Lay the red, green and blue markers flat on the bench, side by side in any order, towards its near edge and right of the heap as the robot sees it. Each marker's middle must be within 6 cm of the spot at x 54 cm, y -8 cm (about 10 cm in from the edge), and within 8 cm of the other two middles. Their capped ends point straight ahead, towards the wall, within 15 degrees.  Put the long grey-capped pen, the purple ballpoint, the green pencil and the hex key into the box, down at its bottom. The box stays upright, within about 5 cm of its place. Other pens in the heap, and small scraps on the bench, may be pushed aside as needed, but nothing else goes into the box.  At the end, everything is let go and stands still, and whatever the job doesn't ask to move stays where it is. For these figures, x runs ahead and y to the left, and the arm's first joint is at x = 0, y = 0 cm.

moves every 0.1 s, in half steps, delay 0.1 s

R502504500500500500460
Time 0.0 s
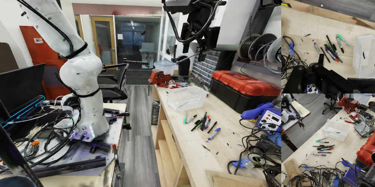C526 R549517361511597521473482595088e424452365

R506510500500498500460
R510518501498498500460
R516524499498496500460
R538554499496492500460
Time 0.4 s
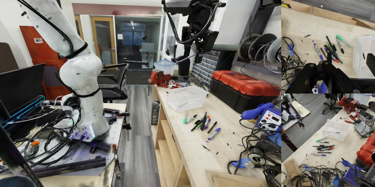C526 R549518361510597521473482595060e425452365

R558582501494488502470
R578618502492484503480
R592642501490482503490
R600654500490480505500
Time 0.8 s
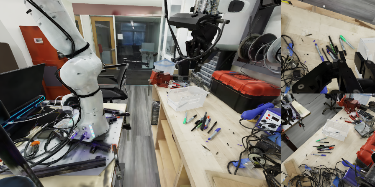C526 R555529361508598519469485594024e433450365

R602656498490478505500
R604654498490478503500
R610648499490478503500
R614644499490478501500
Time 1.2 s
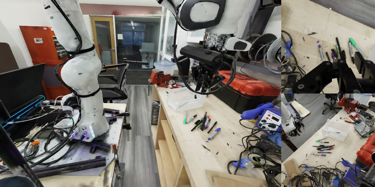C526 R567553361504599513461490591024e452450368

R618644499490478501500
R618646501490478501500
R620648501490478501500
R620648503490480501500
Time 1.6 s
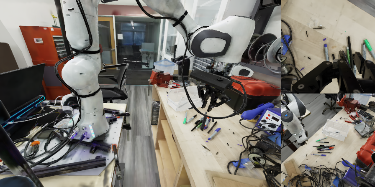C526 R580575361501600507451494587024e474456371

R620648503490480501500
R606624502492482499500
R592600501496484498500
R572564502498490498500
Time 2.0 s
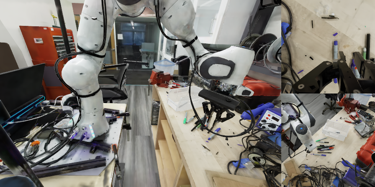C526 R592596361499600501444498583024e493467374

R556538500500492498500
R542514501
R532502500
R524498502
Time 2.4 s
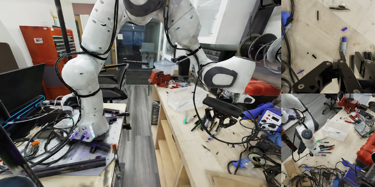C526 R598603361499600499441500581024e500473376

R518496501
R516498501
R514498501
R512500501
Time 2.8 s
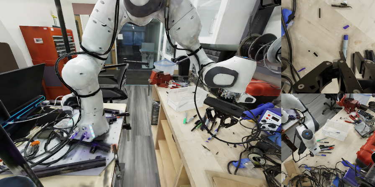C526 R599602361500600500440500580024e501474375

R508500501
hold
hold
hold
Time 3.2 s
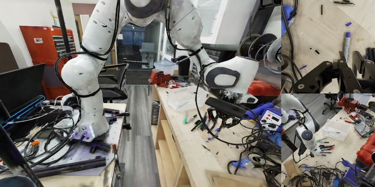C526 R601603361500600501440500580024e501474375

R496498502
R496498502
R496498502
hold
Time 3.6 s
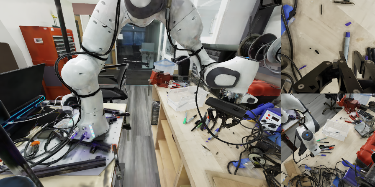C526 R601603361500600501440499580024e502475375

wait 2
R498512502
R498528502
R496550502
R496568502
R498570500
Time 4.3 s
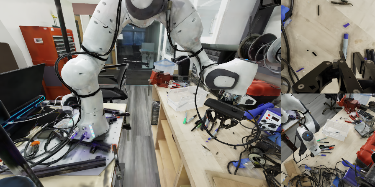C526 R599606362498600501440498580024e503476375

R502564498
R502556496498500494500
R504548496498500494500
R504532496498500494500
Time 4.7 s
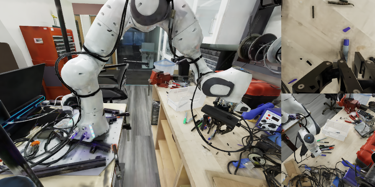C526 R598615362497600501440497580024e506480376

R506520496498500494500
R506510496498500494500
R508504497498500494500
R508504497498500494500
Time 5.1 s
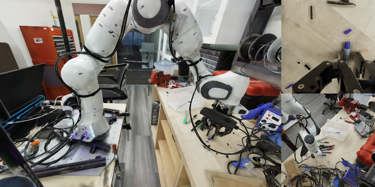C526 R598617362497600501441498580024e507481376

R508504497498500494500
R504504496
R500504498
R496504498
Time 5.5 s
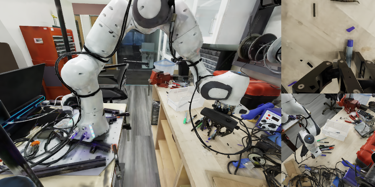C526 R600617362500600501440499580024e507481376

R494502500
R496500500
R496498502
R498496502
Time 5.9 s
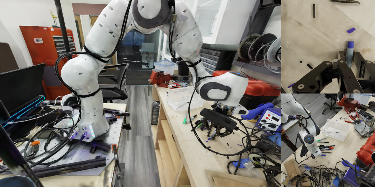C526 R599618361500600500441500580024e507481376

R498496500
R498496500
R498496500
R498496500
R498496500502500500476
R498496500502500500476
R498496500500500500479
R498498502500500500490
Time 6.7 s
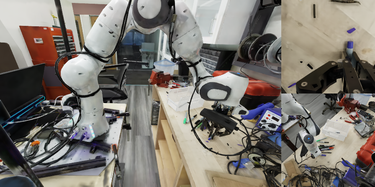C526 R599618361500600501441500580011e507481375

R498498504500500500490
R498498502500500500490
hold
hold
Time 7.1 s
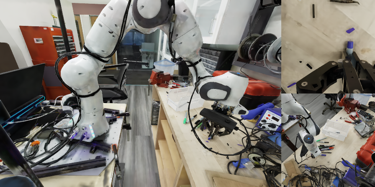C526 R599618362500600501440499580010e507481375

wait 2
R500478500
R500458500
R465428487500520500490
R426408476500542502490
R371422460500562504490
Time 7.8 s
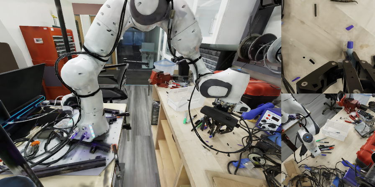C526 R599613361502600501444500583010e504477375

R333444457500574506490
R321486460500578504490
R328520465500578502490
R377546480500560500490
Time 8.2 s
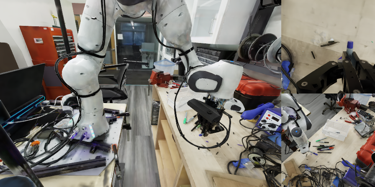C526 R579606353500600501475499597010e492466374

R425560490500544500490
R470558500498526498490
R496558502498516498490
R510544501496508500490
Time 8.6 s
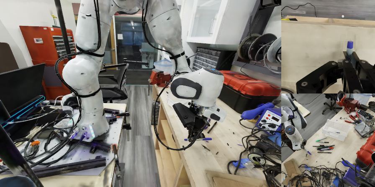C526 R565613351501600502495498600010e489464373

R514532499496506500490
R516520495
R518512497
R518510497
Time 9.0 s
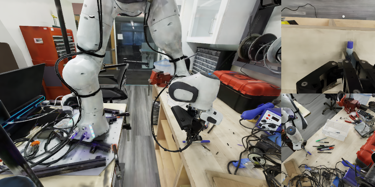C526 R564617352501600501496499600010e491465374

R518510497
R518510499
R516510499
R512508501
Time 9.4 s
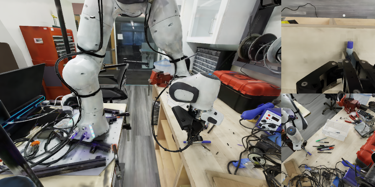C526 R565617352501600501498500600010e492466374

R506504500
hold
hold
R496498498
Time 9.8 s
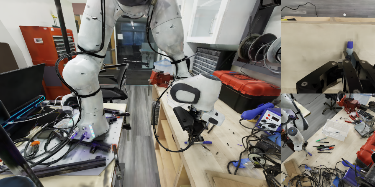C526 R567618352501600500498500600010e493467375

R496498498
R496498498
R496498498
R496498498
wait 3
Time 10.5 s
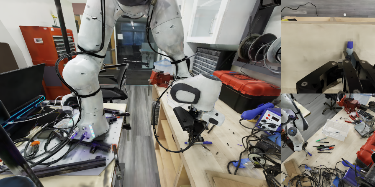C526 R567618351501600500499500600010e493467375

hold
R496498502502500500514
R496498502502500500510
R496498502502500500510
R496498502
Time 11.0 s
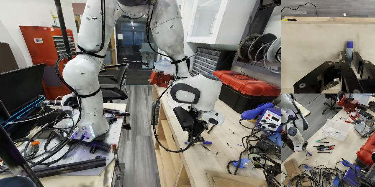C526 R567618351501600500499500600019e493467375

R496478502
R498458502
R502430520502530502506
R505408539502560502506
R512410573502594504505
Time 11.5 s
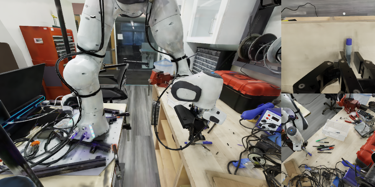C526 R568614352502600501506499600024e491465375

R517422596500610504500
R510448577500586504500
R516466579498592506500
R520476582500606506500
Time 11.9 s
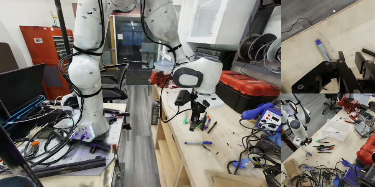C526 R571604365502600502551497586026e484461380

R529482595500622506500
R536486609500630506500
R539492615502632506500
R541498616502634506500
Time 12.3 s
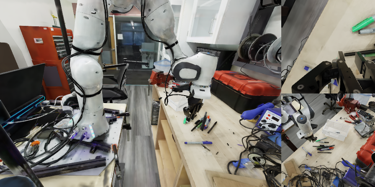C526 R574601380502600503590497543026e482461385

R542504608500630506500
R542508602500626506500
R538508577498600506500
R532508557498576504500
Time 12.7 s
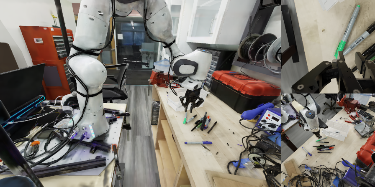C526 R579600397503600504598498482026e483463392

R526508526498548504500
R519506508498528504500
R514504499498516504500
R510502497498510504500
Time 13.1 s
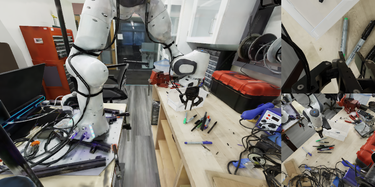C526 R581601403503600503591498459026e483465397

R508502501498506504500
R508502503498504504500
R508502503
R508502501
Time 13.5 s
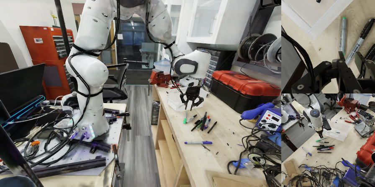C526 R582601402502600503590499456026e484466397

R504502500
hold
hold
hold
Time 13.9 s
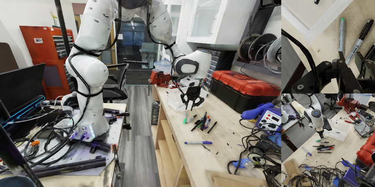C526 R583601403502600502590500456026e485467398

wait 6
R496514498
R494530498
R490554497
R488576497502498500500
R492580497
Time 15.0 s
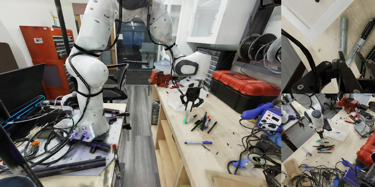C526 R581604403500600501590500456026e486468399

R498576494
R501566492
R502556494502498494500
R506540496502498494500
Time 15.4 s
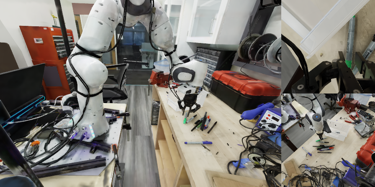C526 R579613402499600501590502456026e490472402

R506526496502498494500
R508514499504498494500
R510510499504498494500
R510508499504500494500
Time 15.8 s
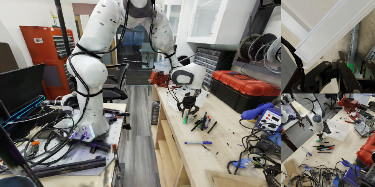C526 R579616402499600500590501457026e491473403

R510508499504500494500
R506508496
R502506496
R500504498
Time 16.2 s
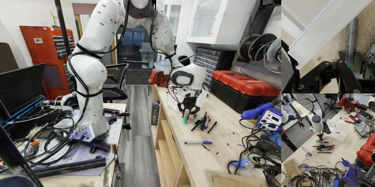C526 R580617402501600502590500457026e492473402

hold
hold
hold
hold
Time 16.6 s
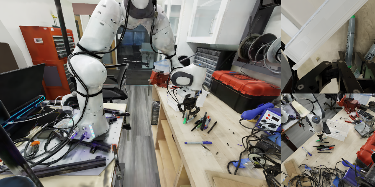C526 R580618402501600503590500457026e492474402

hold
R498498500500500500474
R498498500500500500474
R498498500500500500477
R498498500500500500487
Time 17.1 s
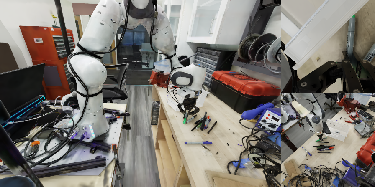C526 R580618402501600503590500457012e492474402

R498498500500500500489
R498498500500500500489
R498498500500500500489
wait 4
R498478500
R498458500
R499436486500466500490
R494420469500434502490
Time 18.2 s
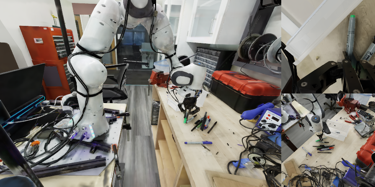C526 R581616402502600502591499458012e491473401

R489426441500402504490
R484436417500382506490
R484454398500372506490
R482470392500368506490
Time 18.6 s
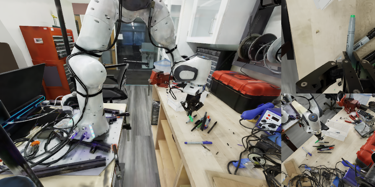C526 R581607394503600502600497504012e488468395

R484484396500364506490
R484492398498364506490
R486498401498362506490
R488504401498362506490
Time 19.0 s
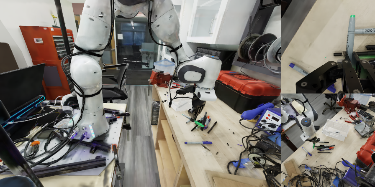C526 R579605378501600502575498566012e488465385

R491520415500368506490
R491536429500374504490
R496548454498406504490
R500558470496434502490
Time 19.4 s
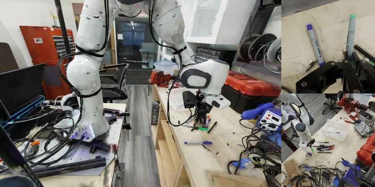C526 R577607366498600503521498598012e491465379

R507564483496462502490
R509566491496478502490
R511550491496490502490
R515532489496494502490
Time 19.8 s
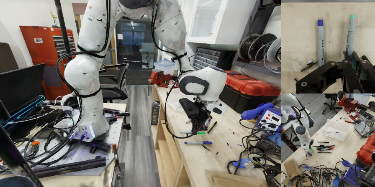C526 R575614364497600502500498600012e494468378

R517516489
R521508490
R521506490
R521506490
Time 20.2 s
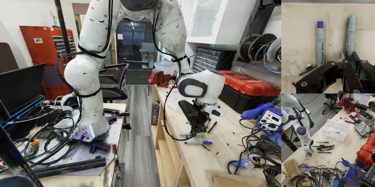C526 R575617364497600501499499600012e496469378

R517508489
R511508493
R504508496
hold
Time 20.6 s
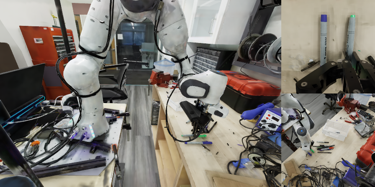C526 R577617363498600500498500600012e497470378

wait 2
R496500502
R496500502
R496500502
R496500502
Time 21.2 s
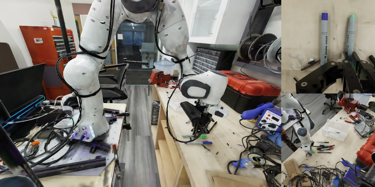C526 R577618363498600500497500600012e497471378

R496500502
hold
hold
hold
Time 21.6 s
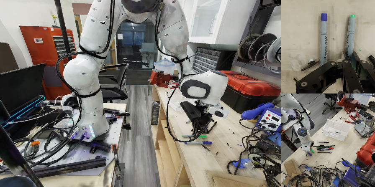C526 R577618363497600500498500600012e497471378

R498500502500500500514
R498500500500500500510
R498498500500500500510
hold
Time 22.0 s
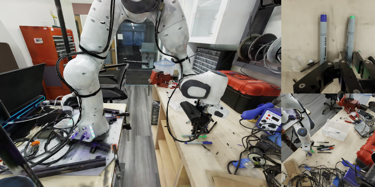C526 R577618363496600500498500600021e498471378

R502474500
R502452500
R522414524500482498500
R542382549502462496500
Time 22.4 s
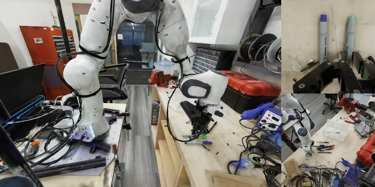C526 R577616363496600500497500600021e497470378

R573382588502444496500
R593400618504434496500
R606436637502428496500
R615468641502424496500
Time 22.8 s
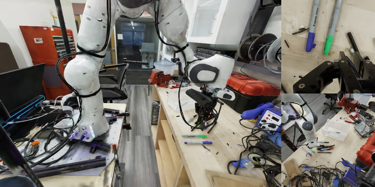C526 R587601375498600500473500596021e493468379

R624494638500422498500
R632510637500422498500
R634516631500426498500
R634516629500428498500
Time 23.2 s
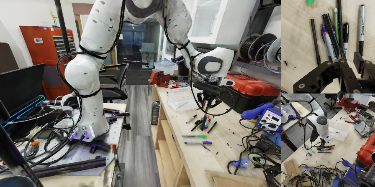C526 R602597396500600500440499580021e499474384

R612514601500440498500
R592510577500454498500
R563508545500470500500
R542504525500482500500
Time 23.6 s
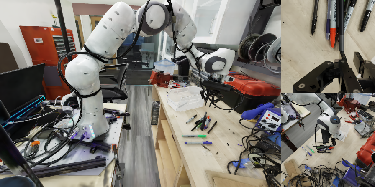C526 R615598410500600501421499562021e508485388

R527500514500488498500
R519498512500490498500
R513498511500492498500
R509496511502492498500
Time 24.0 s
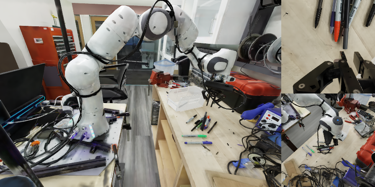C526 R618599411500600500419499559021e510489388

R507498509502494500500
R503500508
R502502506
R502502506
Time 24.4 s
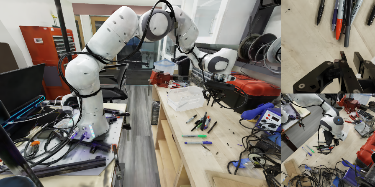C526 R619598412500600500417500556021e511490388

R500502504
hold
hold
hold
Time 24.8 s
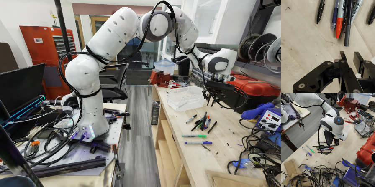C526 R619599413500600501417499556021e511490389

hold
hold
hold
hold
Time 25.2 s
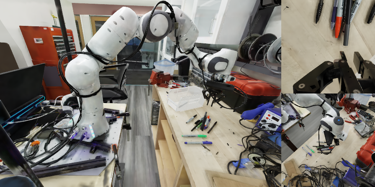C526 R619599413499600501417499556021e511490389

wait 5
R496514500
R494528500
R490554497498502500500
R488574497
R492576497
R496570498
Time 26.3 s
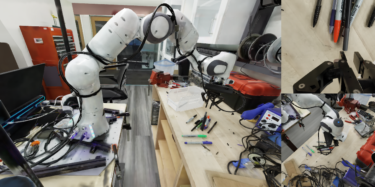C526 R618605412497600501417497556021e512492389

R498558500500502494500
R500550500500502494500
R500532502500502494500
R502520502500502494500
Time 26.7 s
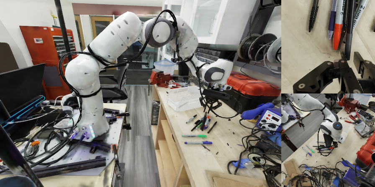C526 R617613412497600500417498556021e514496389

R502510502500502494500
R502506502500502494500
R502506502500502494500
R502506502500502494500
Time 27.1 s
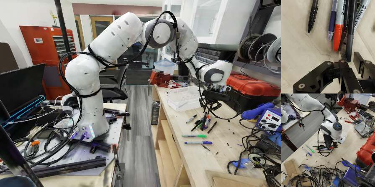C526 R617614412498600500417498556021e514496389

R498504502
R496502502
R496498500
R496494500
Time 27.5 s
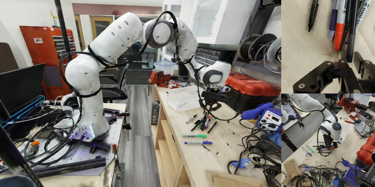C526 R618616412500600501418500557021e514496390

R498492500
R498492500
R498494500
R496498500
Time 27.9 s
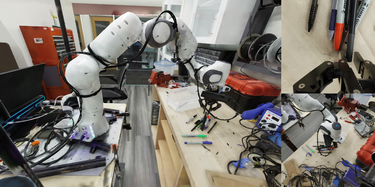C526 R618615412500600501418500557021e514496390

hold
hold
hold
hold
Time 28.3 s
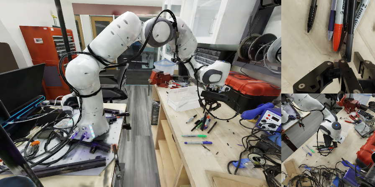C526 R617615412500600501418500557021e514495390

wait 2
R502500500500500500479
R502500500500500500479
R502500500500500500482
R502500500500500500490
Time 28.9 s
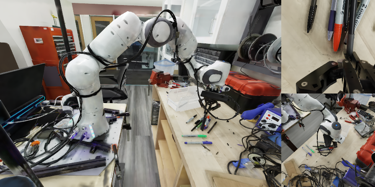C526 R617615412500600501418500557011e514495390

R502500500500500500490
R502500500500500500490
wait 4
R502482500
R502464500
R500420502504506498490
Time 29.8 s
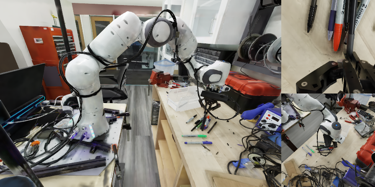C526 R617614412500600501418500557010e513495390

R498382504506512498490
R489350515508518497490
R480334525510522495490
R468340552512524495490
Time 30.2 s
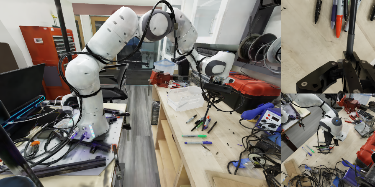C526 R620599414505600503422501562010e510488389

R456354575512526495490
R450388606512526495490
R446416628512526495490
R447452642510524495490
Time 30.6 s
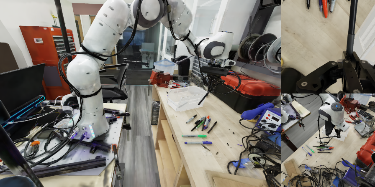C526 R618576426511599509430501572010e501478390

R452476647511524493490
R465496620509520493490
R475504590507518492490
R489506543502512494490
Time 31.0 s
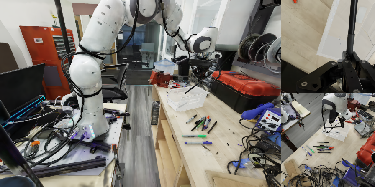C526 R611571449514598513439499579010e496475396

R497504512500506496490
R503504492
R505504488
R503504490
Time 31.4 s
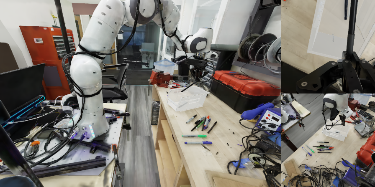C526 R610571453516598513442498581010e495475397

R502504494
R500504496
R500502496
hold
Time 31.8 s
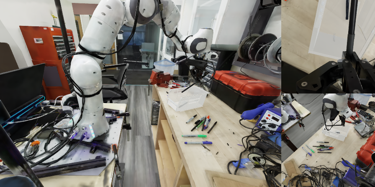C526 R610572452517598513442499582010e495475397

hold
hold
hold
hold
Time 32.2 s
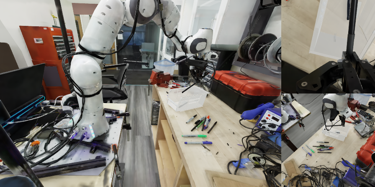C526 R610572452517598513442500581010e495474397

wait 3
R508520503500502500490
R516538503
R518576505
R518610505
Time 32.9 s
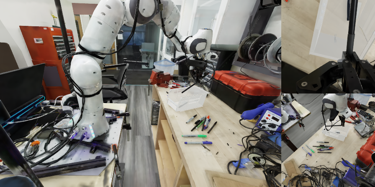C526 R610573452517598512442500582010e496475398

R516634505
R515644507
R513628507
R513608509
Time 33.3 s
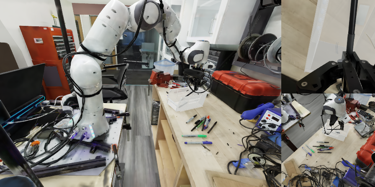C526 R610590451517598511443501582010e500480400

R513584509
R515566509
R515542507
R515524507
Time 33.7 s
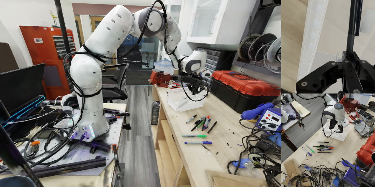C526 R610603451517598511443501582010e503486402

R515512507
R515508509
R515508509
R515508509
R515508509
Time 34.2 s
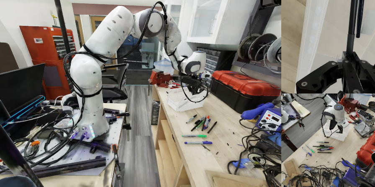C526 R610604451517598511443501582010e504487402

R513508507
R510508507
R506504504
R502502504
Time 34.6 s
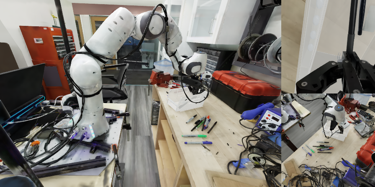C526 R612605452518598512443500582010e505488402

hold
R496498500
R494496498
R494498498
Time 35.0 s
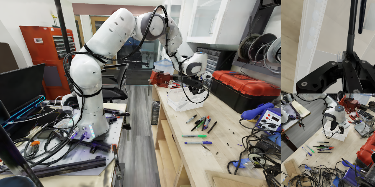C526 R613605453518598513443500582010e506489402

R494498498
R494498498
R494498498
R494498498
R494498498
R494498498500502502514
R494496498500502500508
R496496498500502500508
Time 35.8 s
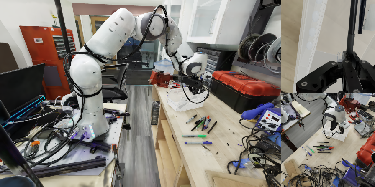C526 R613605453517598513443500582015e506489402

R496494498
R496480498
R496464498
R494422498
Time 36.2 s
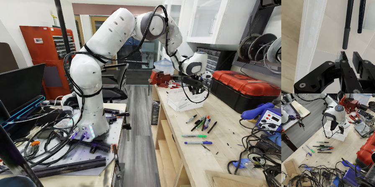C526 R613604453518598513443500582018e505488402

R494384496
R477356512500492500514
R458344529498484500514
R425372560498474500511
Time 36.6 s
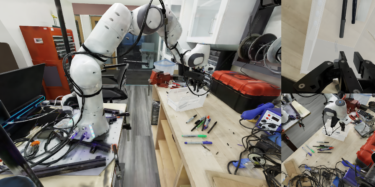C526 R612589454517598514441499581026e501482400

R395404584496468500500
R376450601496466500500
R367480606494464498500
R370508604494464498500
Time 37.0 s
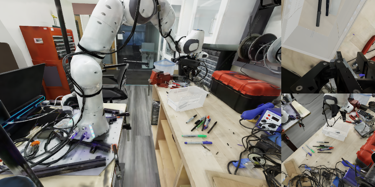C526 R599572469514597518430497572032e492473400

R374522600494464496500
R388554594494464494500
R403580587497464492500
R435620561499464492500
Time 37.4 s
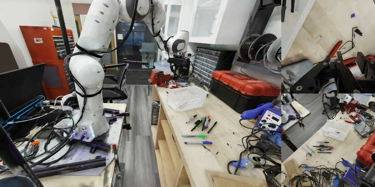C526 R578575486508598519419496558032e487471403

R465652541499464492500
R494660522499468492500
R509656513497472492500
R517630511486480497500
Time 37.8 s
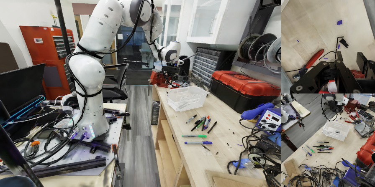C526 R568594491505598519410496544032e489475408

R519606512478488502500
R525582518472492504500
R527572518467496505500
R529552518476500500500
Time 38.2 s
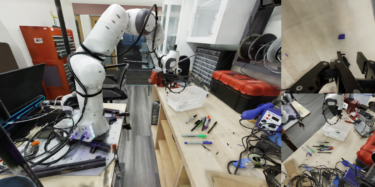C526 R566609490499600509407496537032e494484413

R531538518484502497500
R531526512490502495500
R527516508492502493500
R526512506494502494500
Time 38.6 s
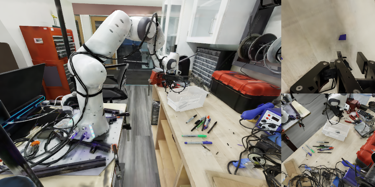C526 R567613492497600503407496537032e496490417

R524512506494502494500
R518512505496502494500
R512512505
R506508502
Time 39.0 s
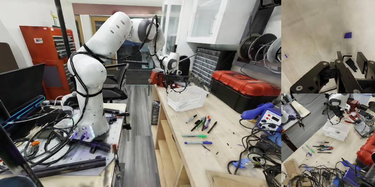C526 R570614492499600501407499538032e496492418

R502502502
hold
R500496500
hold
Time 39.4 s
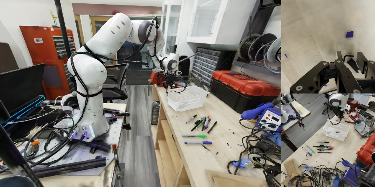C526 R570615493500600501407500538032e496493419

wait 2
R498502498
R496506498
R496508498
R494512498
R494516498
R492520497
R492522497
R492522497
R492516497
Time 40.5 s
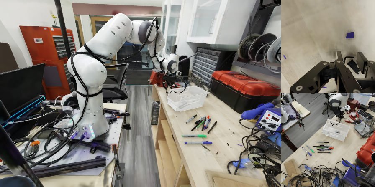C526 R570617493500600501407500538032e497494419

R494512498
R494508498
R494506498
R494506498
R494506498
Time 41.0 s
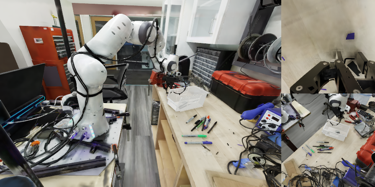C526 R570618493500600501407500538032e497494420

R494506498
R494502498
hold
R496500498
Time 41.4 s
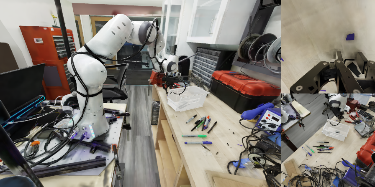C526 R570619493500600501407500538032e497494420

R496500498
R496500498
R496500498
R496500498
R496500498
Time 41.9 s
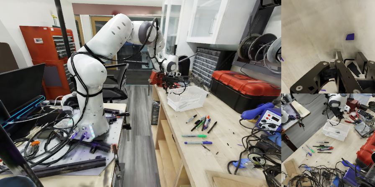C526 R570619492501600501407500538032e497494419

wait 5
R500502500
R500504500
R500504500
R500504500
R500504500
R500504500
R500504500
R500504500
R500504500
R500504500
R500504500
R500504500
R500504500
R500504500
R500504500
R500504500498500502468
R500504500498500502468
R502504498498500502471
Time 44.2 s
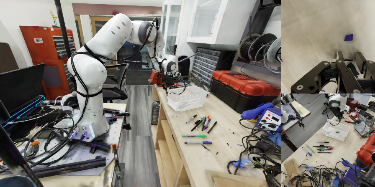C526 R569619492500600501407500538024e497494419

R504500498500500500481
R502500500500500500484
R502500500500500500484
R502500500500500500484
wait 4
R502490500
R502480500
R495476486
R488474473
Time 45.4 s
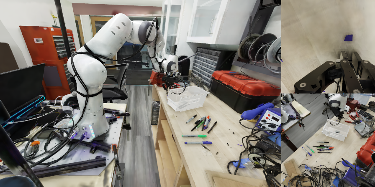C526 R569619492500600501407500538016e496493419

R479472456
R472468442
R471458436
R473446438504500498493
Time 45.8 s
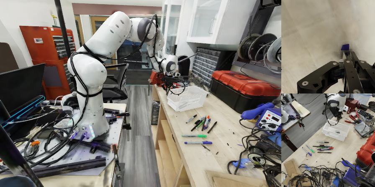C526 R566618488499600499407499538004e495490418

R484398449500498498500
R495354461498496500500
R500500500500500500500
R500500500
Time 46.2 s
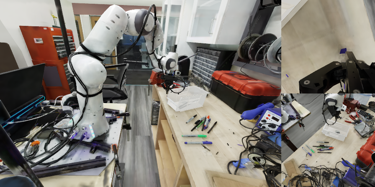C526 R564611482498600497408499539000e493484414

R498530500
R506514506
R513490513504500496500
R517478515504500494500
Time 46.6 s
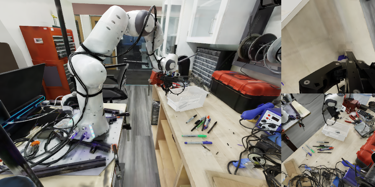C526 R561616480496600495408498539000e493484415

R517476515504500494500
R517476515504500494500
R515478513504500494500
R509482509
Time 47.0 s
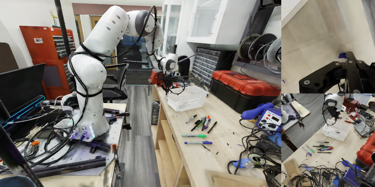C526 R563615481497600496408498539000e493484415

R504488504
R500494500
hold
R498502498
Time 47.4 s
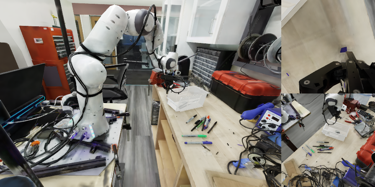C526 R564612482498600498408499539000e493484414

R498504496
R498504496
R503500512502496500515
R510498527504492498515
R527494566510482495512
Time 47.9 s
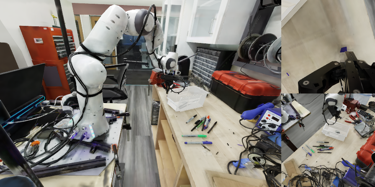C526 R564612482499600498408500539008e493484415

R542490600517472493500
R556496627521466494500
R566508638523464494500
R563520621520468496500
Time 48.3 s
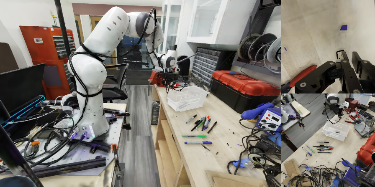C526 R567609494502600504404501528015e494487416

R558526601516474499500
R545526566512482501500
R533520541508488503500
R523514520504492504500
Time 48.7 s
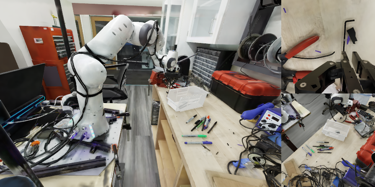C526 R573610507505599512402503517015e497495420

R517508511504494504500
R511506509502496504500
R510506507502496506500
R508506505502498506500
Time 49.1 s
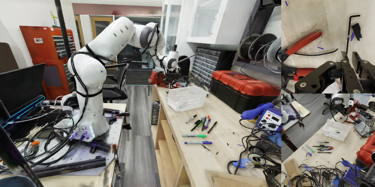C526 R574611508505599513401503516015e498498421

R506506504
R504504504
R498502504
R496498504
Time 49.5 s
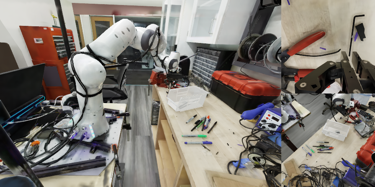C526 R576612509503599513401501515015e500501421

R494496502
R494496500
R496498498
R496498498
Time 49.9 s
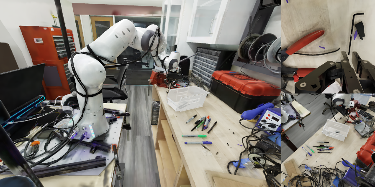C526 R576612509502599514401500515015e500501421

R496498498
R498498496
R498498496
R493508491492498499500
R489516487486498501500
R489522487484498501500
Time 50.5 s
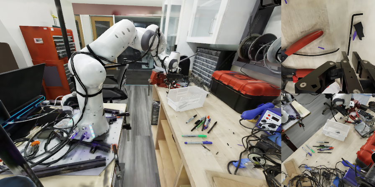C526 R575612509501599512401499515015e500501421

R497524492484500499500
R506526496488500497500
R512528499488502495500
R516530499490502495500
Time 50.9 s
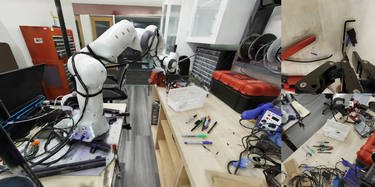C526 R572615507498600507401497513015e499502422

R516530497490502495500
R518524499490504493500
R518518499492504493500
R518512501494504494500
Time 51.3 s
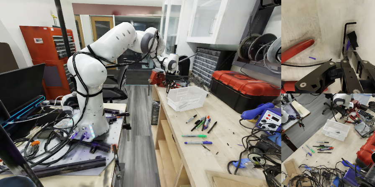C526 R571618507497600504401497513015e499505424

R518508501494504494500
R518506499494504494500
R516508499494504494500
R514508501496502494500
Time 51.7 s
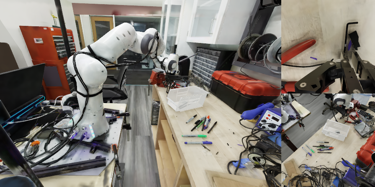C526 R572618507498600503401498514015e499506424

R508506501
R506504500
hold
hold
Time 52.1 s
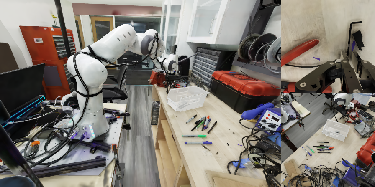C526 R574619507501600502401500514015e499507425

hold
hold
hold
R498500500500500500485
R498500500500500500485
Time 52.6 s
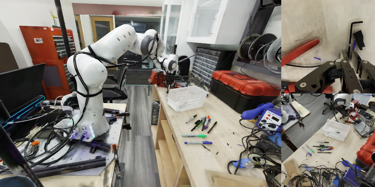C526 R574619507501600502401500514014e499507425

R498502500500500500488
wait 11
R498492500
R498484500
R498472496504500500498
R499460490508500499498
R496444474510500499498
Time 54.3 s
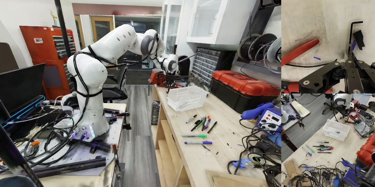C526 R574618507501600502401501514002e499507425

R490432453510500501498
R483412430508500503498
R476398416508498505498
R473374410508498505498
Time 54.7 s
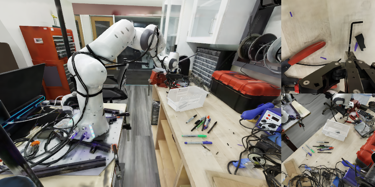C526 R576612503504600504401503516002e498499421

R473356408510496505498
R478348400516496505498
R482348392522496504498
R490370369526496502498
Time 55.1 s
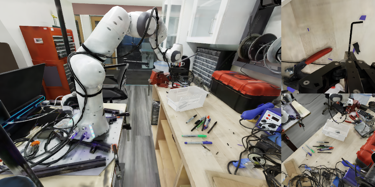C526 R577594492504600508401503517002e495484411

R498394351526496500498
R501430336528496500498
R501454332528496498498
R501474338526496496498
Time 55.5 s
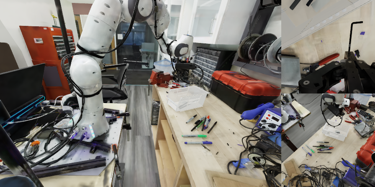C526 R582580471504598519401500517002e490470397

R502482346526496496498
R495484379520496496498
R493482411518496495498
R485480455512496495498
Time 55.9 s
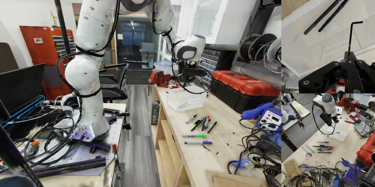C526 R586580448504595529402499518002e487464387

R483480485508496495498
R482480503506496496498
R483480507506496496498
R486482503506496496498
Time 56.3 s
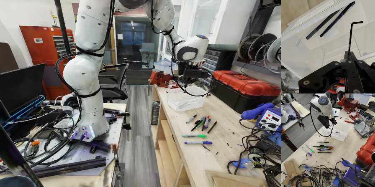C526 R585580444505595531402499517002e486463385

R488482501506498496498
R490484497
R492488495
R496492498
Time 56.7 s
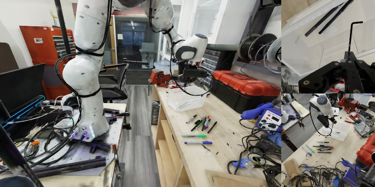C526 R584578445505594534401500517002e484462384

R498498500
hold
R502504502
R504504502
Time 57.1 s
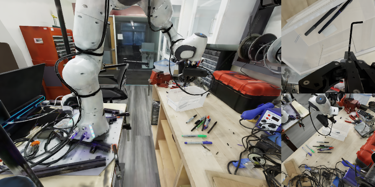C526 R583577444506594534401500516002e483461384

R504502502
R504502502
R504502502
R504502502
R504502502
R504502502
R504516502
R504530502
R504566502
R502598502
R502624504
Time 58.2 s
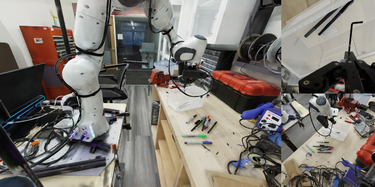C526 R584582444506594534401500517002e485463384

R500638504
R502626506
R502610506
R504582506
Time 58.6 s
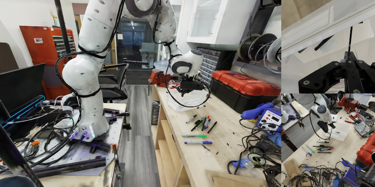C526 R583600444506594534401500517002e494469386

R507562509
R509534509
R511516511
R511504511
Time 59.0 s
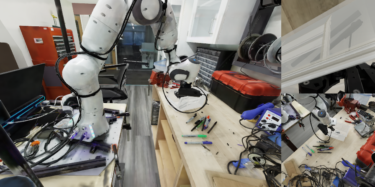C526 R582610443506594533401500517002e499474387

R509500509
R507502509
R508502507
R508504507
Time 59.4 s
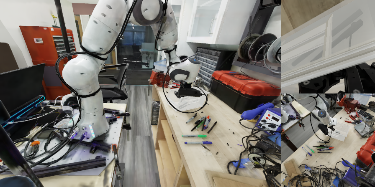C526 R583610444506594534401500517002e499474387

R506502504
R504502502
hold
hold
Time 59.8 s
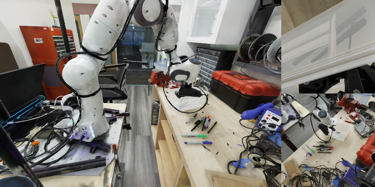C526 R584610445506594534401500516002e500475387

hold
hold
hold
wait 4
R496498500500498502514
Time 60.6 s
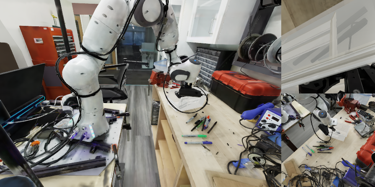C526 R584610445506594534401500516002e500475387

R496498500500498502508
R496498500500498502506
R498496500
R498482500
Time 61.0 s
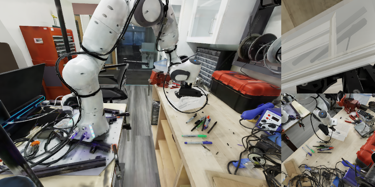C526 R584611445506594534401500516009e500475387

R500466500
R498424498
R496384496
R501344488496506502511
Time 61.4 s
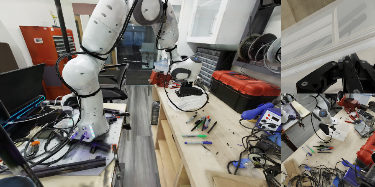C526 R584606446505593535401499515010e498473386

R504322478492512501511
R528328448484522503508
R550348426476528504500
R580396400473534506500
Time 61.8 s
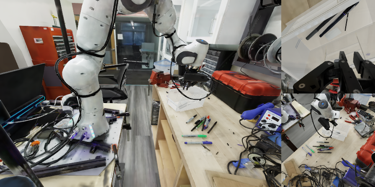C526 R588581444505594533402499519021e489465384

R603438386471536508500
R620496381473536508500
R630536382473536510500
R628588398473536510500
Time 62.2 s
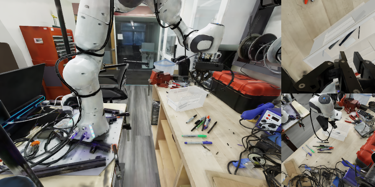C526 R600569427507597522406499534021e489465382

R623624409473536512500
R608652428473536512500
R595664441473534512500
R575644460475528508500
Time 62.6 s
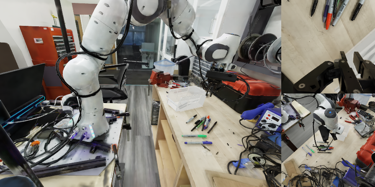C526 R614584412503599511413497550021e502477383

R562618473477524506500
R545570483482516503500
R533532491486510499500
R525506494488508497500
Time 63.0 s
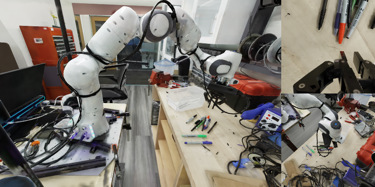C526 R620601409499600505419496558021e512490386

R517496493490506497500
R513498491490504497500
R511502491490504499500
R507506492492504499500
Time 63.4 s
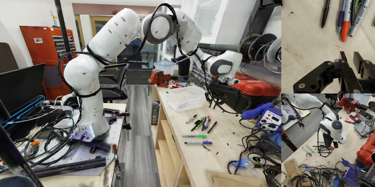C526 R622601408499600503419498559021e513492387

R506506496
R504506498
R502504498
hold
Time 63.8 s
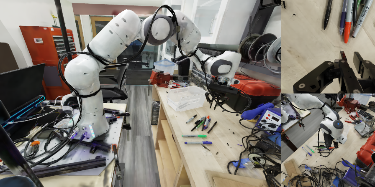C526 R623602408500600500420500560021e513493387

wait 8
R496518500
R494538498500504500500
R492560497
R492574497502508498500
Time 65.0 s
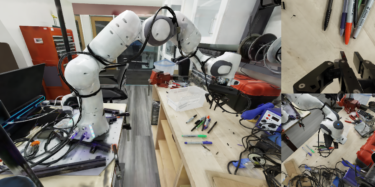C526 R622604408499600500421499561021e514495388

R496572498502506496500
R498562498502506496500
R498550500502504496500
R498542500502502494500
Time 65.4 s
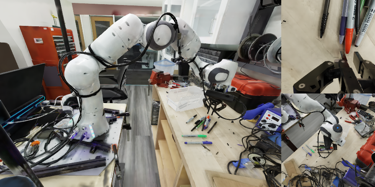C526 R621613407498600499422499562021e515498388

R502528502502502494500
R502518502502502494500
R502510502502502496500
R502506502502502494500
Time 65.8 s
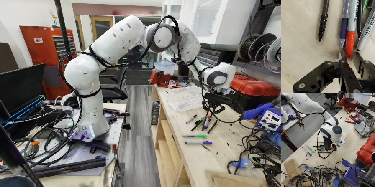C526 R620617407498600499422499562021e516500388

R502506502502502494500
R502506502502502496500
R498506502
R498502502
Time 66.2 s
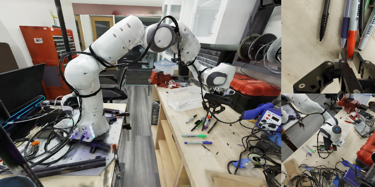C526 R621618407499600499422500563021e516500388

hold
R498498504
R498498504
R498496502
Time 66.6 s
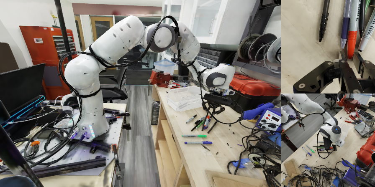C526 R621618407500600500422500563021e516500388

R498496502
R498496502
R498496502
hold
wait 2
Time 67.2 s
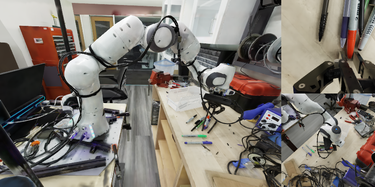C526 R621618407500600500423500563021e516500388

hold
hold
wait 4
R500500498500500500479
R500500498500500500479
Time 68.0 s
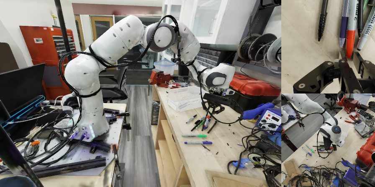C526 R621618407500600500423500563019e516500388

R500500498500500500483
R500500498500500500492
R500500498500500500492
R500500498500500500492
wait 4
R500482498
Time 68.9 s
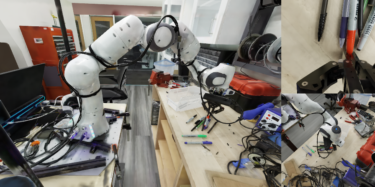C526 R621618407500600500423500563009e516499388

R500462498
R486436471500516500492
R470416442500532500492
R446426397500552502492
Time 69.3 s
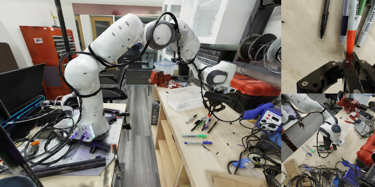C526 R621613406501600501424500565009e514496387

R426440370502564502492
R415464353502570502492
R411484349502572500492
R413498351500574498492
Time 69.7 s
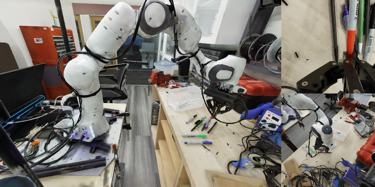C526 R613604387500600501447499585009e508484383

R415506355500574496492
R425524376500570496492
R436540393500564496492
R459550435500548496492
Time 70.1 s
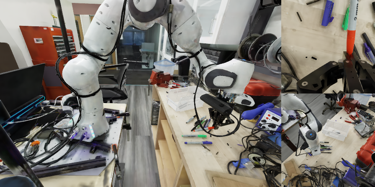C526 R601606364500600501480499598009e504477377

R481558466498532496492
R499556492498518496492
R510556501498510496492
R518544503498506496492
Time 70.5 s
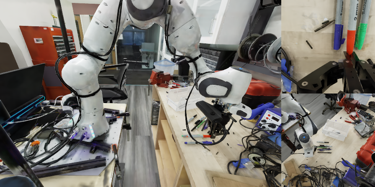C526 R595613357501600501496499600009e503477375

R520532504
R522520504
R522514504
R522510504
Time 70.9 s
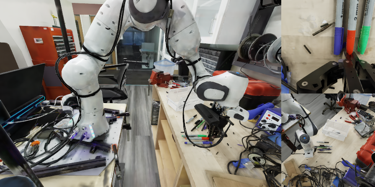C526 R595616357501600501497499600009e505478376

R522510504
R520512504
R518510501
R514508497
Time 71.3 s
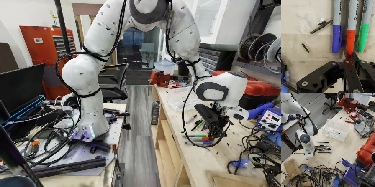C526 R596617358502600501498500600009e505479376

R510504497
R504504496
R500504498
R498502498
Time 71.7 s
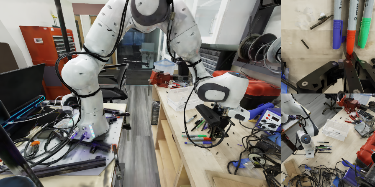C526 R598618358503600500498500600009e506480376

R496502500
R496502500
R496502500
R496502500
R496502500
R496502500
R496502500
R496502500
R496502500500498502514
R496502500500498502510
R496500500500498502509
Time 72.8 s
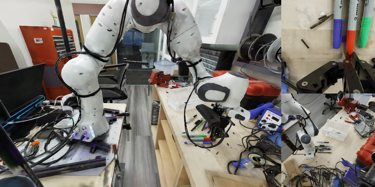C526 R598618358503600500498500600013e506480376

R498496498
R498476498
R498456498
R514424525500482500500
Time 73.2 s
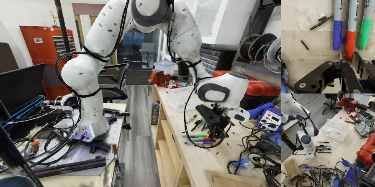C526 R598618358502600500498500600018e506480376

R530390550500464500500
R551388596502444500500
R564400629502432500500
R575430650502426500500
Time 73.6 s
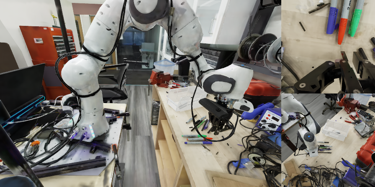C526 R602608365501600500480500598018e505478376

R580456657500422500500
R585478651498424500500
R591492644498426500500
R579498613498438498500
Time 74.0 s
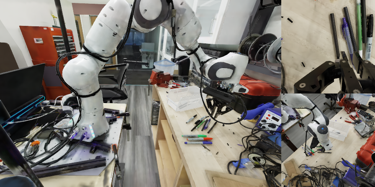C526 R612601388499600501446499584018e507481381

R569500588498452498500
R550496550498470498500
R534490527498482498500
R523486516500488498500
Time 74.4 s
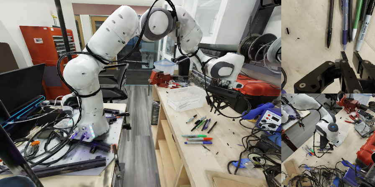C526 R619603399499600501429499570018e512489384

R515482511500492498500
R511482511500494498500
R509482511
R505486510
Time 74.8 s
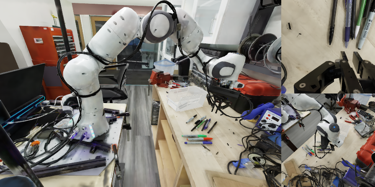C526 R621603400499600501427499569018e513491384

R501490508
R500496506
R498498504
hold
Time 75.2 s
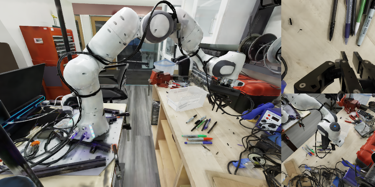C526 R622601401500600501426499567018e513491385

hold
hold
hold
hold
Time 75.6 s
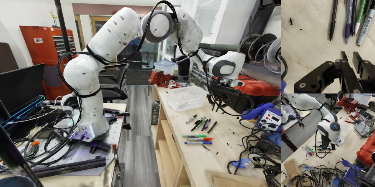C526 R622601401500600500426500567018e513491385

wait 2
R496520502
R492542499
R490564497
R490580497
R496576498
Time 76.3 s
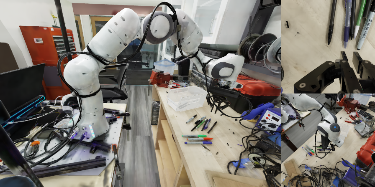C526 R620605400498600500426499567018e513493385

R500566500
R502554500502500494500
R502546502502500494500
R504532502502500494500
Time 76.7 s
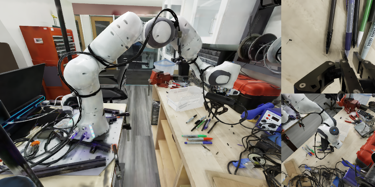C526 R619615400498600499426499567018e515496386

R504520502502500494500
R506512504502500494500
R506508504502500494500
R506506504
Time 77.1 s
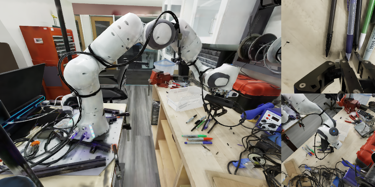C526 R619617400498600499426499567018e516497386

R504506504
R502506502
R500506502
hold
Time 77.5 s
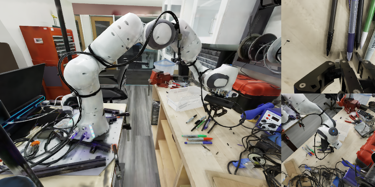C526 R620618400500600500426500568018e515497386

hold
hold
hold
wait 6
R498496500500500500482
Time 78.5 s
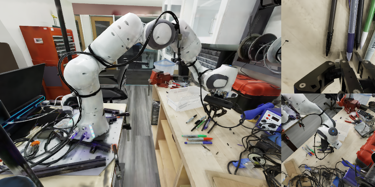C526 R619618400500600500426500567018e515497386

R498496500500500500482
R498496500500500500485
R498498500500500500492
R498498498500500502492
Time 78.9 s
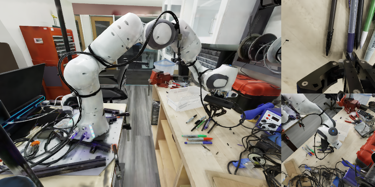C526 R620618400500600500426500567008e515497386

R498500498500500502492
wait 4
R498480498
R498460498
R498414502504500496492
R498374506509500493492
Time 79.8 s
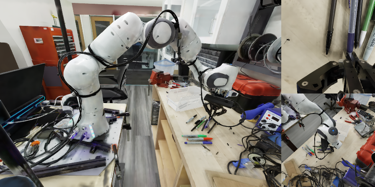C526 R620616400500600500426500567008e514495386

R489342515513500491492
R478326526515500489492
R466332552517500489492
R456344573517500489492
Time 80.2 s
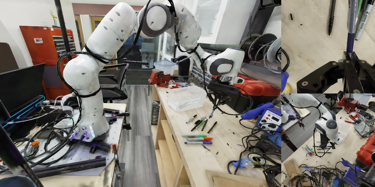C526 R622594403507600506426501568008e508484384

R446378606517500489492
R440406628517502487492
R438446646515504487492
R442472658515506485492
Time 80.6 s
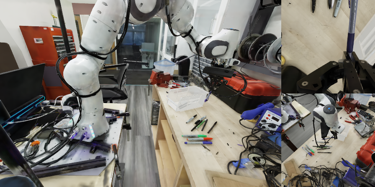C526 R616574419512598516425499566008e498473384

R446492656515506483492
R450502651515508483492
R463504615511508487492
R473502586509508489492
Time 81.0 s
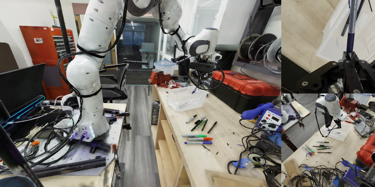C526 R607571444519596523425499566008e492468389

R490498545507508492492
R501496518504508494492
R506496502502506496492
R508496499502506496492
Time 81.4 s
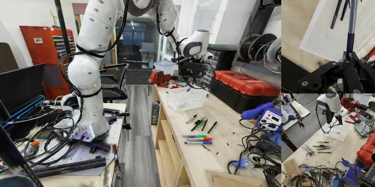C526 R604572452521594525425499566008e490468391

R508496499502506496492
R508498499502506496492
R506498498500504496492
hold
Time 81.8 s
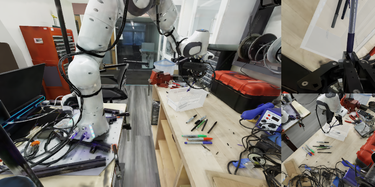C526 R605571452522594526426499568008e490468391

hold
hold
hold
hold
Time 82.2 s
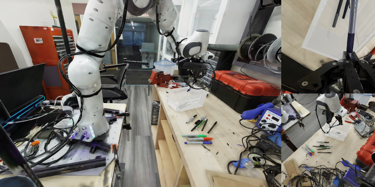C526 R605571452523594526427499568008e490468391

hold
hold
hold
hold
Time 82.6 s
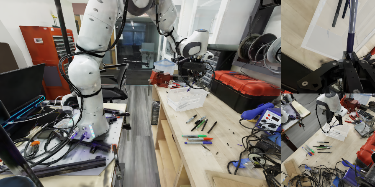C526 R605571452523594526427500568008e490468391

R500510498
R500520500
R500550500
R502576500
R506602502
R508620505
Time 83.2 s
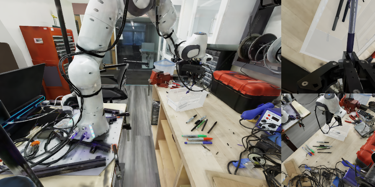C526 R604577451524594525427500569008e491469392

R509626509
R511624511
R511606513
R513586513
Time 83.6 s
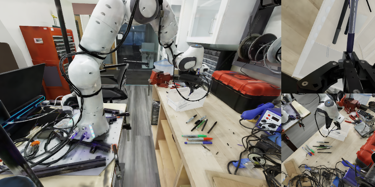C526 R603594450524594524428501569008e497474394

R513566513
R515554513
R515536515506496500492
R517522515506498500492
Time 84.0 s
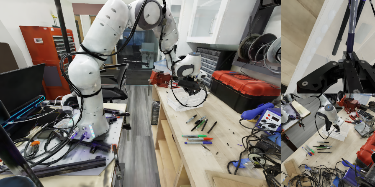C526 R603603450524594523428501569008e500479395

R517512515506498500492
R519508514506498500492
R519508514
R519508514
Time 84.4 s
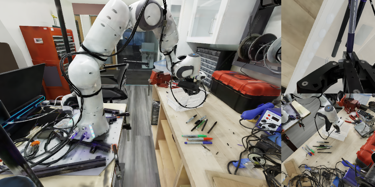C526 R603604450524594523428501569008e501480396

R517510511
R511510507
R508506503
hold
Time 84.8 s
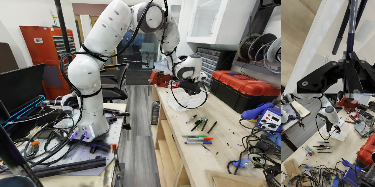C526 R605605452524594526427500569008e503481396

hold
R496496502
R494498500
R492498497
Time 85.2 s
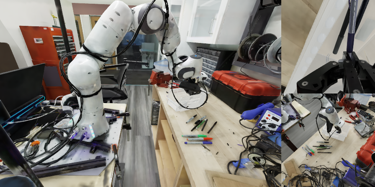C526 R606606452524594526427499569008e503482395

R494498498
R494498498
R494498498
R494498498
R494498498
R496496498
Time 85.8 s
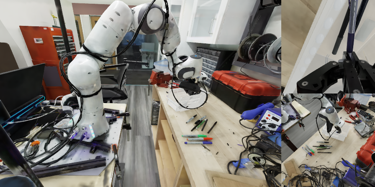C526 R605606452523594526427499569008e503482395

R496496498
R496496498498500500514
R496496498498500500508
R496496498498500500508
R496498498
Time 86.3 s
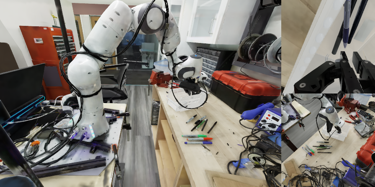C526 R605605452523594526427499568017e503482395

R496482498
R496466496
R496420498
R496380496
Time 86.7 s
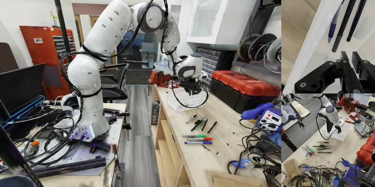C526 R605603452523594526427499568016e502480395

R490350475496502504492
R486334453491504507492
R477354408487506509494
R472378373485508511500
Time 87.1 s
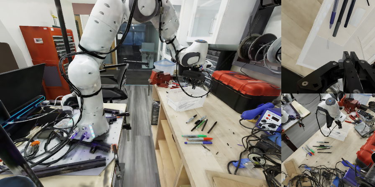C526 R605582449521595525427498568008e494471392

R466422343483508511500
R464456325483508513500
R462490317483506513500
R462510315483504511500
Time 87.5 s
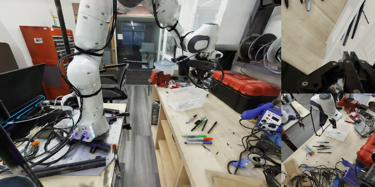C526 R601567428515597518430498571008e485463385

R464538321483504511500
R465556329485504511500
R468584343485502511500
R473606355485502513500
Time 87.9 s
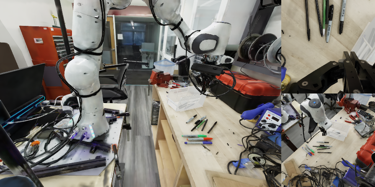C526 R596571401509599511433498574008e482460379

R482628376483502511500
R492648393483502511500
R506638422485500507500
R514620443488498503500
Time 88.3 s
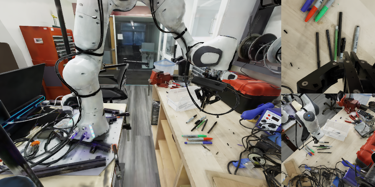C526 R589587383500600505436497577008e486462377

R523580466492498499500
R528544480494496496500
R531518488496496494500
R531508490496496494500
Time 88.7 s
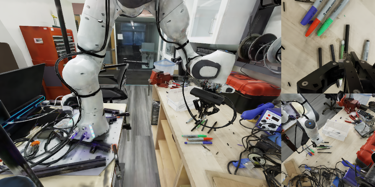C526 R587599378497600502437496577008e492466377

R531506490496496494500
R529508490496496494500
R525510492496496494500
R518512495
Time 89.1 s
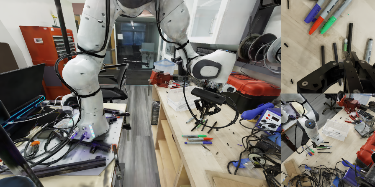C526 R590598377499600501436498577008e493467377

R512510501
R506506502
hold
hold
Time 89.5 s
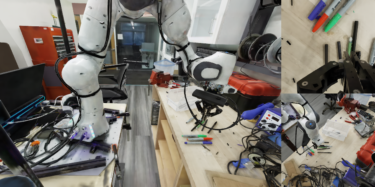C526 R592600377500600500435500576008e494468377

R498496500
R498496500
R496498500
R496498500
R496498500
R496498500
R496498500
R496498502
R488510495
R481522490
R465548481
R454572474
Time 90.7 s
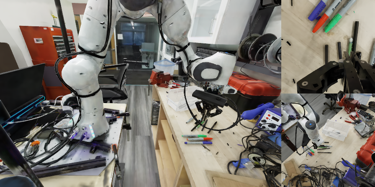C526 R591601376500600500435500576008e495468377

R456574476
R463568481
R477556490
R486544497
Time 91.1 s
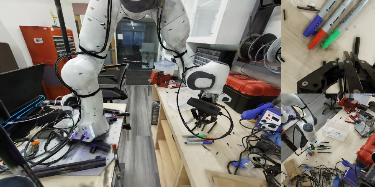C526 R585610372500600499435500576008e496470376

R492540499
R494540502
R496530502
R498522502
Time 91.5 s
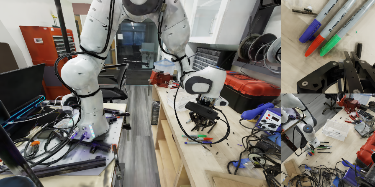C526 R584615372500600499435501576008e498471376

R496514506504500500511
R495508508504500500511
R493508511504500500508
R491506513
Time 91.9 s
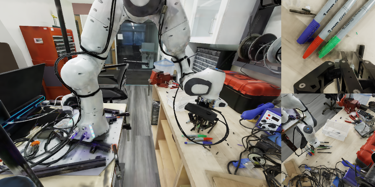C526 R584617372500600499434501575019e499472376

R493506515
R497506518
R506506523
R518506529
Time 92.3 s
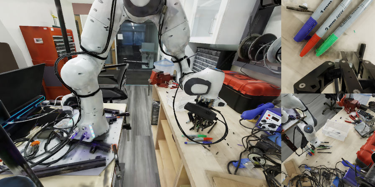C526 R584617374500600500434500575019e499472376

R527506534
R535506537
R528510528
R517512519500506502500
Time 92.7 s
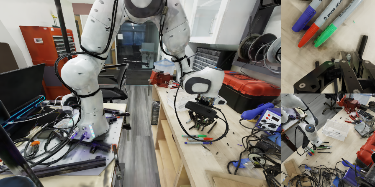C526 R587616377501600500433501574019e500473377

R507512513500506504500
R503510508500506504500
R504508506500506504500
R502508506500506504500
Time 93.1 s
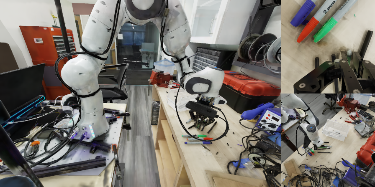C526 R588617378502600500433501574019e501474378

R502506506
R502504504
hold
hold
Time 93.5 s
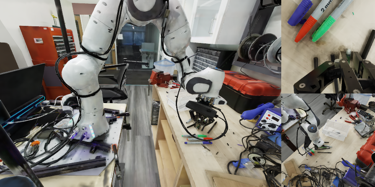C526 R588618379500600500435500576019e501475379

hold
hold
hold
hold
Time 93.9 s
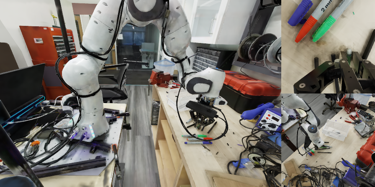C526 R588618379500600500435500576019e501475379

hold
R498500500502498500481
R498500500502498500481
R498500500502498500484
R498500500500498500493
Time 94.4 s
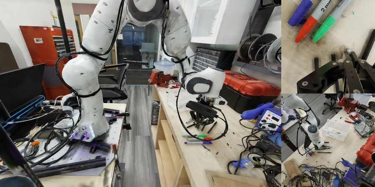C526 R588618379500600500435500576008e501475379

R498500500500498500493
R498500500500498500493
hold
hold
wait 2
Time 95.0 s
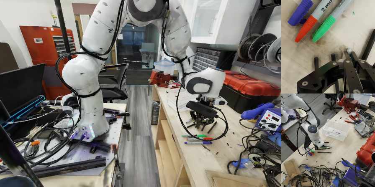C526 R588618379500600500435500576008e501475379

R498478500
R498458500
R498406504498498504493
R495360508493496508493
R495324518487492511493
R492306527483492513493
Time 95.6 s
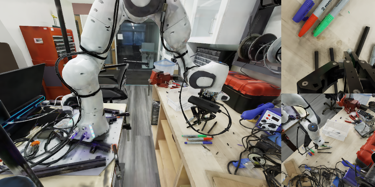C526 R588608380497600500433498574008e497471379

R488316555479494514493
R484332579479496514493
R483372611477496514493
R484406633475496514493
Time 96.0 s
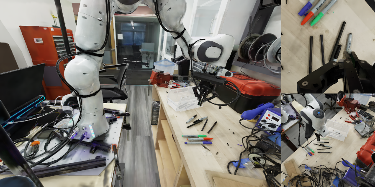C526 R586580390489599494429496571008e487463381

R484446651475494514493
R487474662475494512493
R496494658475496512493
R502506655473496510493
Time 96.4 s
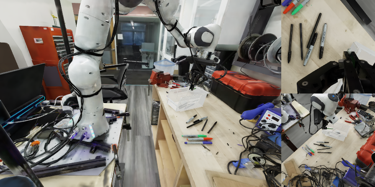C526 R580569414481597485426495567008e486464388

R513510621477498508493
R519510592480500504493
R526508548484502501493
R529504516488504497493
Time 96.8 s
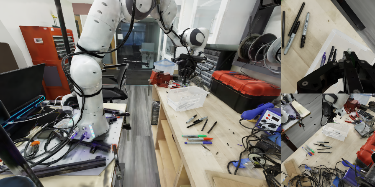C526 R577570433475594478424495564008e492471397

R526500500490504495493
R522498496490504495493
R519496493490504495493
R518498495492504495493
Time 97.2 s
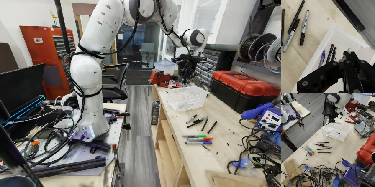C526 R578571435475594476424496564008e494474399

R514500497494504496493
R510502499496502496493
R504502500
hold
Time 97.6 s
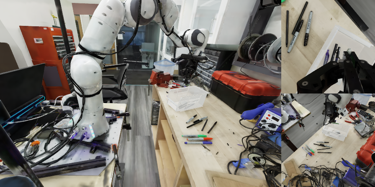C526 R580571434476594474425499566008e495475399

hold
hold
hold
hold
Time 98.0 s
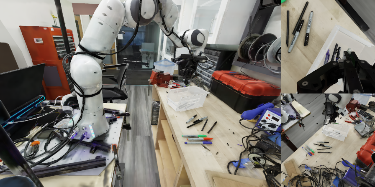C526 R580571435477594473425500566008e495475400

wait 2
R500508500
R500518500
R500548500
R500578500
R498606500
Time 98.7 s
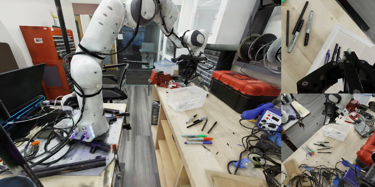C526 R580573435477593473425500566008e495476400

R498622498
R498624498
R498620498
R498600500
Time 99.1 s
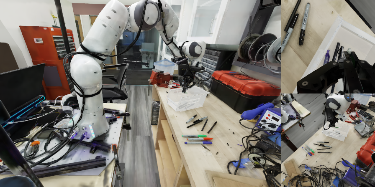C526 R580589435476593473424500565008e499480402

R498582500
R498564500
R498552500
R498534500
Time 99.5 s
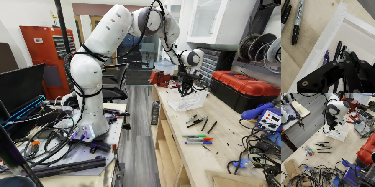C526 R580601435476593473424500565008e502485403

R498520498
R498510498
R498506498
R498506498
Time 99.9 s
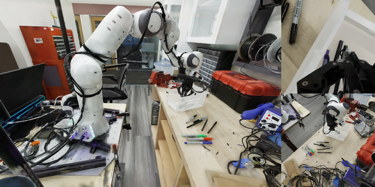C526 R580604435476593473424500565008e502486404

R498506498
R496506498
R496504498
R496500498
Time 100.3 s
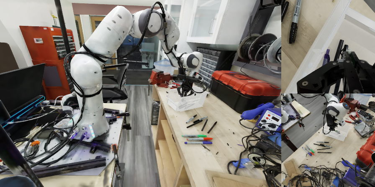C526 R580605435477594473424500566008e502486404

R498496498
R498494498
R498494500
R498494500
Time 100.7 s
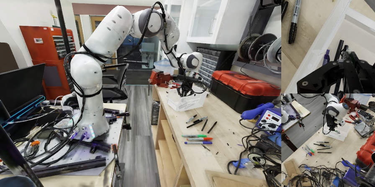C526 R580605435477594473425500566008e502486404

R498496500
hold
hold
R500500500500502502514
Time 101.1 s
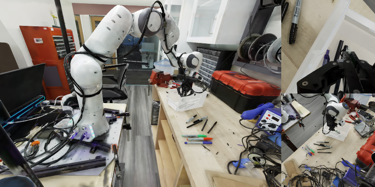C526 R580604435477594474425500566008e502486404

R500500500500502502508
R500500500500502502508
hold
R500486502
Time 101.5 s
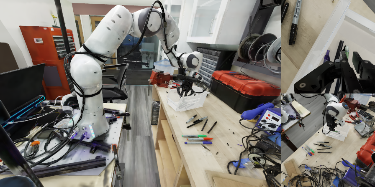C526 R580604434477594474425500566017e502485403

R500472502
R498432502
R498396502
R505362510511500493540
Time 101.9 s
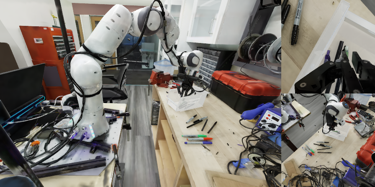C526 R580601434477594474425500566016e501483403

R513342519519500483540
R516344529534498475540
R511354533545498467532
R506390529544496471522
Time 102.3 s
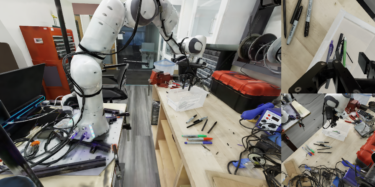C526 R585579437487598482426503567043e494474398

R496420520536496477513
R489460511523496486500
R489488509515496493500
R489504509510496499500
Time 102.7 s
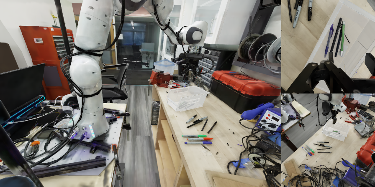C526 R586565440500600496426502567060e485464392

R495508510508496501500
R497506510508496501500
R499502510508496501500
R499500508506498500500
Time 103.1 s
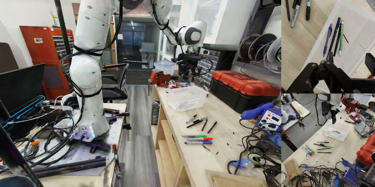C526 R585566440500600498426501567060e484463391

R500500504
hold
hold
hold
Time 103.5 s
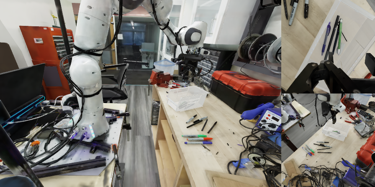C526 R586566441500600500425500566060e484463391

hold
hold
hold
hold
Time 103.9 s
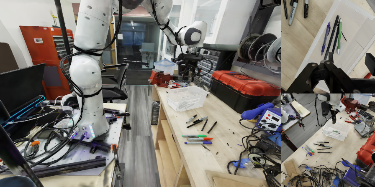C526 R585566441500600501425500566060e483463391

hold
hold
hold
hold
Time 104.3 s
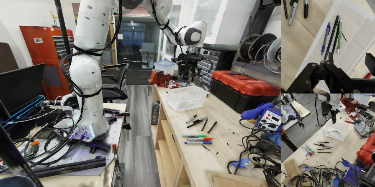C526 R585566441500600501425500566060e483463391

hold
hold
hold
hold
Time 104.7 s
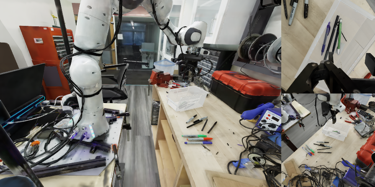C526 R585566441500600501425500566060e483463391

done
